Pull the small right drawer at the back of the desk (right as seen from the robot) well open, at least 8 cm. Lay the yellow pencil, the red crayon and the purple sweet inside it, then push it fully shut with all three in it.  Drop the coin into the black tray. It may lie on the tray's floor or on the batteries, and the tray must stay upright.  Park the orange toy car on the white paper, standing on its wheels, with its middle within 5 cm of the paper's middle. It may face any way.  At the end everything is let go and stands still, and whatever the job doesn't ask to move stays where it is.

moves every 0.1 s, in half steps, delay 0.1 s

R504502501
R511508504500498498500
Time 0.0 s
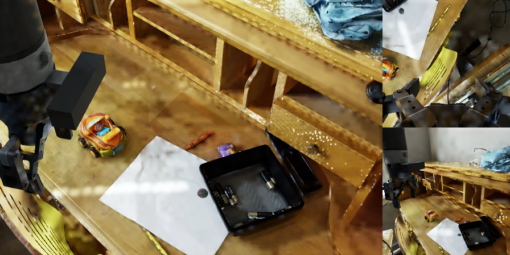C550 R454610328496600498481498402085

R525516506501496496500
R542528513501494494500
R560542518502492490500
R575554525502490488500
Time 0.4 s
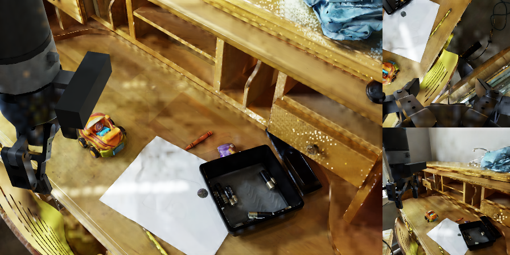C550 R457611328498600499482498402085

R588568531501486484500
R597580539501484482500
R604590544501482480500
R607600551502480478500
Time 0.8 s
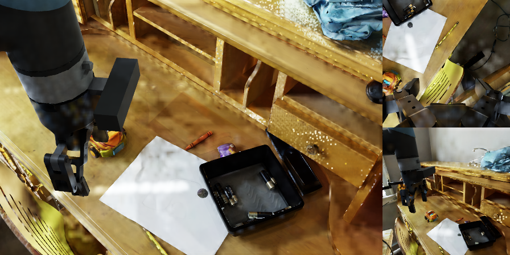C550 R468618332505600499487500401085

R608610555502480476500
R606618559502478474500
R601624564502476474500
R594628567503476472500
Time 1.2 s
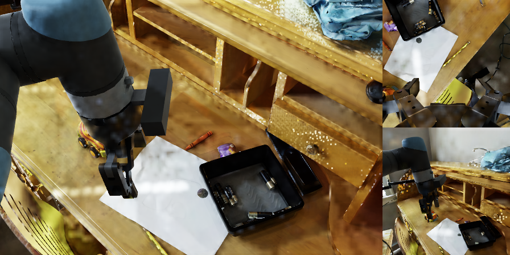C550 R481630338515599501495502400085

R584630569503476472500
R571630571503474470500
R557628571503474470500
R545626571503474470500
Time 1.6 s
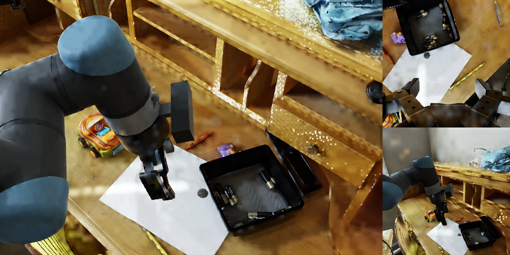C550 R493645347527596505505503400085

R531620568503476470500
R517616566503476470500
R506608562503476470500
R495600556503478472500
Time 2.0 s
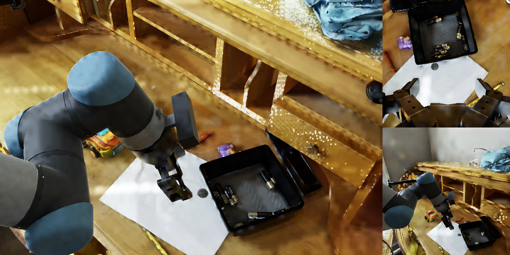C550 R498659355539592510516503401085

R485590550503478472500
R478582545502480474500
R473572540502482476500
R468562535502482478500
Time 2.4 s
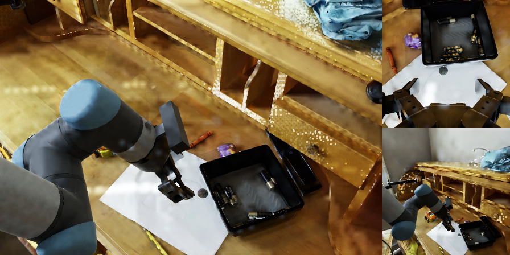C550 R498669362549586515525502403085

R467554529501484480500
R467544525503486484500
R468536519502488486500
R473530514502492490500
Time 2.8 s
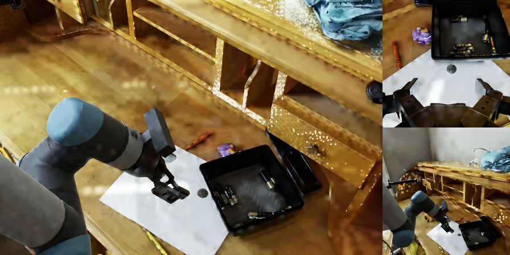C550 R495675366555581519532501405085

R478522510501494494500
R483516505
R487512502
R490508500
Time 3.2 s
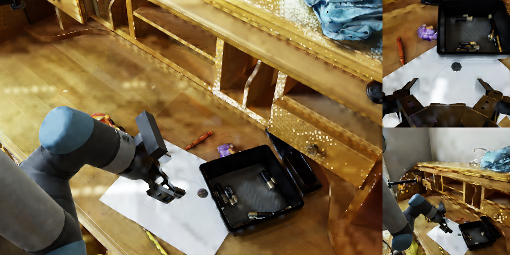C550 R493678367558579522534500406085

R492508501
R494506499
R494506499
R496504499
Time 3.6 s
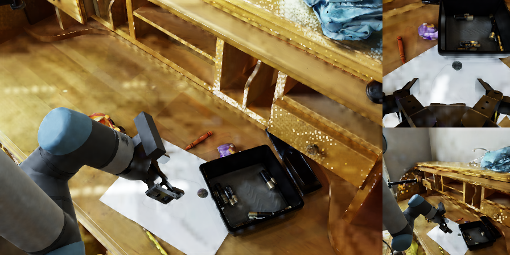C550 R492678367558579522535500406085

hold
hold
hold
hold
R511504498500500500460
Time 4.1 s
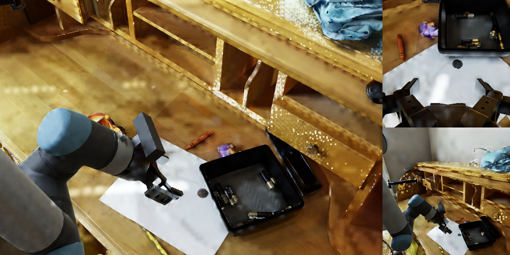C550 R492679367557579522535500406085

R521508495500500500460
R532512493500500500460
R540514491
R544516489500500498460
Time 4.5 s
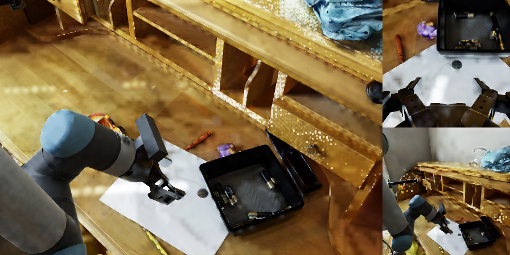C550 R493680367557579522535500406069

R546516490500500498472
R546516490500500498487
R546518490500500498489
R544522493500500500493
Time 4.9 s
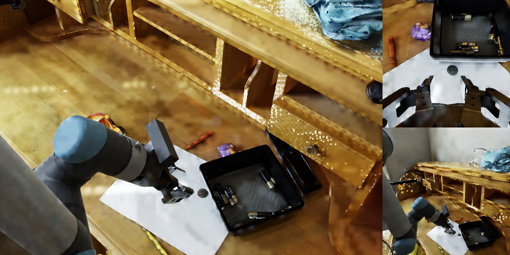C550 R498682366557579522535500407038

R541526497
R538528502
R534528504
R530526505
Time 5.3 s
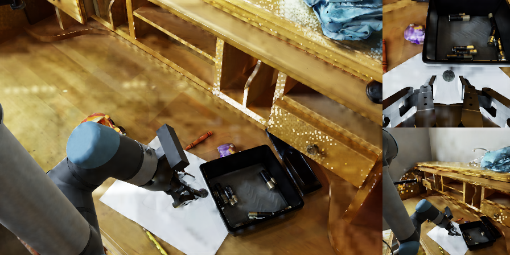C550 R502685365557579522536500407034

R527524507
R523522506
R521518506
R518514503
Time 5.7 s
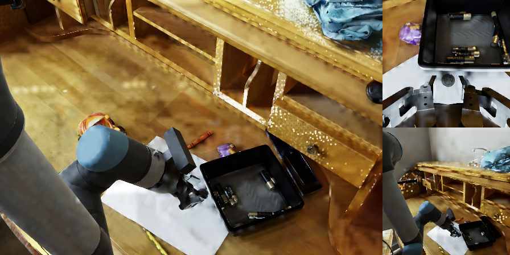C550 R505688366557579522536500407034

R514510502
R512506502
R508504501
R506502499
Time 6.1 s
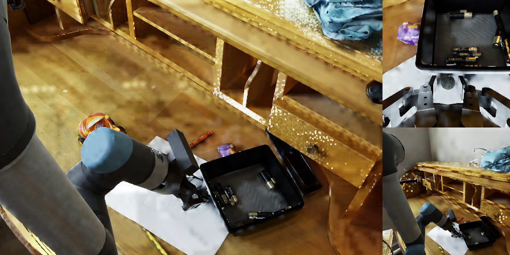C550 R506690367557579522536500407034

R506500499
R504500499500502498466
R504500499500502498466
R504500499500502498466
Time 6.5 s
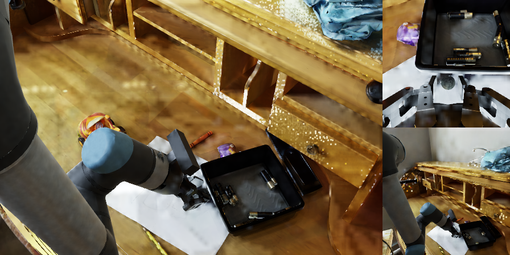C550 R507690367557579522536500407034

hold
R502502498500500500474
R502502498500500500478
R493490495500500500478
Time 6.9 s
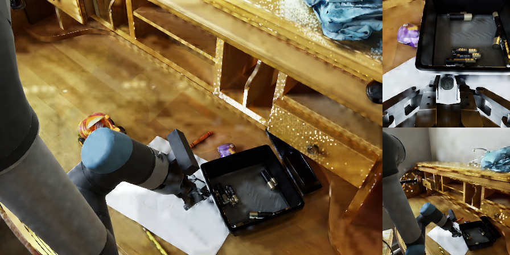C550 R507690367558579522535500407021

R485478491500500500478
R470458487
R460440483
R466448484
R476460488
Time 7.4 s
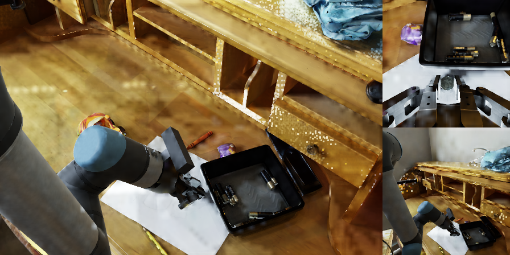C550 R504686366557579522536500407021

R487474492
R495484495
R501488496
R502492498
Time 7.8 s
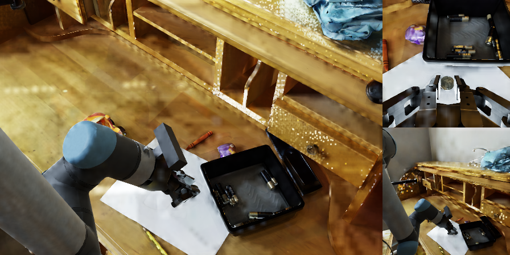C550 R501683365557579522536500407021

R504496499
hold
hold
hold
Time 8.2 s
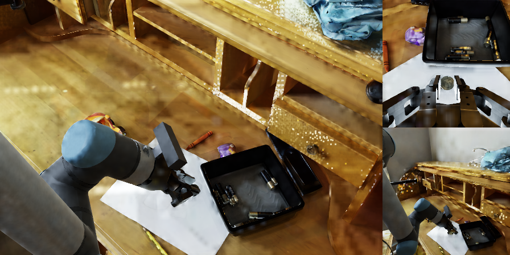C550 R501682364558579522535500406021

hold
R502488502506510511490
R502474502512518522490
R508464501519528534490
R514454500522536540490
R522454502521538542490
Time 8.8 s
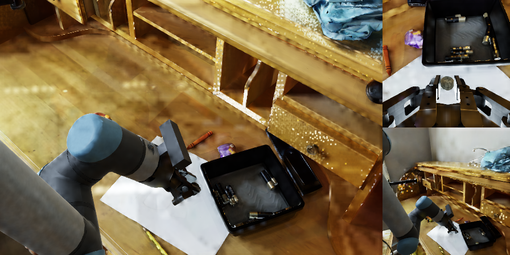C550 R502680364553582522529506405021

R530458501522540540490
R536464502518536536490
R540472503515532533490
R542478501511528528490
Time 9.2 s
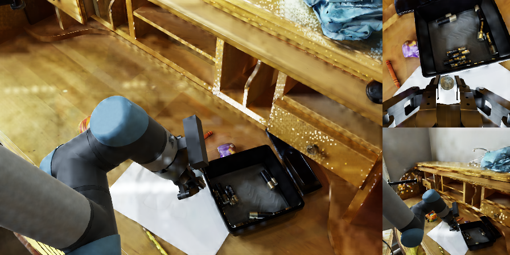C550 R505675365542588522512518402021

R544484501510524524490
R544490501509522520490
R546494502507520517490
R546498502506518515490
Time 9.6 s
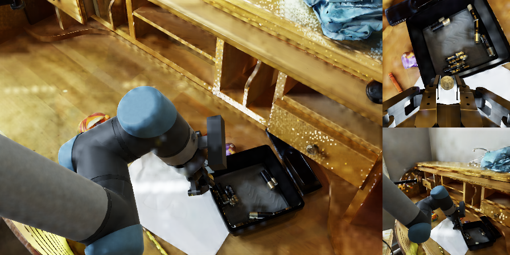C550 R510673365535591522500523403021

R546504502506516515490
R544508503504516515490
R544512503503516517490
R542516503503516517490
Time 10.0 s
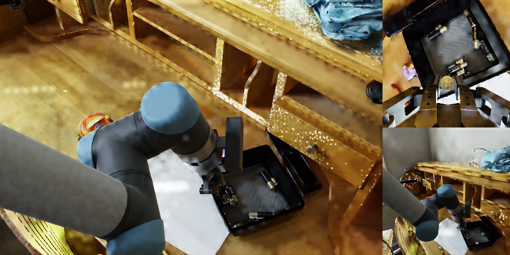C550 R516673365531593521491525404021

R542520503503516517490
R540524501503518517490
R538528500504518515490
R536532502504516515490
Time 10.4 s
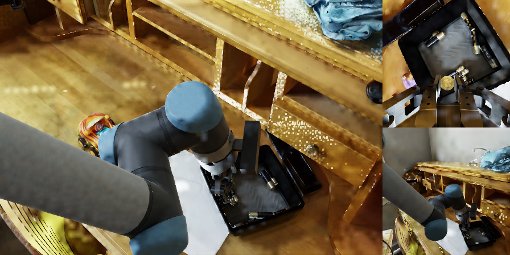C550 R521675365526594521483526405021

R534536502504516515490
R528538501504514515481
R526542500502514513487
R520540501502512511493
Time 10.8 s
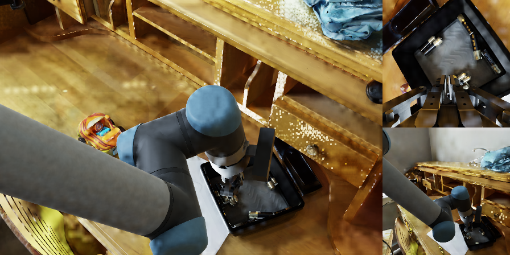C550 R526678366522595521476526407004

R500500500500500500500
R500500500500500500500
R496494499
R498496500
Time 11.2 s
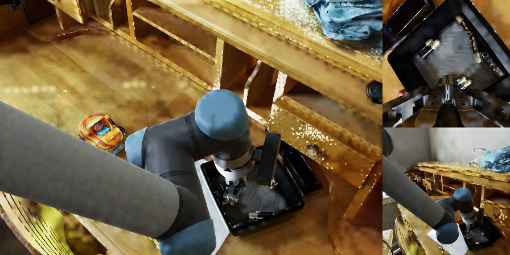C550 R527680366521596521473526407001

hold
hold
hold
R496484497500500500537
R493470495500500500537
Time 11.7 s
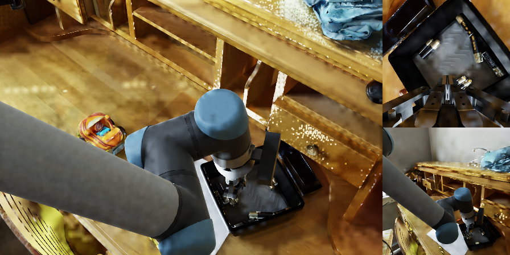C550 R527680366521596521473526407001

R490452490502502500537
R488440486502506500537
R488442478508518499529
R487448469514530500514
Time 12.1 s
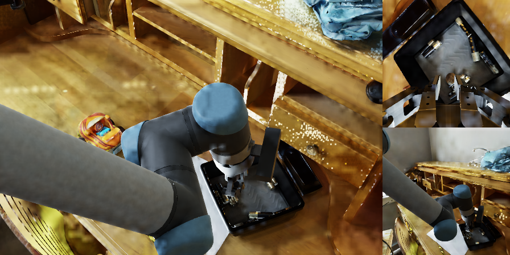C550 R526675365521595521473526408031

R488454463522540500500
R489460460526546500500
R491470468520536499500
R494480477514526500500
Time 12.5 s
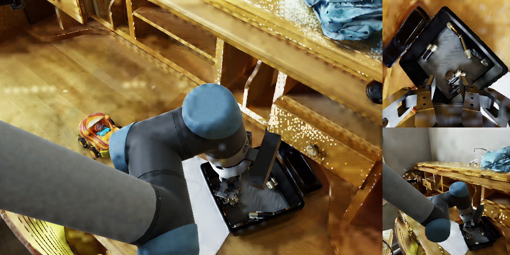C550 R525669361524594525460533415038

R496488487508514499500
R499494494504508501500
hold
hold
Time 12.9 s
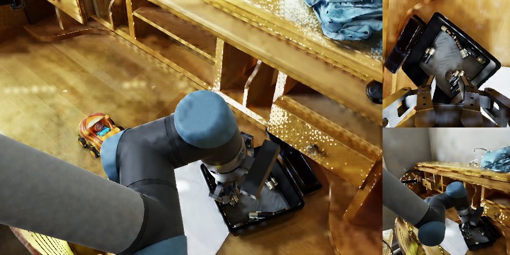C550 R525667359527593527453537420038

hold
hold
hold
hold
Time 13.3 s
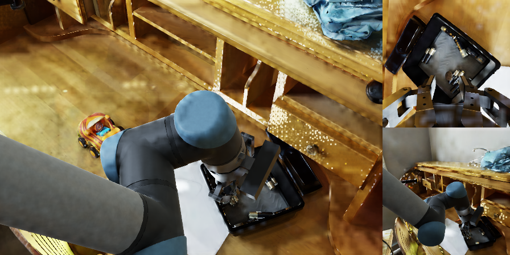C550 R525667358527592527452537420038

R504498501504504501500
R508496501508512499500
R514492500514520500500
R520488501520530501500
R528484501526538504500
R532482501530546505500
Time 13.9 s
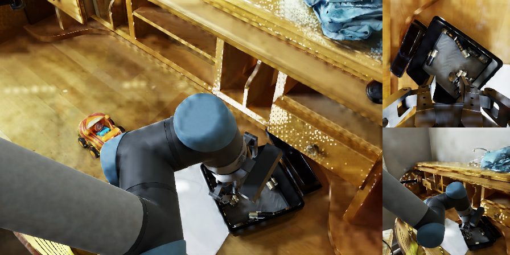C550 R526665359529591530446541426038

R538480500535554506500
R543476499541558509500
R545472498547564510500
R545470498551566513500
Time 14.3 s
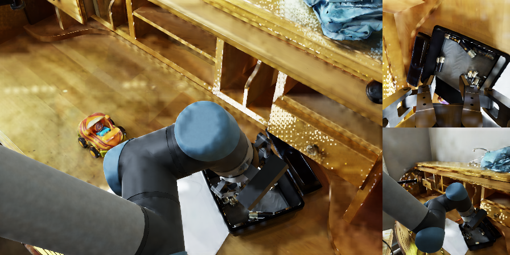C550 R530662359534587536432549446038

R545466496554568515500
R546464494558568518500
R546460492560568518500
R544458489563568521500
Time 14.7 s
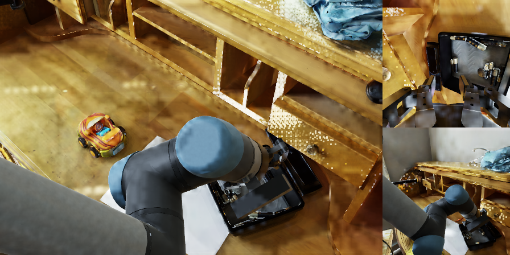C550 R536657358541580544418553479038

R542458489563566523500
R539456486565564523500
R537456486565560525500
R533456485565556525500
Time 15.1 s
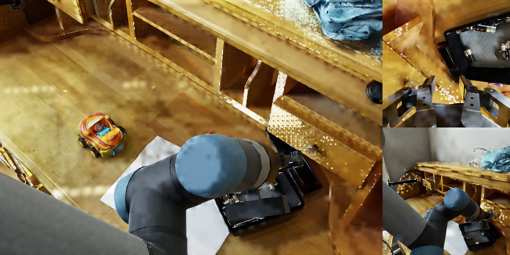C550 R541651357548571552413547517038

R529458485563550525500
R525460484561546525500
R521462483557540524500
R519466485553536523500
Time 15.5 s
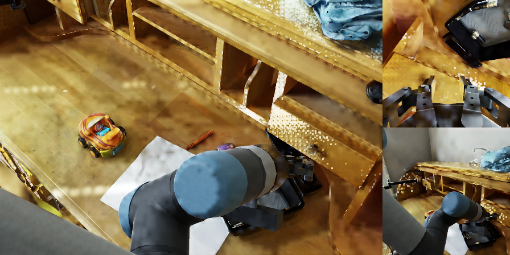C550 R545645355554561558416530546038

R515470484547532522500
R513476486541526521500
R510480488535522518500
R508486491528516515500
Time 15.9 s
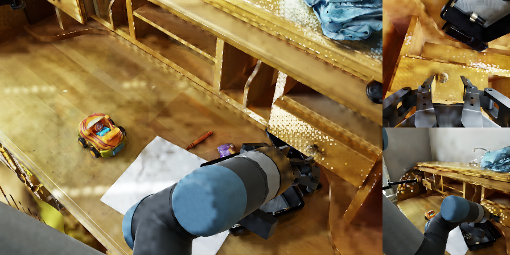C550 R547640353557554562422511562038

R505492493520512512500
R503498496513508506500
R502502498508504503500
R500504498
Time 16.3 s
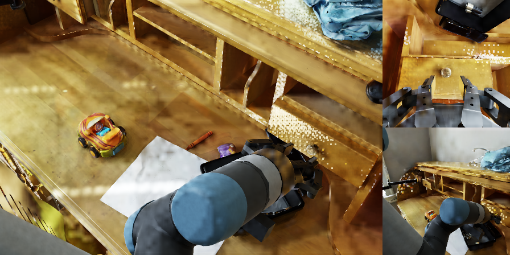C550 R548638353558550564425502567038

R500506500
R500508500
R500506500
R500504500
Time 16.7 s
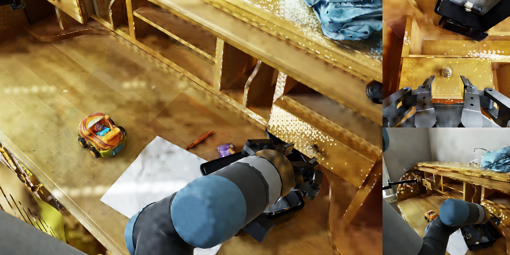C550 R548638352558550564426500567038

hold
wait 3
R507506507
R514510515
R521516520
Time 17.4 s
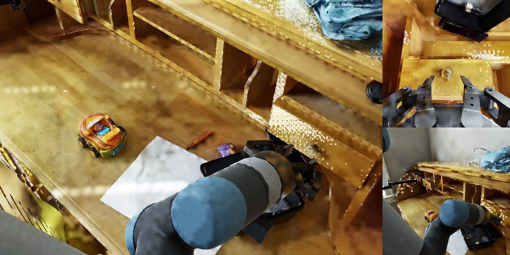C550 R548639353558550564426500567038

R526518525
R526518527
R526518527
R524516526
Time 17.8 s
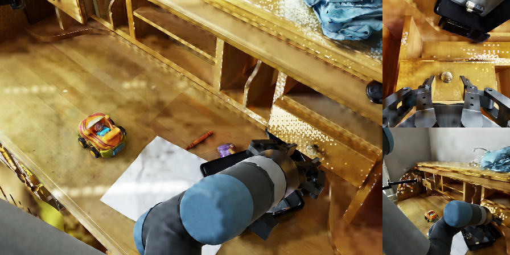C550 R550641355558550564426500567038

R522514524
R519512521
R517510519
R514506515
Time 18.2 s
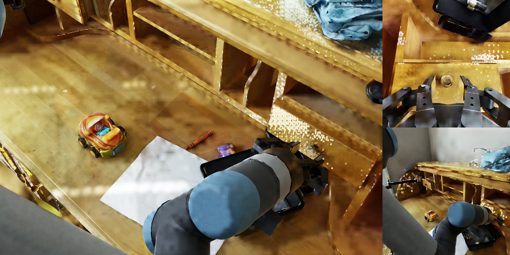C550 R553644358558550564426500567038

R512504512
R509502510
R507500507
R505498505
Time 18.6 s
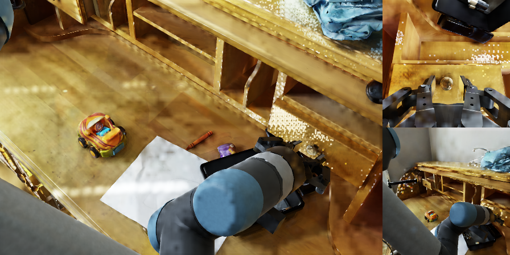C550 R554645359558550564426500567038

R504498503
R504498503500502500462
R502498502500502500462
R502498502500500500462
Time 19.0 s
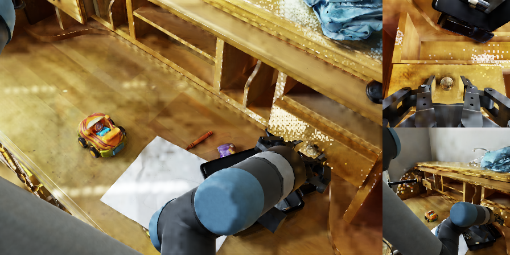C550 R554645359558550564426500567038

hold
R500498500500500500470
R498500500500500500479
R493500495500500500479
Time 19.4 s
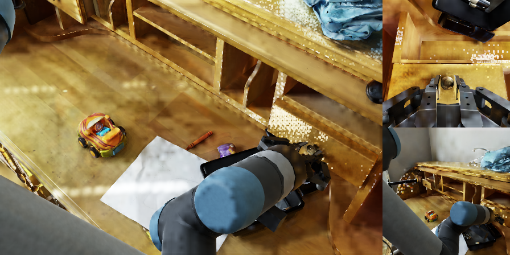C550 R555645359559550564426500567021

R490500490500500500479
R481500481
R474500475
R471500469
R467500466
R466500464
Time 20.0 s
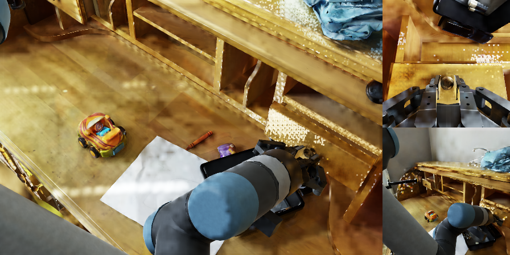C550 R552645357559550564426500568021

R464500463
R464500461
R464500463
R464500463
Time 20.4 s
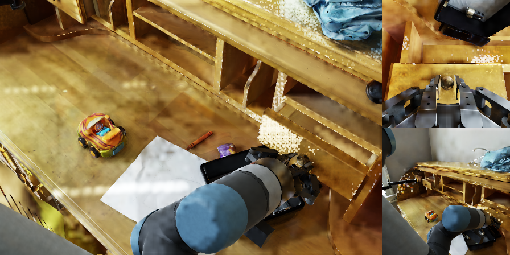C550 R548645353559550564426500567021

R464500463
R464500463
R464500463
R464500463
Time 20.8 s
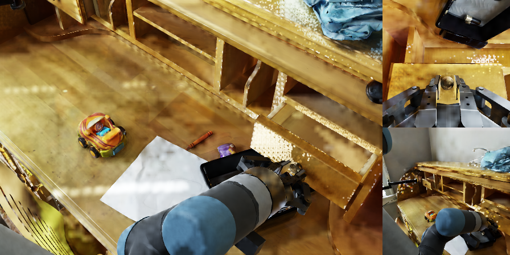C550 R545645348559550564426500567021

R464500463
R464500463
R464500463
R466500464
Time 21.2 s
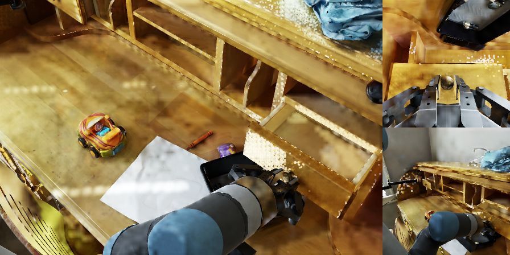C550 R541645344559550564426500567021

R467500466
R472500471
R476500476
R483500483
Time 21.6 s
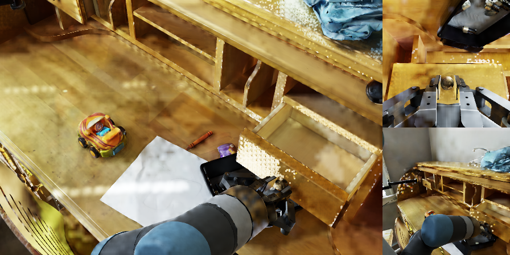C550 R537645340559550564426500567021

R488498488
R491498492500500500517
R495498495500500500517
R494498497500500500517
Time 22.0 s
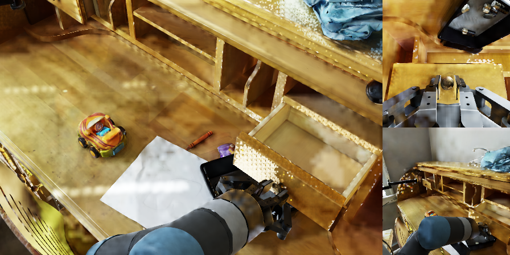C550 R536645339558550564426500567021

R496500497500500500517
R488488488500500500516
R479476478
R469458466
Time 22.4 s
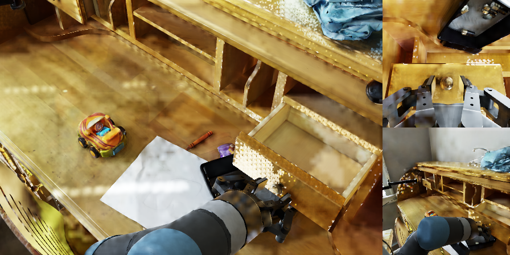C550 R535644338558550564426500567038

R462444459
R464448461495492495486
R469458466489486492486
R474470473488482490486
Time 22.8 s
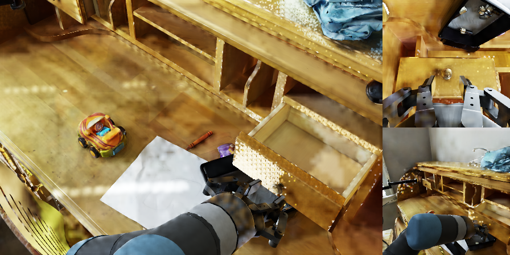C550 R531639334558550564426501567038

R480482476484480487490
R481490479484478485493
R483496481482478485500
R485500483484478485500
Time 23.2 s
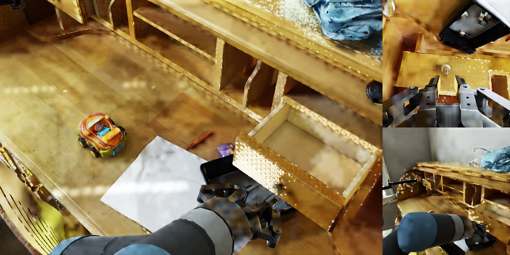C550 R528636331555551566421508560024

R486502485486480487500
R488502486488482488500
R490504488488482488500
R490504488490484490500
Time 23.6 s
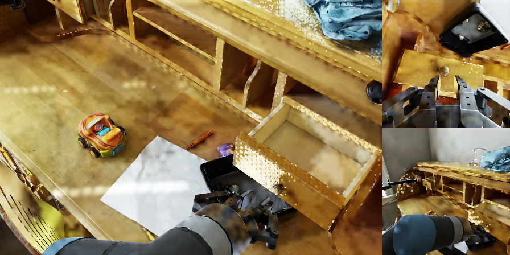C550 R526636329552552567416517552024

R491504490490486490500
R491502490491488490500
R493502493493490493500
R495502493493490493500
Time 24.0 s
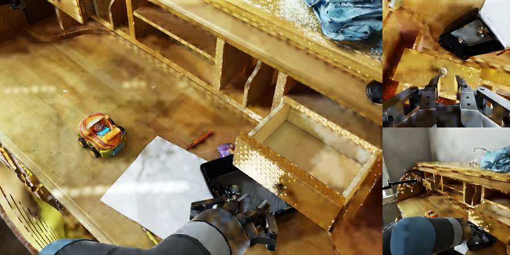C550 R525637328550553568414522546024

R495502493493490495500
R495502493495492495500
R497502493495492495500
R497500493495492493500
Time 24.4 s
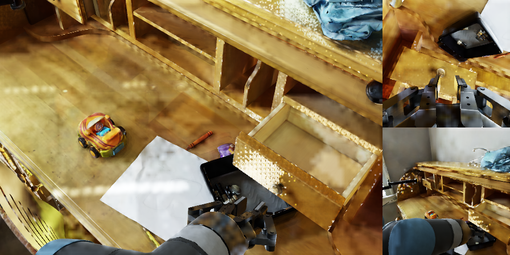C550 R524638327549554569413525542024

R497500493495492493500
R497500493495492493500
R497500493495492493500
R497502493495492493500
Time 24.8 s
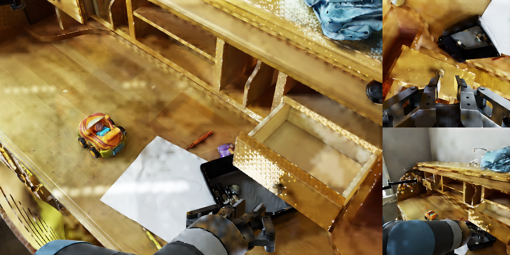C550 R524638326548554569412528539024

R497502493495492495500
R497502493495492495500
R497502495495494495500
R501500496496496497500
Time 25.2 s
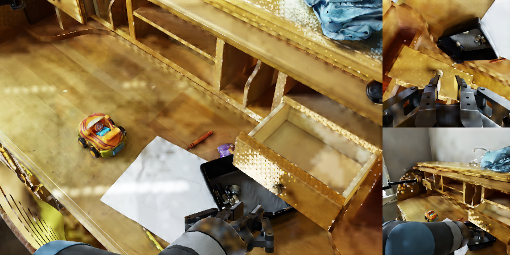C550 R523638326547554570412531535024

hold
hold
R502498498
R502498498
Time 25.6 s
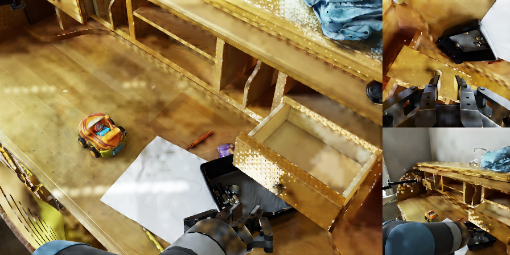C550 R523638326546555570411532533024

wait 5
R497508504496498499500
R490532510487490504500
R474568522474478508500
R454608535459462513500
R426644544444444519500
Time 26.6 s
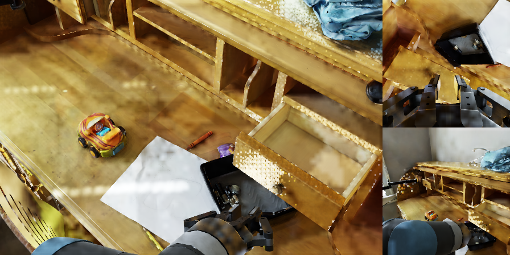C550 R522641326543559568410533529024

R395668547433426525500
R367676544428410528500
R344670534428398530500
R334650522433390533500
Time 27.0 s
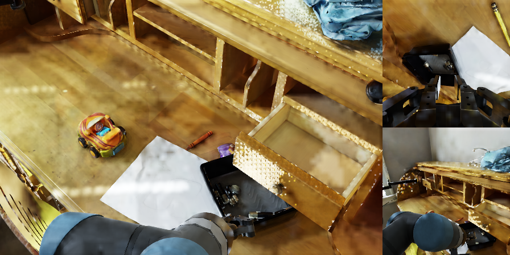C550 R511660332520578559404528495024

R338624509444392533500
R356594500454402531500
R387566495467424525500
R424542495479450517500
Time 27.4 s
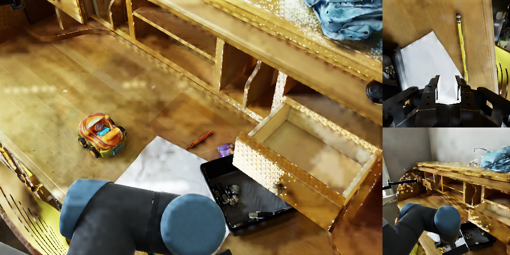C550 R493675333487592538414509450024

R454524496488470510500
R476514498495484507500
R486510500497492504500
R492508501
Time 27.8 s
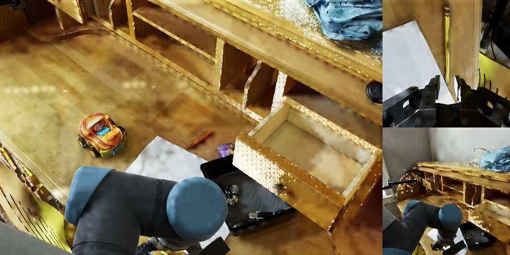C550 R486679333477593529423501436024

R494506501
R496506501
R496504501
hold
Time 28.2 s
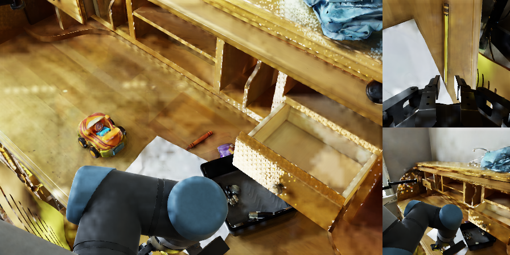C550 R485679333476593528424500435024

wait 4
R497510504
R494518509
R492528513
R489534514
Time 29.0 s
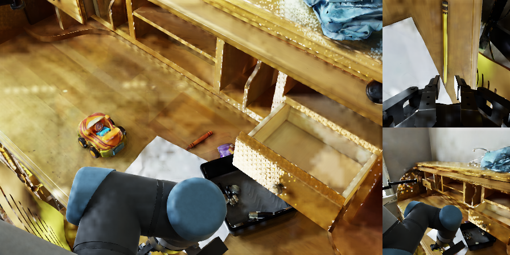C550 R485680333476593528424500435024

R489538514
R490538512
R490536512
R492532511
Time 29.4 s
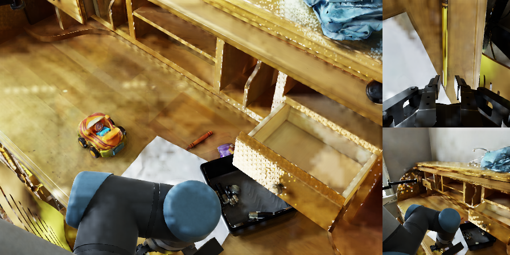C550 R483685335476593528424500435024

R494528509
R495524507
R497518506
R497514506
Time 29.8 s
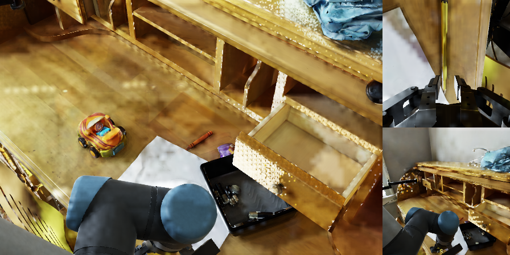C550 R482688336476593528424500435024

R499510504
R500506502
R502504502
hold
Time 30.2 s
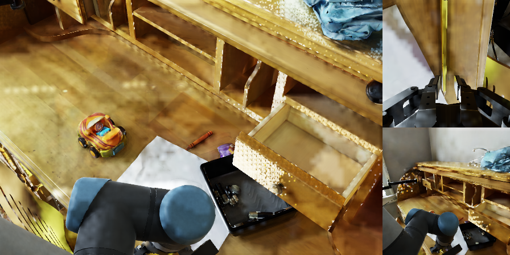C550 R482690336476593528424500435024

R502500500500500500476
R502500500500500500476
R502500500500500500476
hold
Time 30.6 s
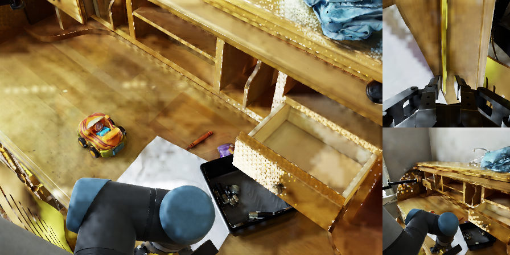C550 R482690336476593528424500435020

R502498500500500500484
R502498500500500500493
R502486498500498500493
R505472497500500500493
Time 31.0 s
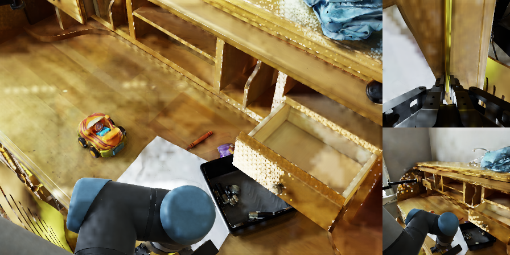C550 R482690336476593528424500435007

R510442491502500498493
R516416489
R536388494511502494493
R555368499520502489493
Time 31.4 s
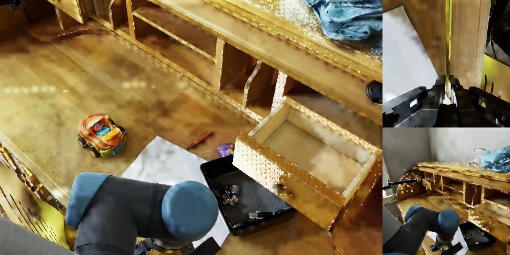C550 R483685336475593529424500435007

R571358510525504484493
R582352516527504482493
R582364520525504484493
R578378521521502485493
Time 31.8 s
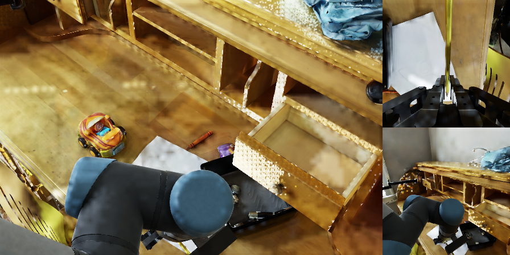C550 R490669337480591537423510437007

R556412516514502490493
R537440510509500493493
R519464505505500495493
R510480502
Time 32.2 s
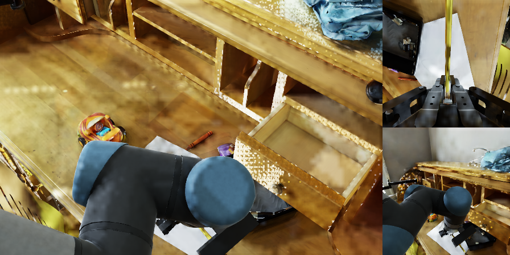C550 R498658339484589544423517438007

R506488499
R504492499
R502494498
R500496498
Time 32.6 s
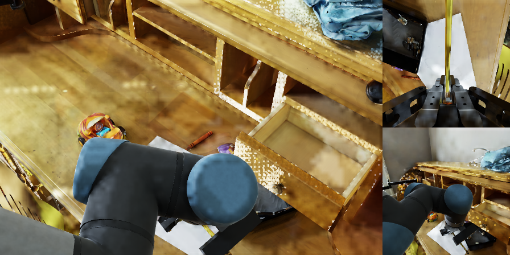C550 R499656339485588545424518438007

hold
hold
hold
hold
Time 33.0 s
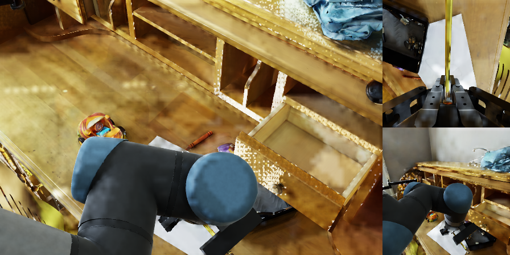C550 R499656339486588545424519438007

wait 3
R513482506502500500493
R528462513507500497493
R555430524511502494493
R576402533514502492493
R592382542516502489493
R601368548518502489493
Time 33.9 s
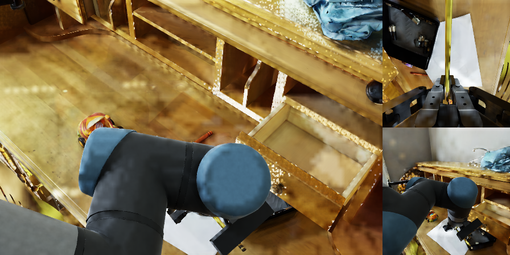C550 R504649341488587548424523439007

R603368550518502487493
R605368552520502487493
R601376552521502485493
R599384551523502484493
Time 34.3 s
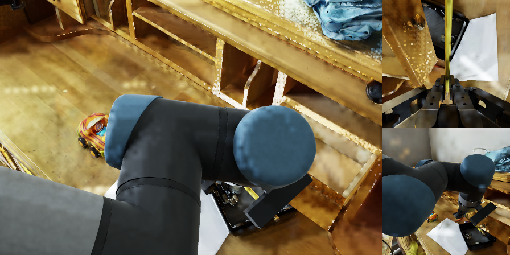C550 R516633347493584554425531442007

R588404545525502482493
R576424541528502480493
R565450537530504479493
R557470534533506475493
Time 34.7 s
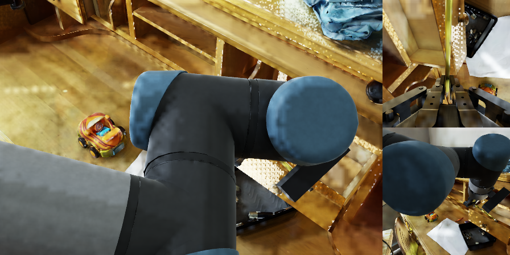C550 R526621352499578563427542447007

R553486531535506473493
R548498528535508472493
R546508526535508473493
R542514525535508473493
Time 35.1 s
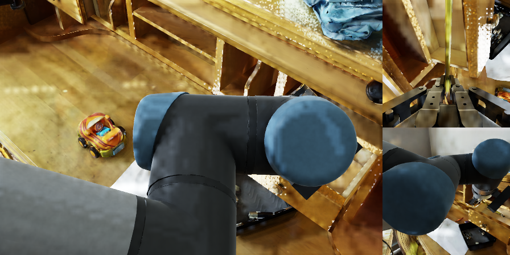C550 R533618356509568573431557455007

R537520521537510484493
R532524518538510494493
R526530513538512515493
R523534510537512531493
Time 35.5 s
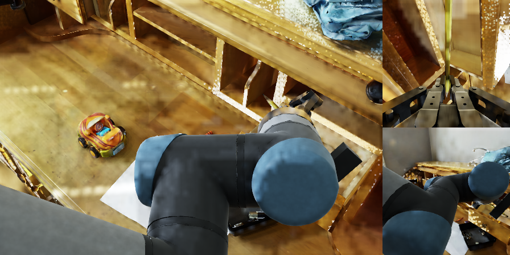C550 R538620359517555581435568467007

R523538510529512544493
R525540510522512552493
R526540513509514554493
R528540513499514553493
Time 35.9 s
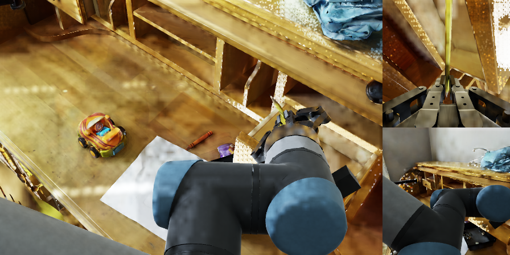C550 R540624360514547587423561479007

R528542515488512549493
R528542517480512543493
R528544517471510538493
R528544517466510533493
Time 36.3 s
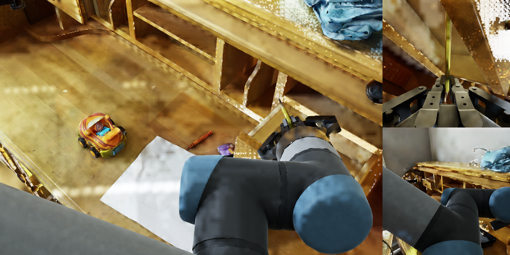C550 R543628362508552585412543482007

R526544515463508528493
R524546514459508526493
R522542512460506520493
R518540511460504518493
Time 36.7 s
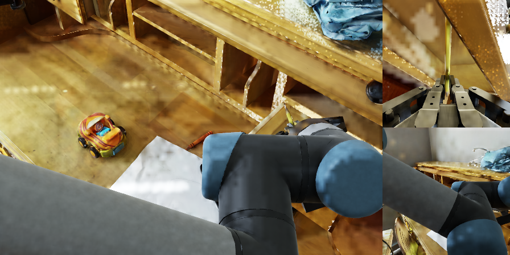C550 R546633364504565576406529480007

R517534509467502513493
R513530508472500509493
R509522506481500507493
R505514505487500504493
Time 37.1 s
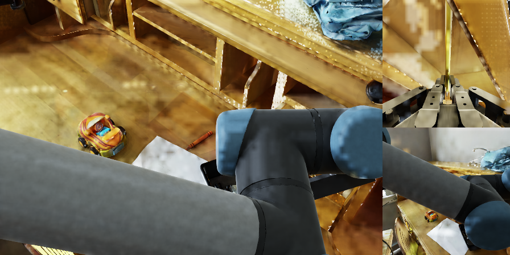C550 R548637364501575566405520478007

R504510503493500503514
R504506503498500502513
R504504503500500502513
R502504502500500502513
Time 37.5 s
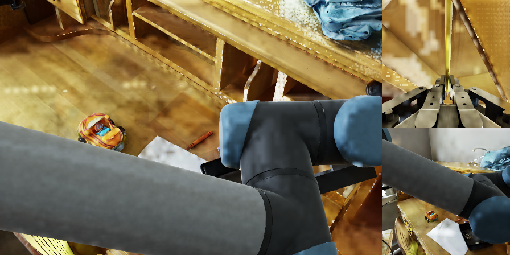C550 R548638365500578563404519477008

R502504502500500500510
hold
R495490495506510503500
R488478486513520508500
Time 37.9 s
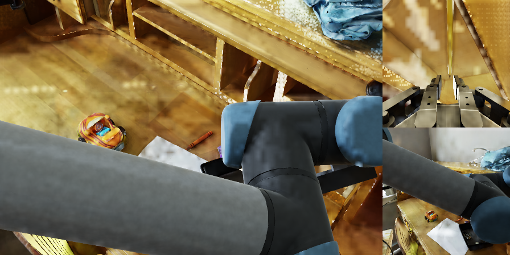C550 R549639365500578563404518477020

R471454469520526503500
R457432452527528498500
R444410438521518483500
R435398428513506470500
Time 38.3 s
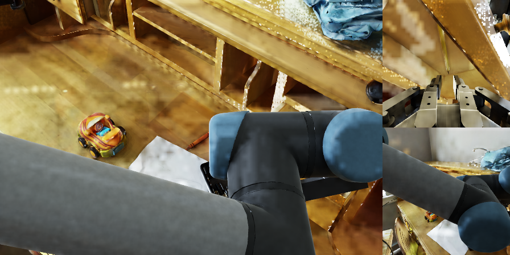C550 R546635362504573568402517487020

R427400443506514475500
R422406460501524484500
R420414491500538498500
R421420513503548509500
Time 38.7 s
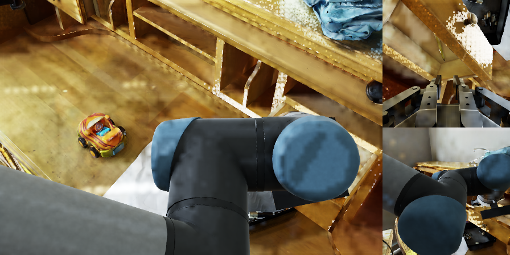C550 R538624355515570570404526494020

R424424530506554513500
R428428542508558515500
R430428551511558516500
R433430558511558516500
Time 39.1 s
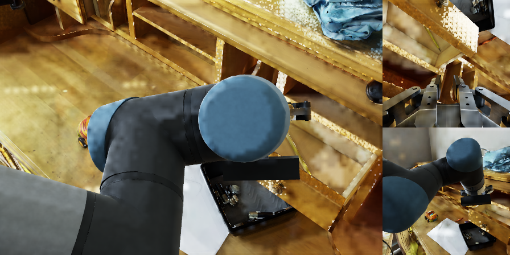C550 R529615358526570567403521515020

R439430561513558516500
R441432563516556515500
R455446547512542510500
R468462531509530508500
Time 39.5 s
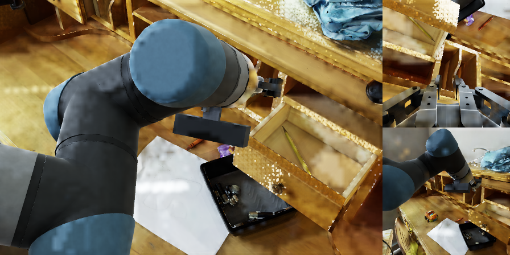C550 R522607365536569563409513539020

R481476517506516503500
R488486508502508500500
R491492503
R494494501
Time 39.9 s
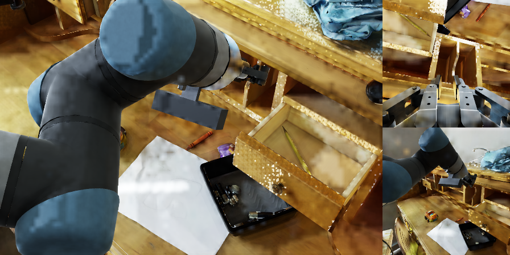C550 R520604368540568561412509547020

R494496499
R496498499
hold
hold
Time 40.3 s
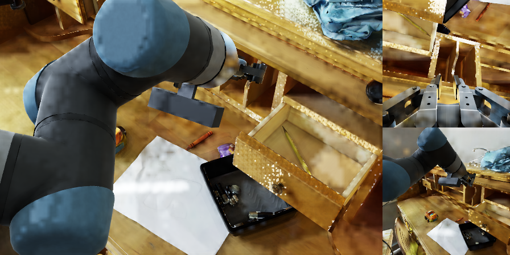C550 R519604369541568561413510548020

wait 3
R503512505499502504500
R505546521498506512500
R502596545492512521500
R500654573488520533500
R489708598481528539500
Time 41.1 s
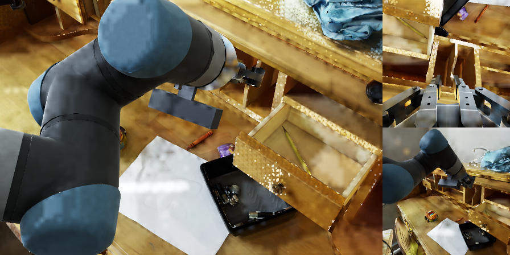C550 R519609371540570559413507549020

R472752617476536545500
R474706595480530535500
R457724600476532532500
R440734599473534530500
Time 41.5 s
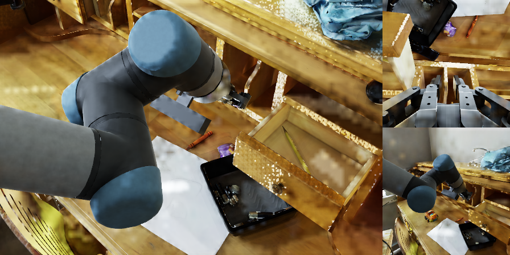C550 R517634383533581548420498560020

R448686578478528523500
R436696578476530520500
R429688571475530516500
R426676563476528512500
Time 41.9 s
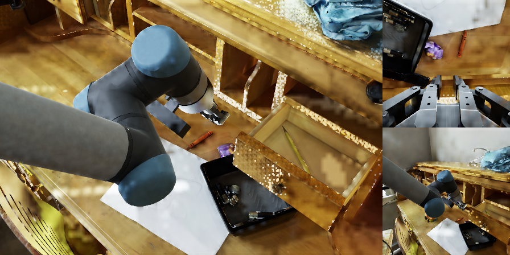C550 R510659393530589536428496569020

R437644550480522509500
R456600533487516504500
R474560520491510503500
R486534510496506501500
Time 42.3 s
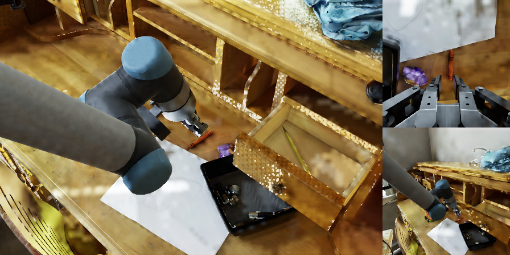C550 R503676399529592525435499576020

R493518505
R497510504
R500506502
R502504502
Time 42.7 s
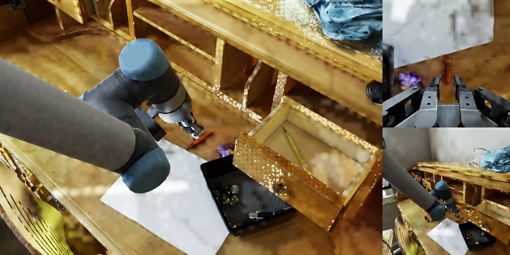C550 R501679400529593524437500577020

hold
hold
hold
hold
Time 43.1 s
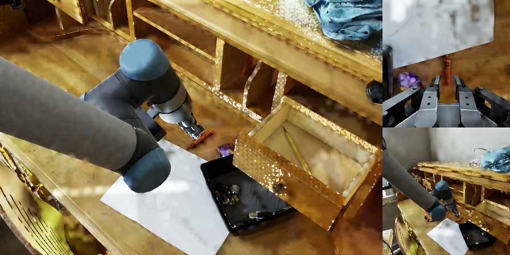C550 R501679400529593523437500578020

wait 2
R504510503
R509520508500498500500
R512530510
R516536513
R516538513
R514538513
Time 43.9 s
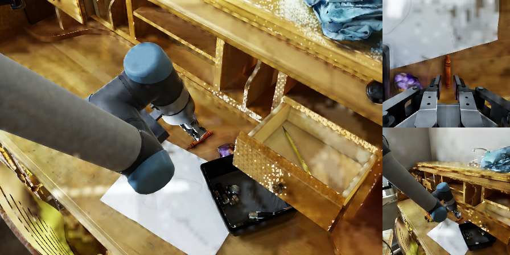C550 R503682401529593523437500577020

R512536512
R510532510
R509528510
R507524507
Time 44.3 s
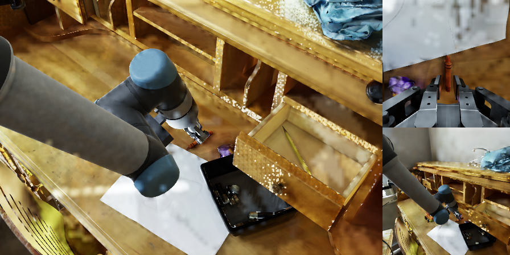C550 R504687403529593523436500577020

R505520507
R503516505
R501510504
R501506504
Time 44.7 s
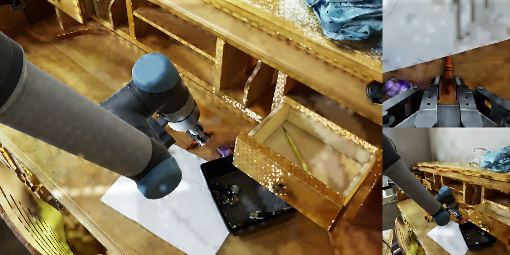C550 R505689403529593524436500577020

R502504502
hold
R500500502500498500480
R500500502500498500480
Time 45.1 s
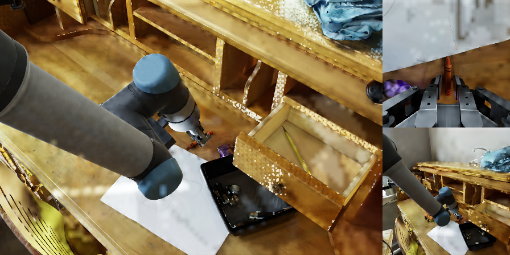C550 R505690403529593524436500577020

R500500500500498500480
R500500500
R498500500500500500488
R500500500500500500490
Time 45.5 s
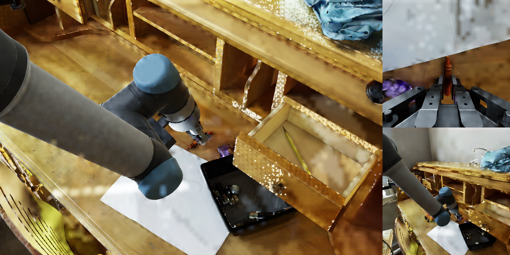C550 R505690404529593524436500577010

R500500498500500500490
R500500498500500500490
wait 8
R491490494
R486482487
R473456479
R466434472
R474416471504504499490
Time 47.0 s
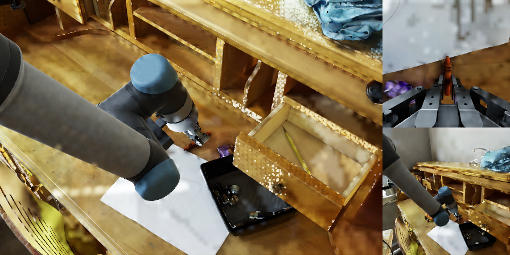C550 R504688402528593524436500576010

R485406471509506497490
R493424479507506497490
R498446487507506497490
R499466494
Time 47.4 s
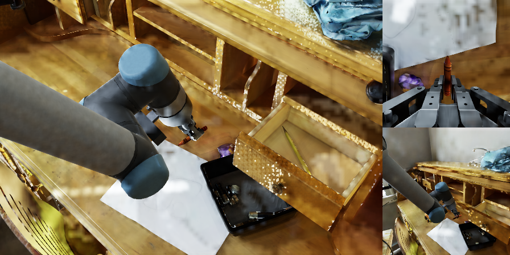C550 R501679399529592525437499578010

R500480498
R500488500
R500492500
R502494500
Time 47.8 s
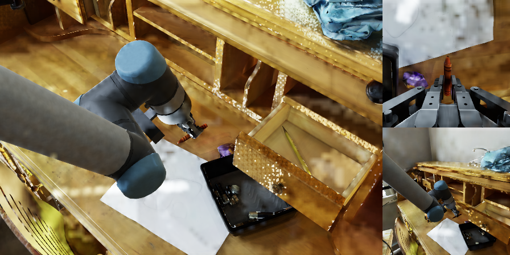C550 R501676398530592526438498578010

R502496502
R502498502
hold
R507478493504502499490
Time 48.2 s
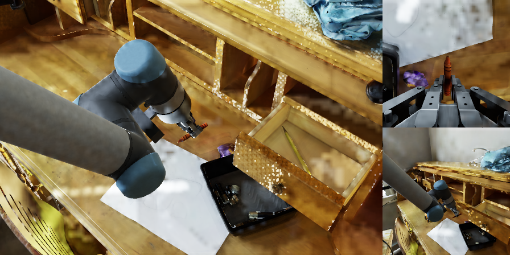C550 R501676398531592526438498579010

R513456486507506497490
R528420468513512496490
R538392454517516495490
R549370437521518495490
R559356427521520493490
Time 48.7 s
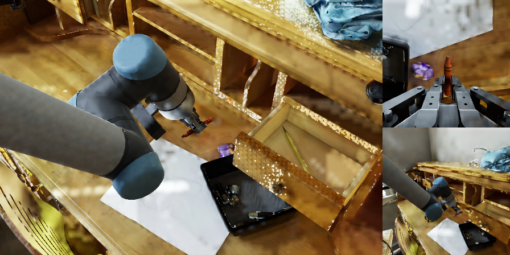C550 R504667395533590529441495581010

R565352418521518493490
R570350412519518493490
R554388432515514496490
R556390430513512496490
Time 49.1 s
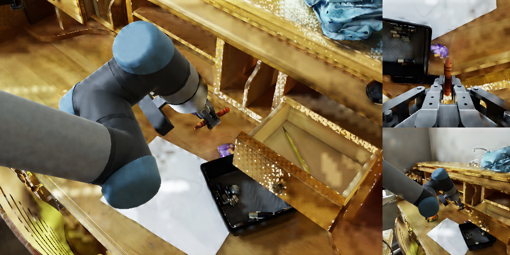C550 R512649386538586534448489585010

R559392429513512496490
R564386424515512494490
R568382420515514492490
R568386420517516493490
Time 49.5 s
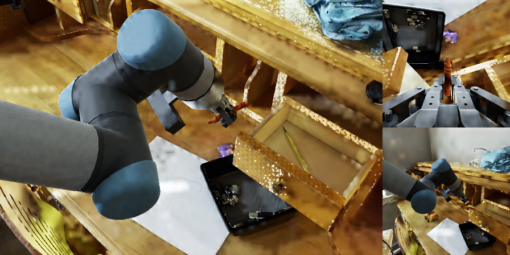C550 R519636378542583537452485587010

R568392422518518491490
R560416433518518491490
R550436444518520491490
R537458460515516492490
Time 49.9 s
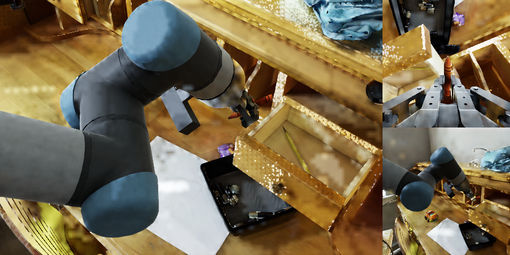C550 R527624369547578540458480589010

R534476467518518491490
R533490471518520489490
R537502474520522487490
R539512474520524487490
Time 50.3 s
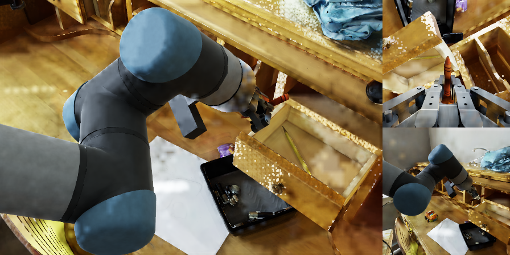C550 R531619364554573542464475590010

R541520476522524488490
R541522476520524487490
R540528482514518492490
R539534488507514495490
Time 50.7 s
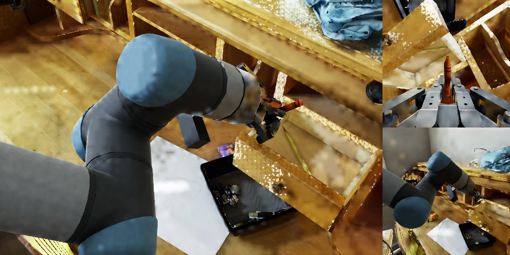C550 R536619361562566542471469591010

R538538494502510498490
R533538497498508500490
R528540503489500506490
R525544506480492513490
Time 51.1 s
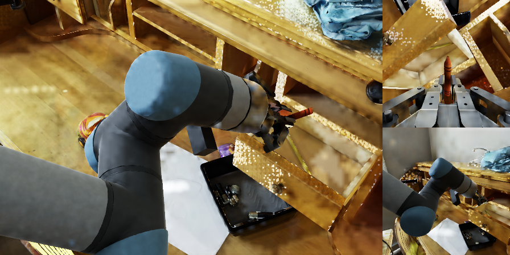C550 R540623360566564540475468591010

R521548508471482517490
R517552509466474523490
R513556508463468524490
R509556506463464526490
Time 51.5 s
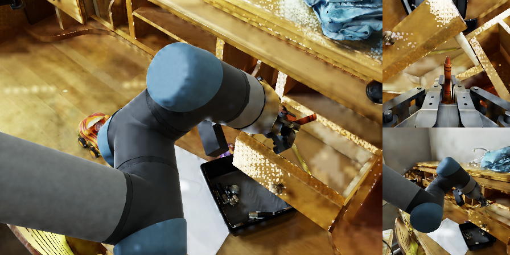C550 R543627361560571537472476593010

R507558505465462527490
R508558503465460528490
R506558503469458529490
R506558503471456529490
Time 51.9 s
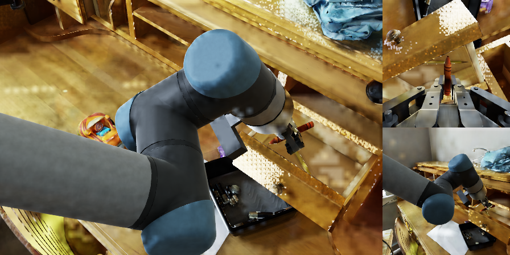C550 R544633361546582534460486590010

R504552503475458526490
R504550503480462525490
R504542503484468520490
R504536503489474518490
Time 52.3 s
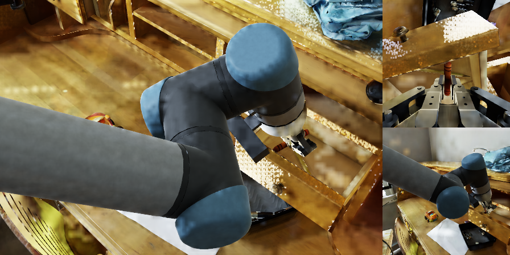C550 R545638361531590531446490584010

R502528502492482513490
R502522502494488509490
R500516502497492506514
R500512502499496504512
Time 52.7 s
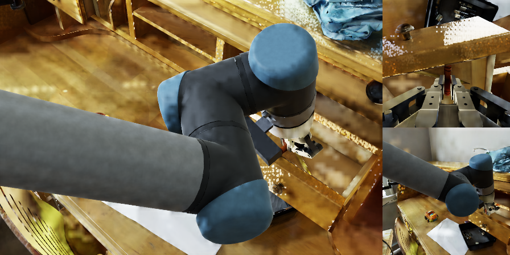C550 R545641362524592530440490579010

R500510502500498502512
R500510502500498502512
R500510502500500502510
R500508502
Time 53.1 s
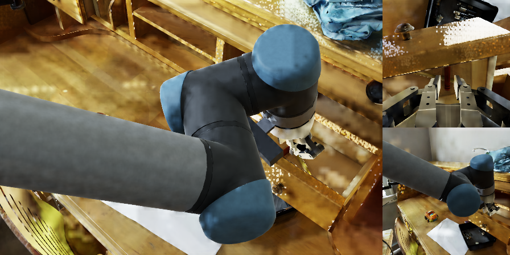C550 R545642362523593530439489579023

R500504502
hold
hold
hold
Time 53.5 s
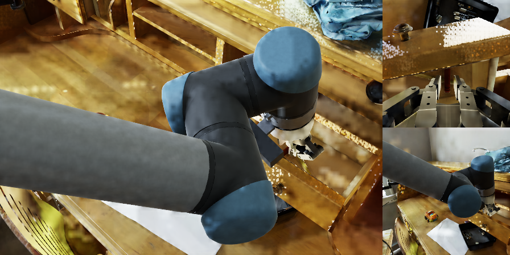C550 R545643362522593530439489579022

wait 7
R495482493501490494500
R491466490502480490500
R480436476505466485500
R467410466505454483500
R455398454505450483540
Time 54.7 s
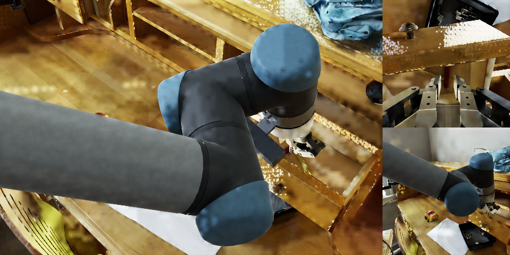C550 R544639361523592532434491574022

R446392446502450486540
R437402455494454477540
R429414466487460467540
R424424483481464458534
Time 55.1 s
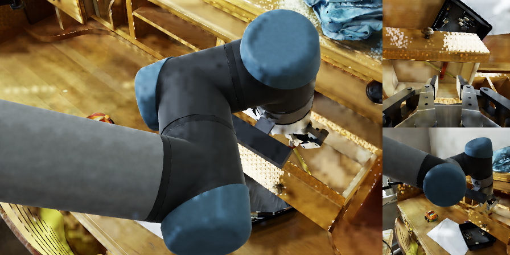C550 R538627355523590537419496559038

R422432495476468453519
R421436509472470451500
R422438517470470448500
R423438525466472448500
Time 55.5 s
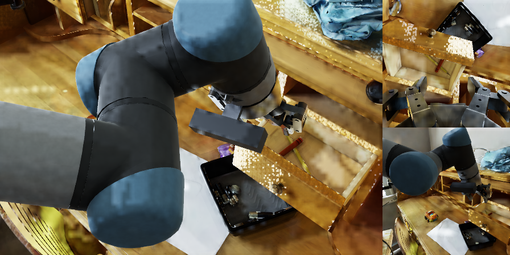C550 R529618354534588533413517546064

R424436530466472450500
R425436534464474449500
R425436536462476451500
R443452527470482462500
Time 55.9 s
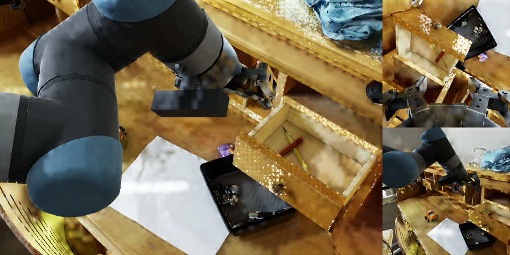C550 R521610358549583526415541532064

R460468520480488476500
R476482510488494486500
R487492506493496493500
R493498503
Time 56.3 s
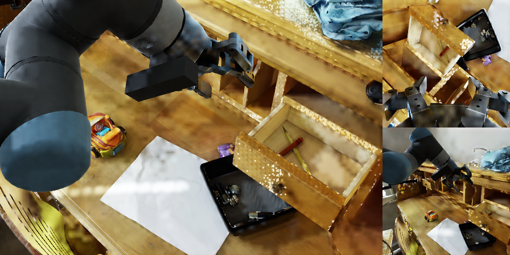C550 R515605361558579521419554523064

hold
hold
hold
hold
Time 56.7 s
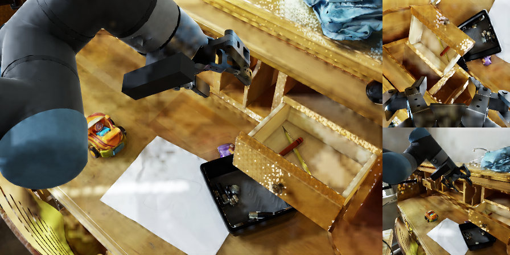C550 R515605361559578520420556521064

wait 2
R504508501498500502500
R509530510489498502500
R517566521475494502500
R524608537457488501500
R527648553439482500500
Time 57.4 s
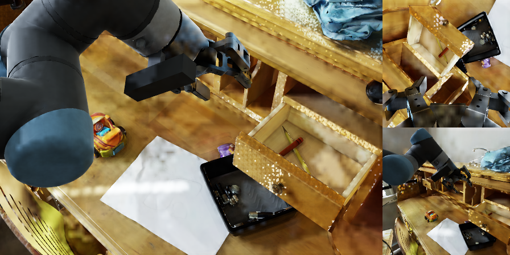C550 R515609362559579517419556518064

R523684569423476497500
R510708583412470495500
R492724594402466493500
R473728599396462490500
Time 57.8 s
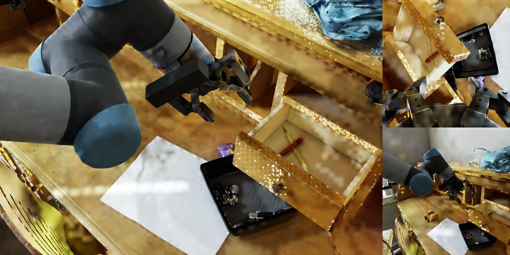C550 R518629369558581499419558493064

R451722599393460488500
R433708596395460486500
R420688586401462485500
R416660575411466485500
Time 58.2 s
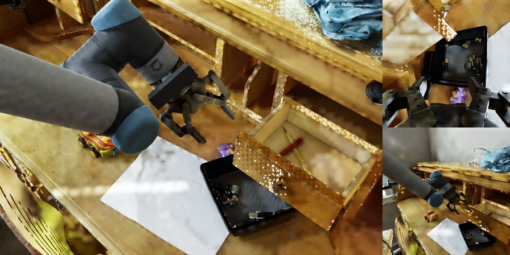C550 R513655381564573475425550456064

R423628560425472485500
R438594544445480489500
R458560529465486492500
R475536518481492495500
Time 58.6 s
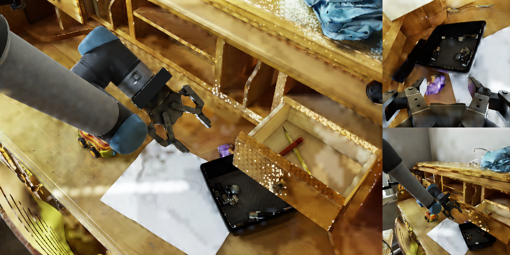C550 R504672388572558462435536433064

R488520510490496498500
R495512505
R499508504
R500506502
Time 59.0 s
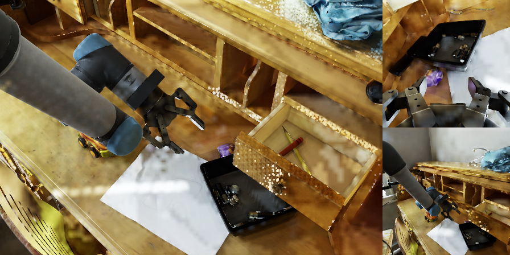C550 R502674390574555460437533430064

R500506502
R500504500
hold
hold
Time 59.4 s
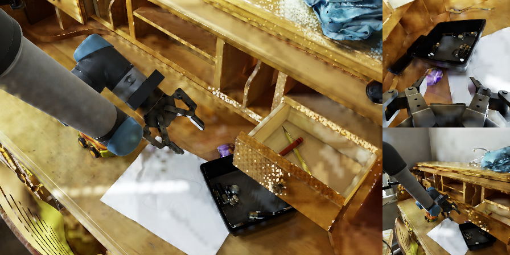C550 R501675390574555460437533430064

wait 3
R510504504495500503500
R519510509493500507500
R528514515488500510500
R533518518488500512500
R537520519485500514500
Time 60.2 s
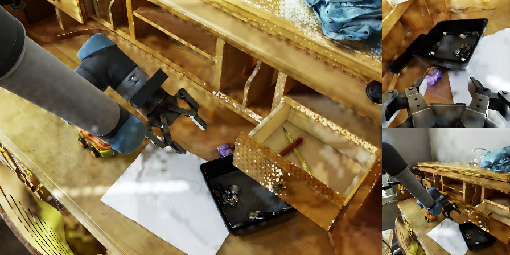C550 R503676391572555458436529429064

R537520519487500514500
R539522519487500514500
R540522517489500514500
R540524517494500513500
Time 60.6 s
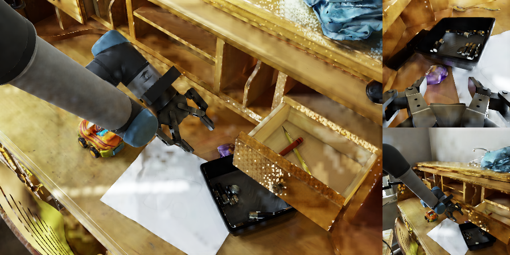C550 R508678393569557455435522427064

R540524515496502513500
R541524511508502512500
R541526507518504511500
R542526503529506511500
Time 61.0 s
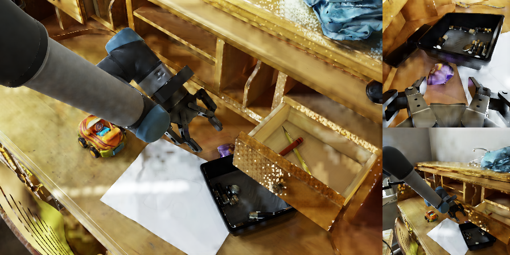C550 R512681395566560454434518427064

R541528499536508512500
R539528497542510517500
R538526494543510520500
R532520493543512523500
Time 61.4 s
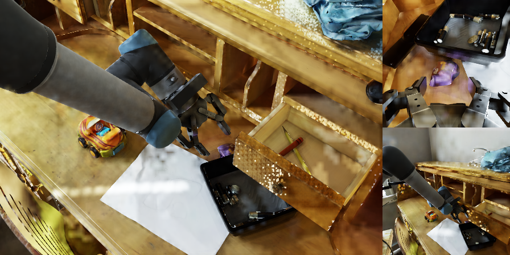C550 R517685395561569461430523432064

R526516490542512525500
R518512489538512527500
R512508488534512528500
R508504489526510525500
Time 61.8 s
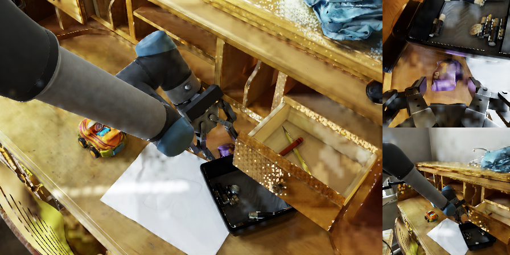C550 R520688394551581471425526440064

R506502491521508522500
R503498492514506515500
R503496494509504510500
R503494496505502505460
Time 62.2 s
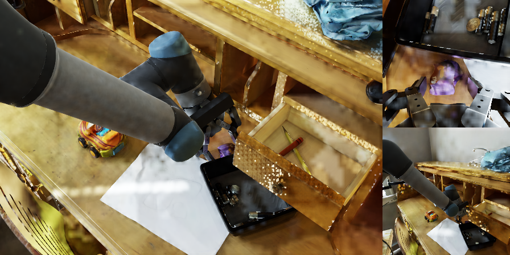C550 R521690393542588477420524445064

R502492498504502501460
R502492500502502500460
R502492500
R502492500502502498460
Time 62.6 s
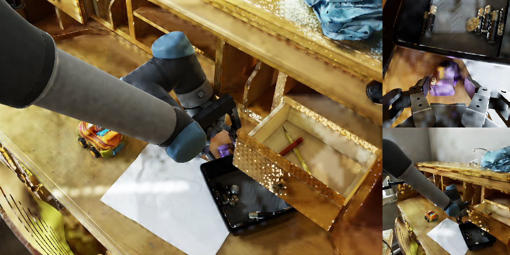C550 R521690393540589478419523445048

R498488500502500498460
R498490500500500500470
R498492500500500500470
R491490503513496494470
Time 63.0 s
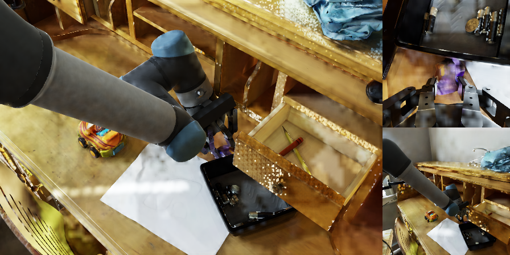C550 R521689393541589478419524446030

R486486508528492489490
R478480510542488481490
R471474513549484476490
R463464514554484471490
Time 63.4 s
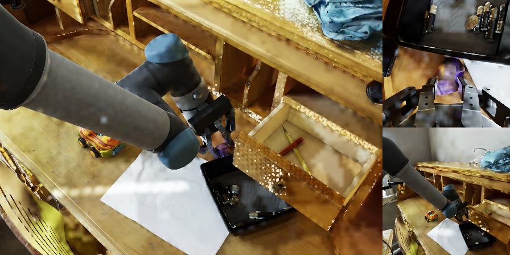C550 R519688393544589488421532447030

R455458515554484469490
R447448515552488466490
R438440516548490466490
R451450512537494474490
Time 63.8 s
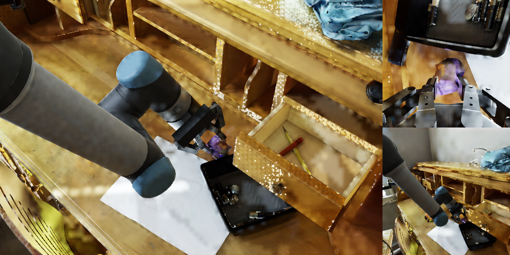C550 R514683395555583510430552452030

R464462506523496482490
R479476505514498490490
R487486502507500495490
R494492501
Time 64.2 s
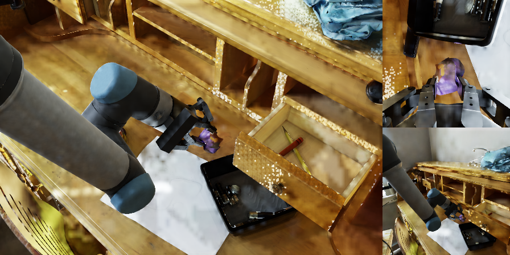C550 R510679396562576521436564458030

R496496501
R498498502
hold
R495478495504502501490
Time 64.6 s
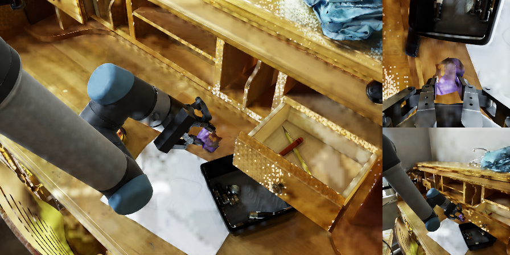C550 R509678396562575521436565459030

R490456490508506503490
R486418477513514508490
R484388465518518511490
R488362451522522514490
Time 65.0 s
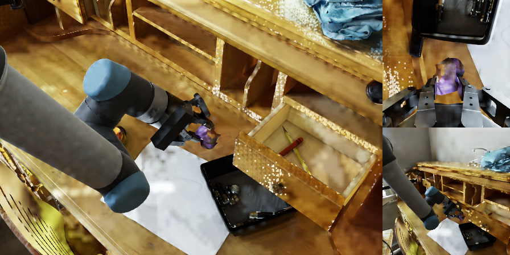C550 R508673395562575522434565462030

R494344440524524516490
R506336430524524514490
R515332423524524514490
R515374438516518511490
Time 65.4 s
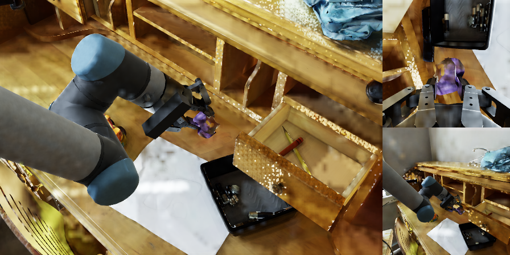C550 R507655389560576524428565475030

R526376433517518509490
R532374430517516509490
R544364420521520508490
R553356414525522508490
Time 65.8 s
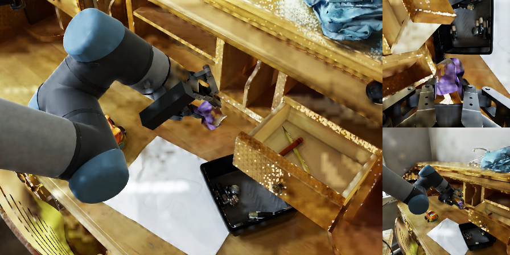C550 R510638381559577525424563486030

R559368415527522509490
R560382419529522507490
R556410432527520507490
R550434446524518504490
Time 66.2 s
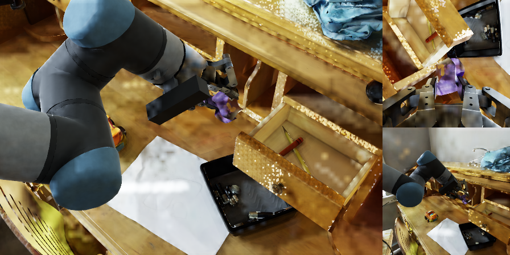C550 R516623372559576529421561499030

R537458462518512503490
R534472469516512503490
R533480473516510503490
R537486474516510503490
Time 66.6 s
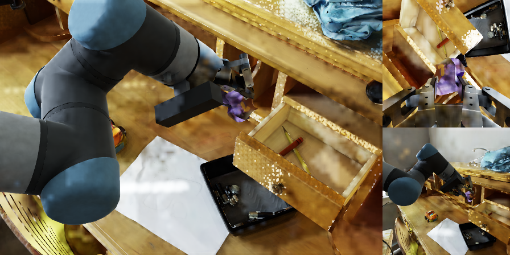C550 R521617366559574532420560510030

R539488472516510501490
R544494471516512501490
R544498471518512501490
R545502471518512501490
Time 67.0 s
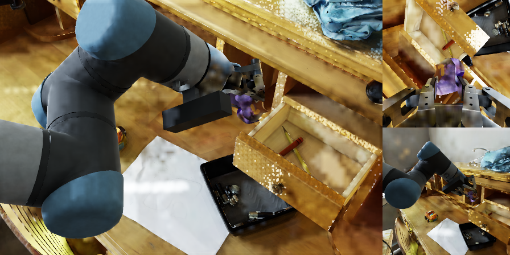C550 R525615363561572534421559517030

R547504474518510501490
R547506474518510501490
R547508474516510503490
R547510474516510503490
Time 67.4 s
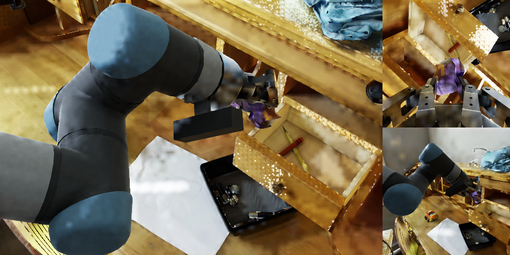C550 R530615360562569537422557525030

R547510474516510503490
R549512474516510501490
R547512476516510501490
R547514476516508501490
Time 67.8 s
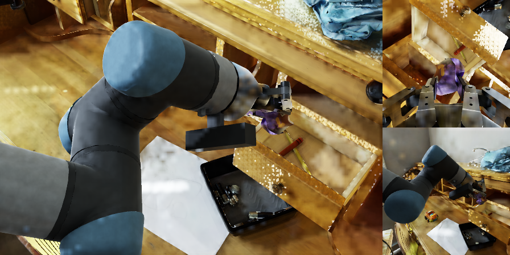C550 R535615358563567539423555532030

R547514476518508501490
R549514476518508503490
R547514476516508503490
R547516476516508503490
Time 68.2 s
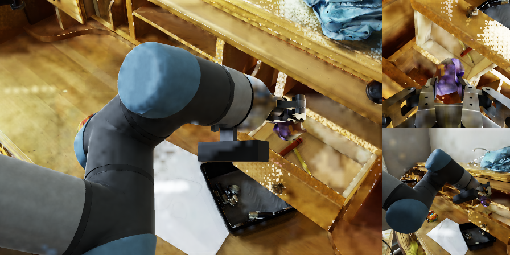C550 R540616355565564541424552538030

R547516476516508503490
R549518476516508503490
R547518476516508501490
R546520479516508503490
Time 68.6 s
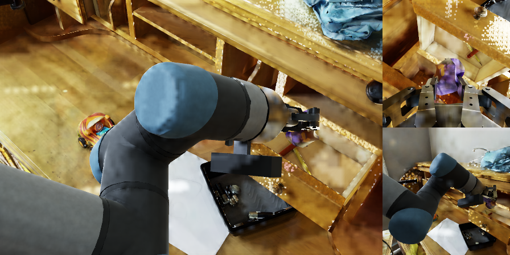C550 R545618353565562544425549544030

R544520481515508505490
R538526492512508510490
R535532500510506514490
R529538507505506519490
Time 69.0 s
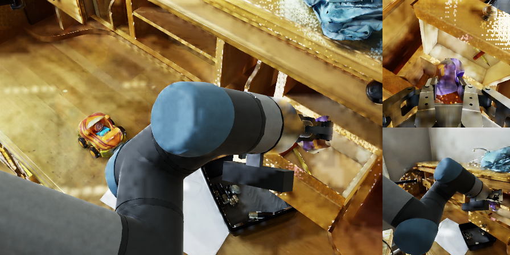C550 R549619351566560545425545549030

R524544512502506523490
R522548514500508526490
R518550515499508528490
R516552513497510532490
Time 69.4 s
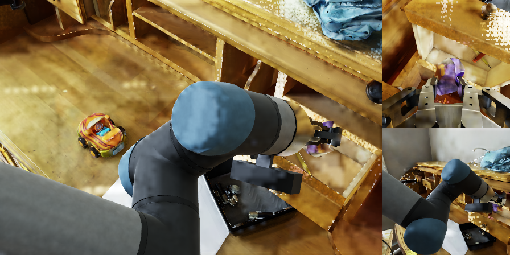C550 R552623352562564545423538552030

R514554513494512534490
R514556511492512533490
R512554510492512533490
R511554508490514533490
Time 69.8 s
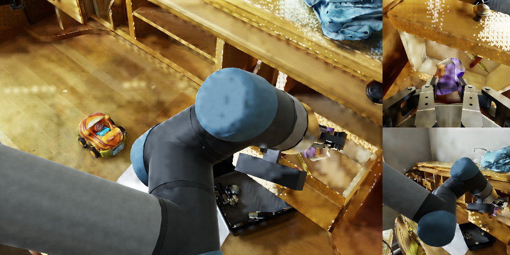C550 R553629354555573541422529555030

R509554508490514533490
R507550505489514529490
R505548505489512527490
R506540503490510523490
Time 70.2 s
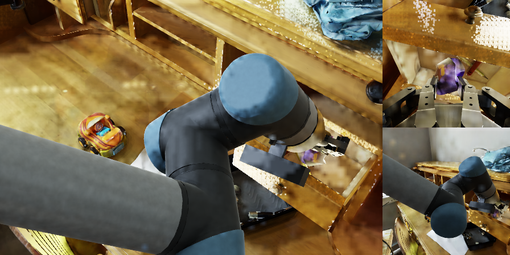C550 R554634355548580535422521558030

R504536503491510519490
R504526501494506513490
R504520501496504510490
R504514499497502506525
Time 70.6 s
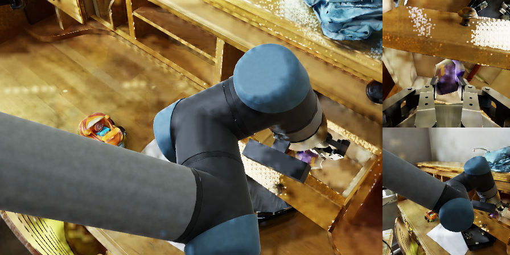C550 R554638355543585531422517561030

R504512499499502504525
R502510498499500504525
R502510498499500504525
R502508498500500502525
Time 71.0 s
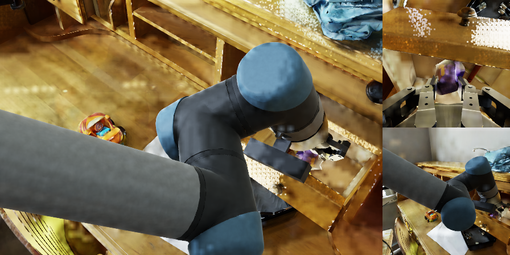C550 R555638356542586530423516561037

R502506498500500502510
R497488493510506500500
R490470488521512497500
R474440471534514494500
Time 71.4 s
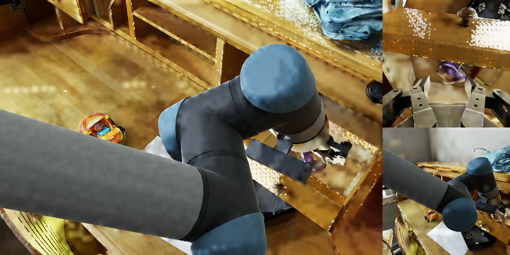C550 R555639355541586531423515562055

R460412459544514489500
R450400447545508483530
R443398442544504479530
R455420454534500481530
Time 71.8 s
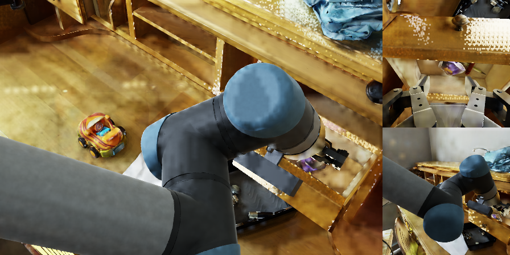C550 R551631351545579541427507568055

R467444470521500485530
R479464482512500490522
R487478492505500495507
R492486497
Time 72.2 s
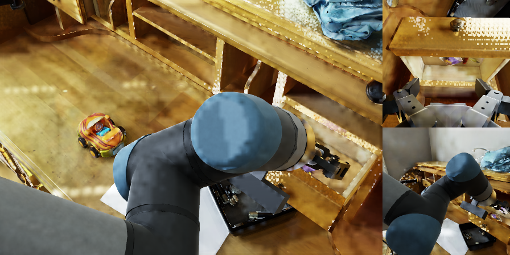C550 R547624347550571549427504568085

R494490499
R496492499
R496494499
hold
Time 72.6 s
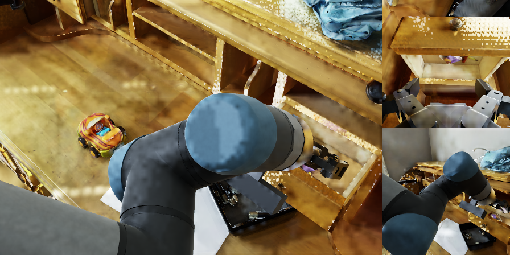C550 R546623346551570550427504568085

hold
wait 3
R495510495502498500500
R488516490
R482524485504498499500
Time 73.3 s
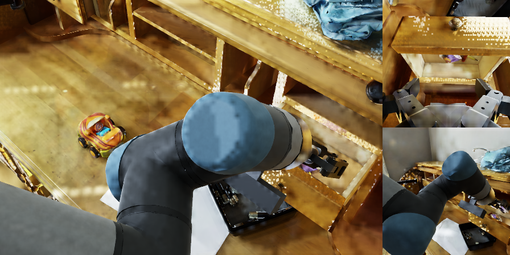C550 R546623346551570550427504568085

R477528482506498499500
R475530482506498499500
R473530481506498499500
R473530481506498499500
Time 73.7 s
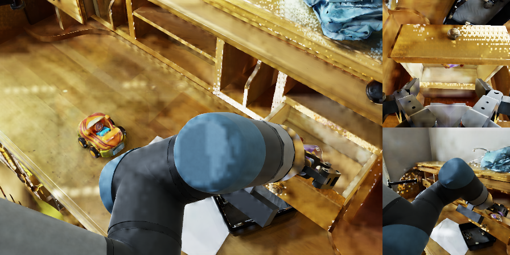C550 R543626344550569552426503568085

R473530481507498497500
R473530481507498497500
R473530481507498497500
R473532481509500497500
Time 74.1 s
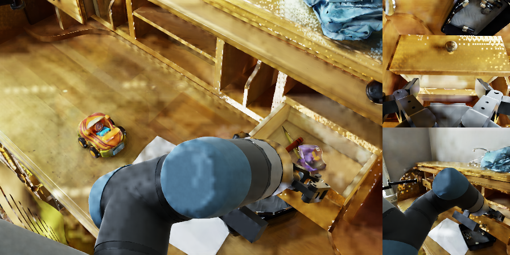C550 R540630342550567554426502567085

R473532481509500497500
R478536486509500495500
R481540491511502494500
R490542500514500490500
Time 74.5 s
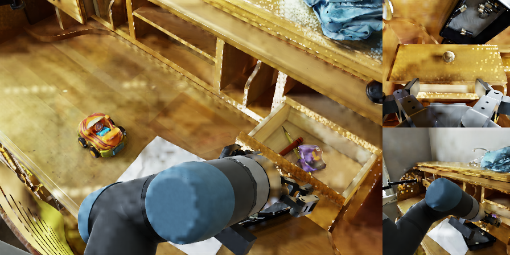C550 R537633340552565556426501567085

R497542508516500489500
R508534515512500490500
R514524523509500493500
R522516528505500497500
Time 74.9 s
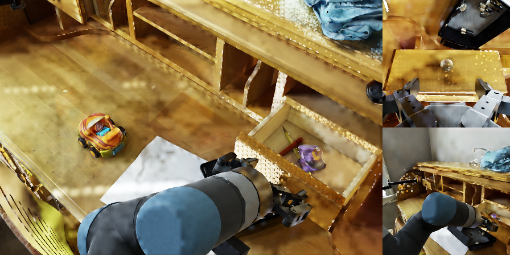C550 R537637340555559560426501567085

R527510533
R530508536
R532506536
R532506536
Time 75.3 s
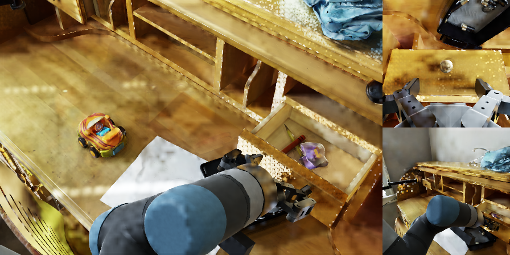C550 R539638344555557560426501567085

R532504536
R532504536
R532504536
R532504536
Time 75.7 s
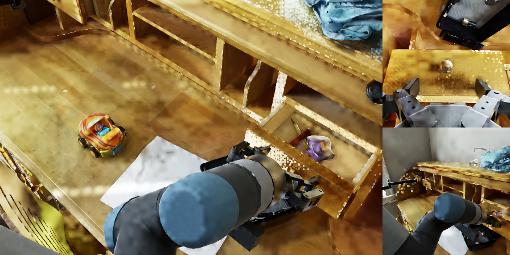C550 R543638348555557560426501567085

R534504538
R534504538
R534504538
R534504538
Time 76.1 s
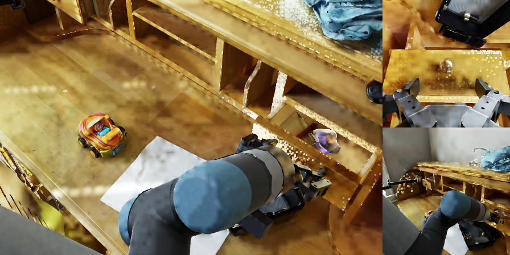C550 R547638352555558560426501567085

R534504536
R532504536
R532504536
R532504536
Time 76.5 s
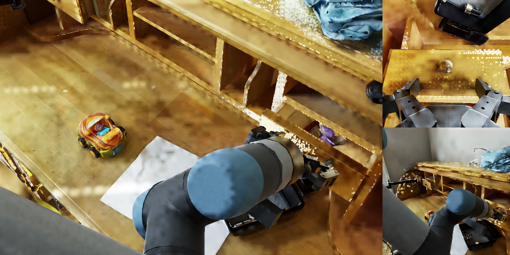C550 R551638356555557560426501567085

R530504536
R529506533
R525506531
R522506526
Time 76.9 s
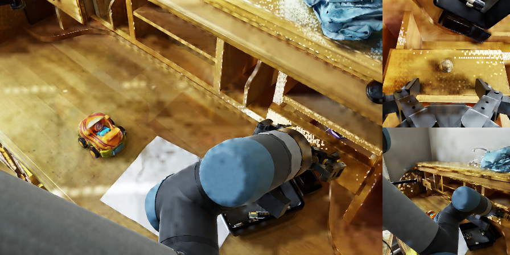C550 R554638360555557560426501567085

R520506524
R517506519
R515506517
R510506512
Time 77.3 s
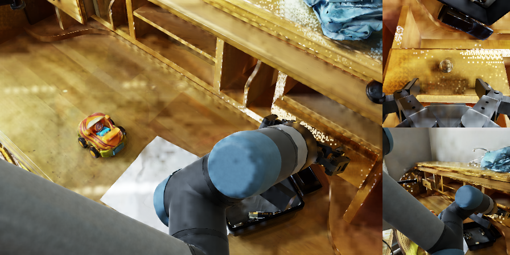C550 R557638362555557560426501567085

R507506509
R496498497
R488490488
R472472471497500506500
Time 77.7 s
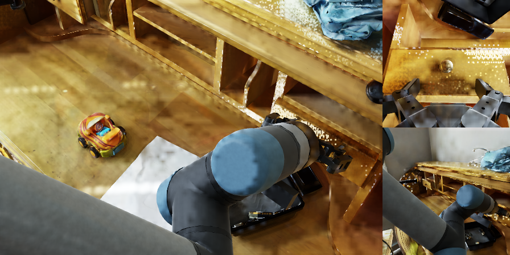C550 R557638363555557560426501567085

R457456454495500507500
R450448449490498509500
R444446446486496510500
R447450467477490504500
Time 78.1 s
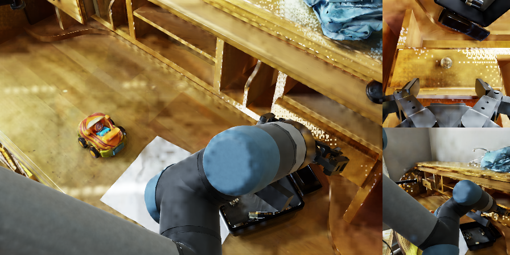C550 R553634359554560559426500567085

R450456485467482501500
R455460504462474498500
R458464519456470495500
R470472519466474496500
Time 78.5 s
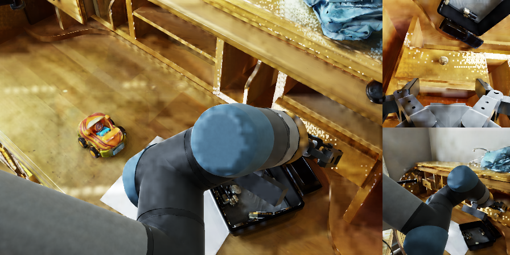C550 R547628356550567555422507562085

R481480517476482496500
R490486510486490498500
R495492507494494499500
R497494504
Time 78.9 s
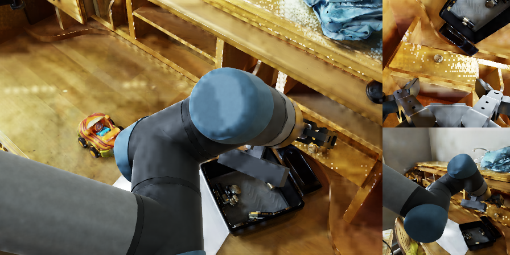C550 R544626358546573551417515554085

R500496502
R500496502
hold
hold
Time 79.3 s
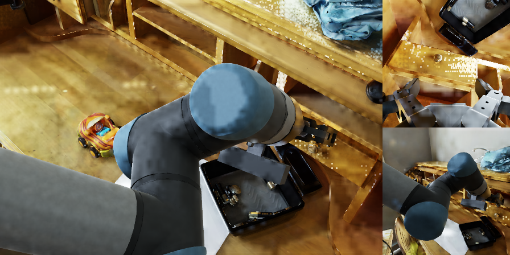C550 R544626358546573551416516552085

hold
R489508514496496499500
R456534555487484502500
R404572609473464505500
R334614666456440511500
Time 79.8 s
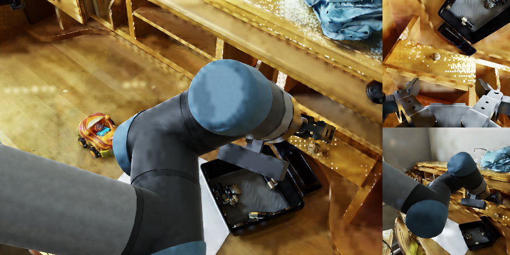C550 R542626360544574551415517550085

R350604645460446509500
R293632668447426511500
R337604620460442509500
R276628636448422509500
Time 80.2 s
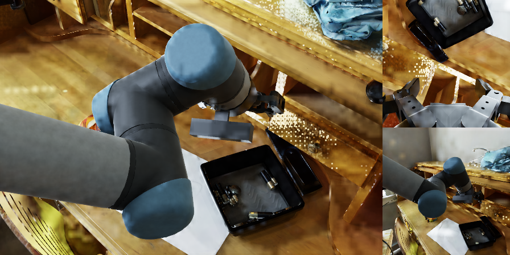C550 R524638379530584546405521525085

R323600600458440507500
R261622607446418507500
R313596576458436507500
R260612575446416507500
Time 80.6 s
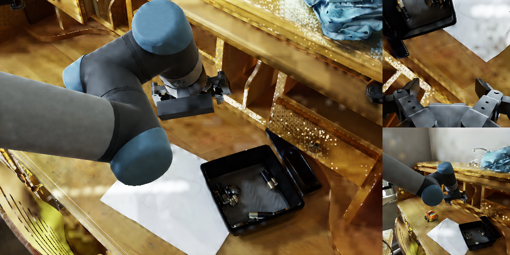C550 R500650394516592536402520493085

R315586550459434505500
R276596541450418506500
R262594526448410505500
R307576516457426503500
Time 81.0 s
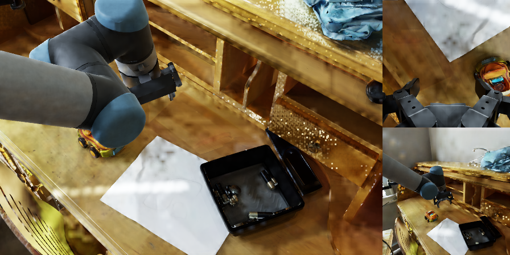C550 R475660402506598521409514460085

R317570503459428503500
R359554496467444503500
R402540491477462502500
R439528492486476502500
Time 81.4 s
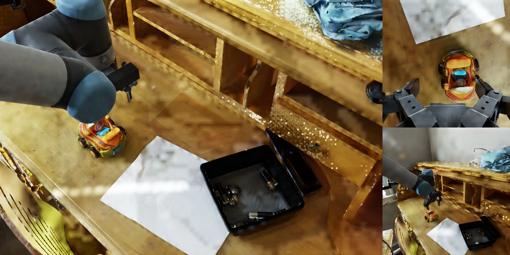C550 R453668404501600505426504433085

R465520492491488503500
R481516493494494501500
R489514494
R493512493
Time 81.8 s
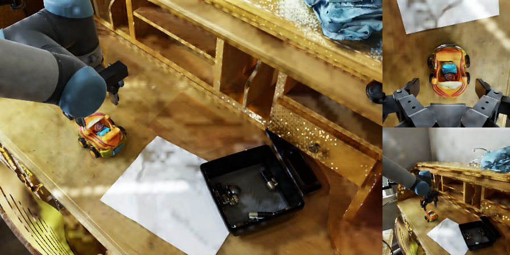C550 R448669404501600501431501428085

R497510493
R499508496
R500504498
hold
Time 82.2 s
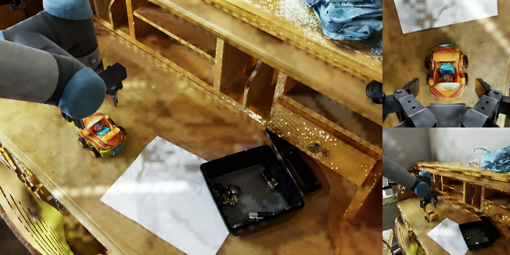C550 R447671403500600500431500427085

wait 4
R502508502502498500500
R502520502502494500500
R502530502502494500500
R502538500500492500500
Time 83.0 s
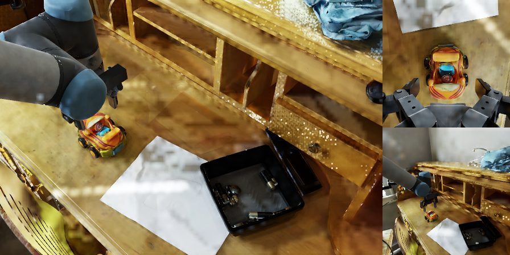C550 R447672403500600500432500427085

R500542500500494500500
R500542500
R500542500
R500540500
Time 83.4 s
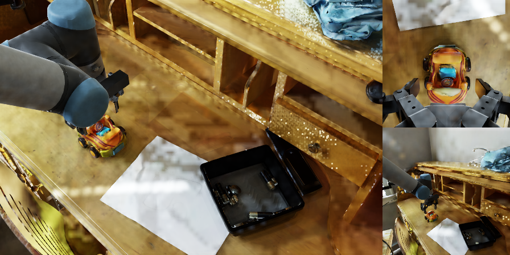C550 R447676403500600500434500425085

R500536500
R500532500
R500528500
R500524498
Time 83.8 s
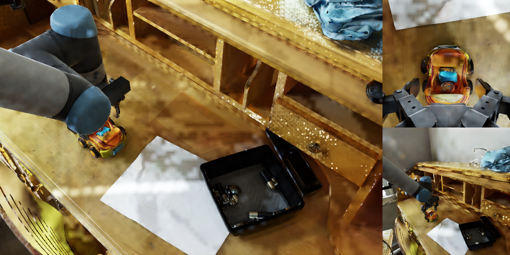C550 R447681403500600500434500425085

R500520498
R498516498
R498512500
R500508500
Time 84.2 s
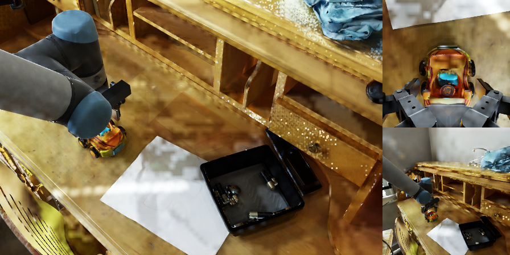C550 R447683403500600500434500425085

R500504500500500500460
R500502500500500500460
R500502500500500500460
hold
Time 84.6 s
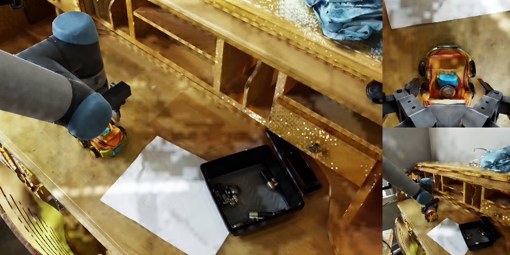C550 R447684403500600500434500425081

R500502500500500500460
R498500498500500500460
R498498498500500500460
R498498498500500500460
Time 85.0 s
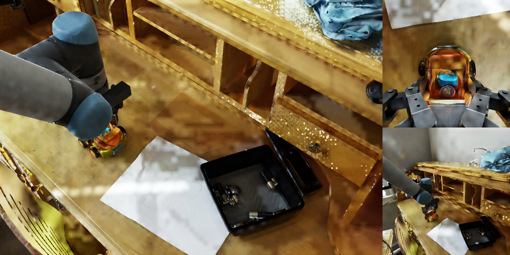C550 R447684403500600500434500425064

R498484498
R498472498
R498450498
R500430500
R502438502
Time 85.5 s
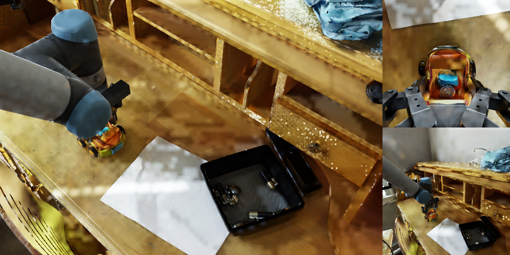C550 R447681403500600499434499425064

R502452502
R504468503
R504478503
R504484503
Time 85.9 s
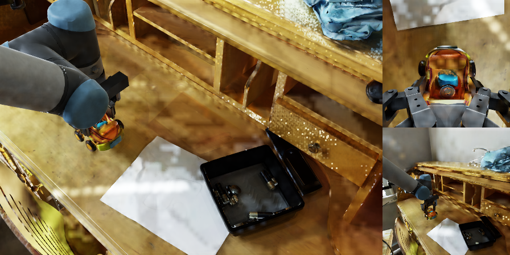C550 R447676403499600499434499425064

R504488503
R504490503
R502492502
R502496502
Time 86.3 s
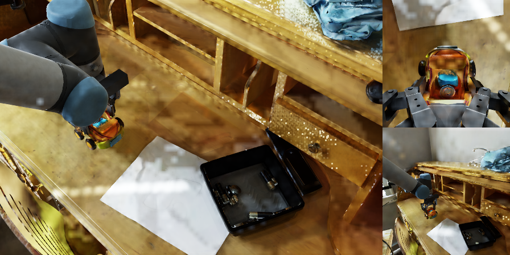C550 R447675403500600500434500425064

hold
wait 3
R521502485500506500490
R578504446500524500490
R649504389500546500490
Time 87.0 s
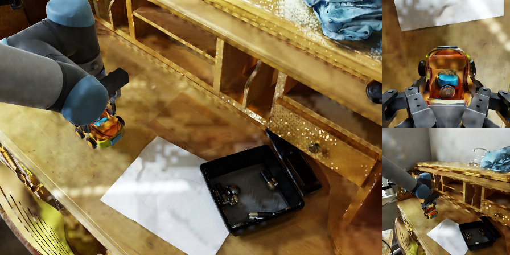C550 R448674403500600500434500425064

R708504326500570500490
R678504346500560500490
R688504311500568500490
R672502302500568500490
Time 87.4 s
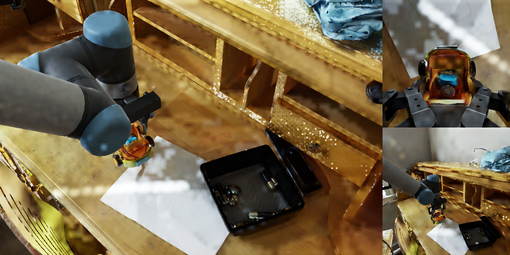C550 R468674388500600500419500442064

R628502341500552500490
R600502365500544500490
R560502411500528500490
R534502445500518500490
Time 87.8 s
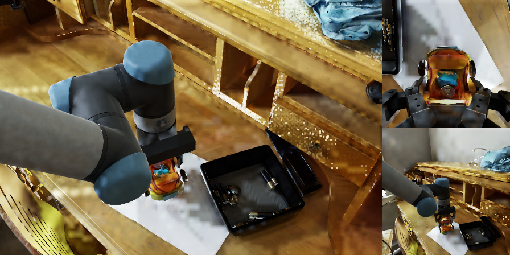C550 R486675368500600500408500462064

R517502470500510500490
R507502485
R501502492
R499502496
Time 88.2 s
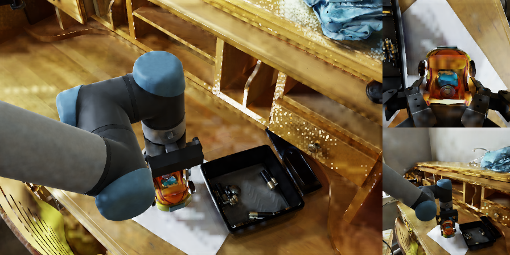C550 R489675363500600500406500467064

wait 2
R498510500
R500520502
R500526502
R500534502
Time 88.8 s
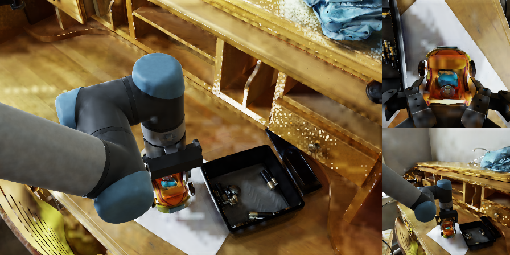C550 R489675363501600500405501468064

R500534500
R498534500
R498530500
R498528500
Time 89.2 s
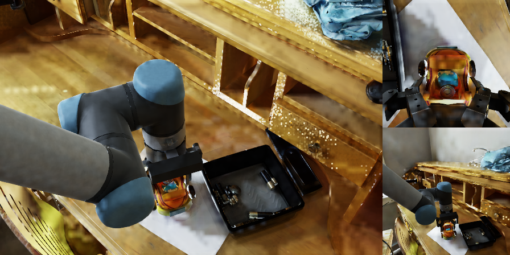C550 R489679363501600500405501468064

R498524502
R498520502
R498516502
R498512502
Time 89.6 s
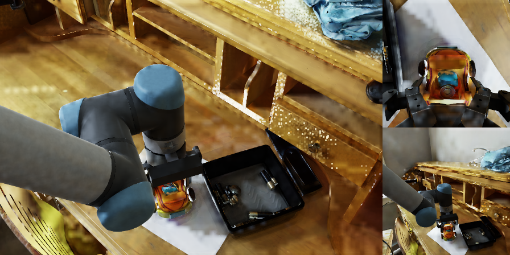C550 R489681363501600500405501468064

R498510502500500502521
R498508502500500502521
R498506500500500502521
R500504502500498502521
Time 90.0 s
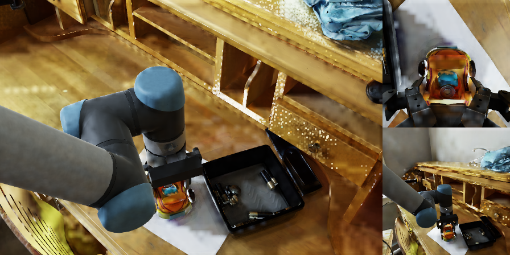C550 R489682363500600500405500468064

R500502502500498500521
R500500502500498500507
R500484500
R500466500
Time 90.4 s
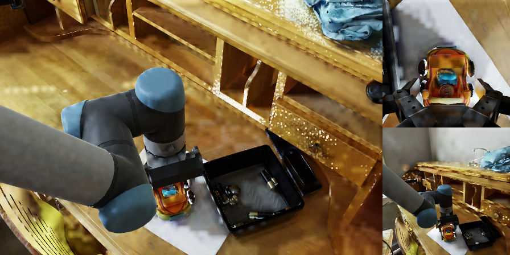C550 R489683363500600500405500467085

R497434495
R493404491
R487376482
R480358474
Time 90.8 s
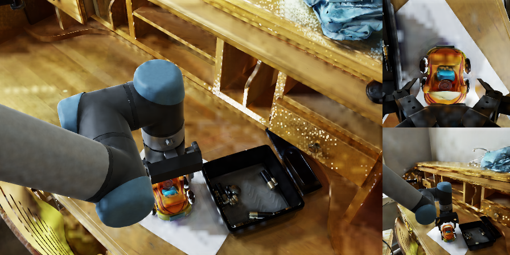C550 R488677362499600500406499467085

R475360469
R473370467
R478404472
R487434482
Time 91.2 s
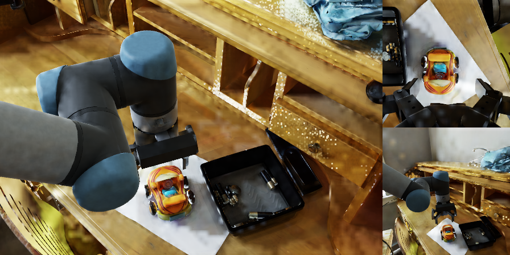C550 R485661359499600500406499467085

R494460489
R497476493
R501486496
R501490496
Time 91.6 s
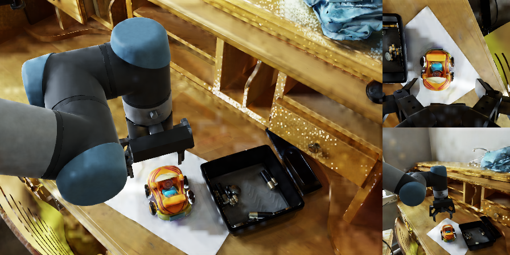C550 R484656358499600500406499467085

R502492498
R502496498
hold
hold
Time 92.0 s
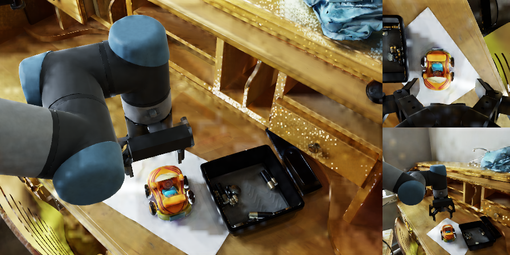C550 R484655357500600500406500467085

hold
hold
hold
hold
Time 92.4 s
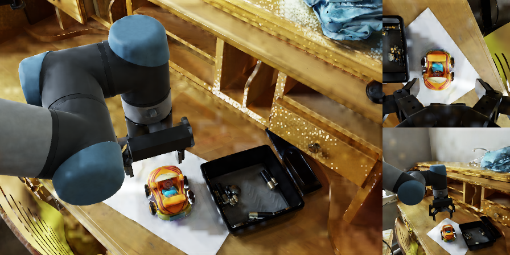C550 R484655357500600500406500467085

hold
hold
hold
hold
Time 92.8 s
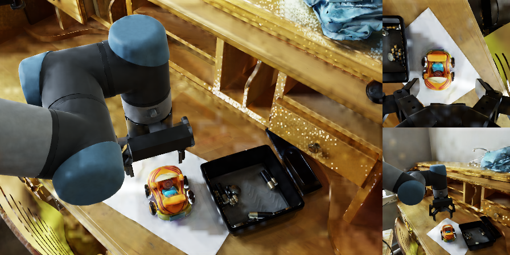C550 R484655357500600500406500467085

hold
hold
hold
hold
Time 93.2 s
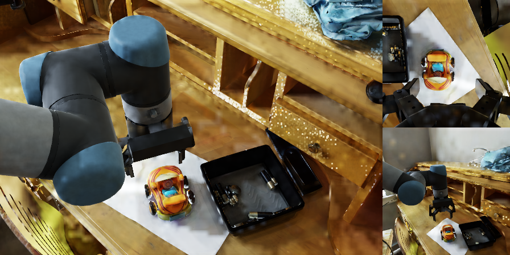C550 R484655357500600500406500467085

done
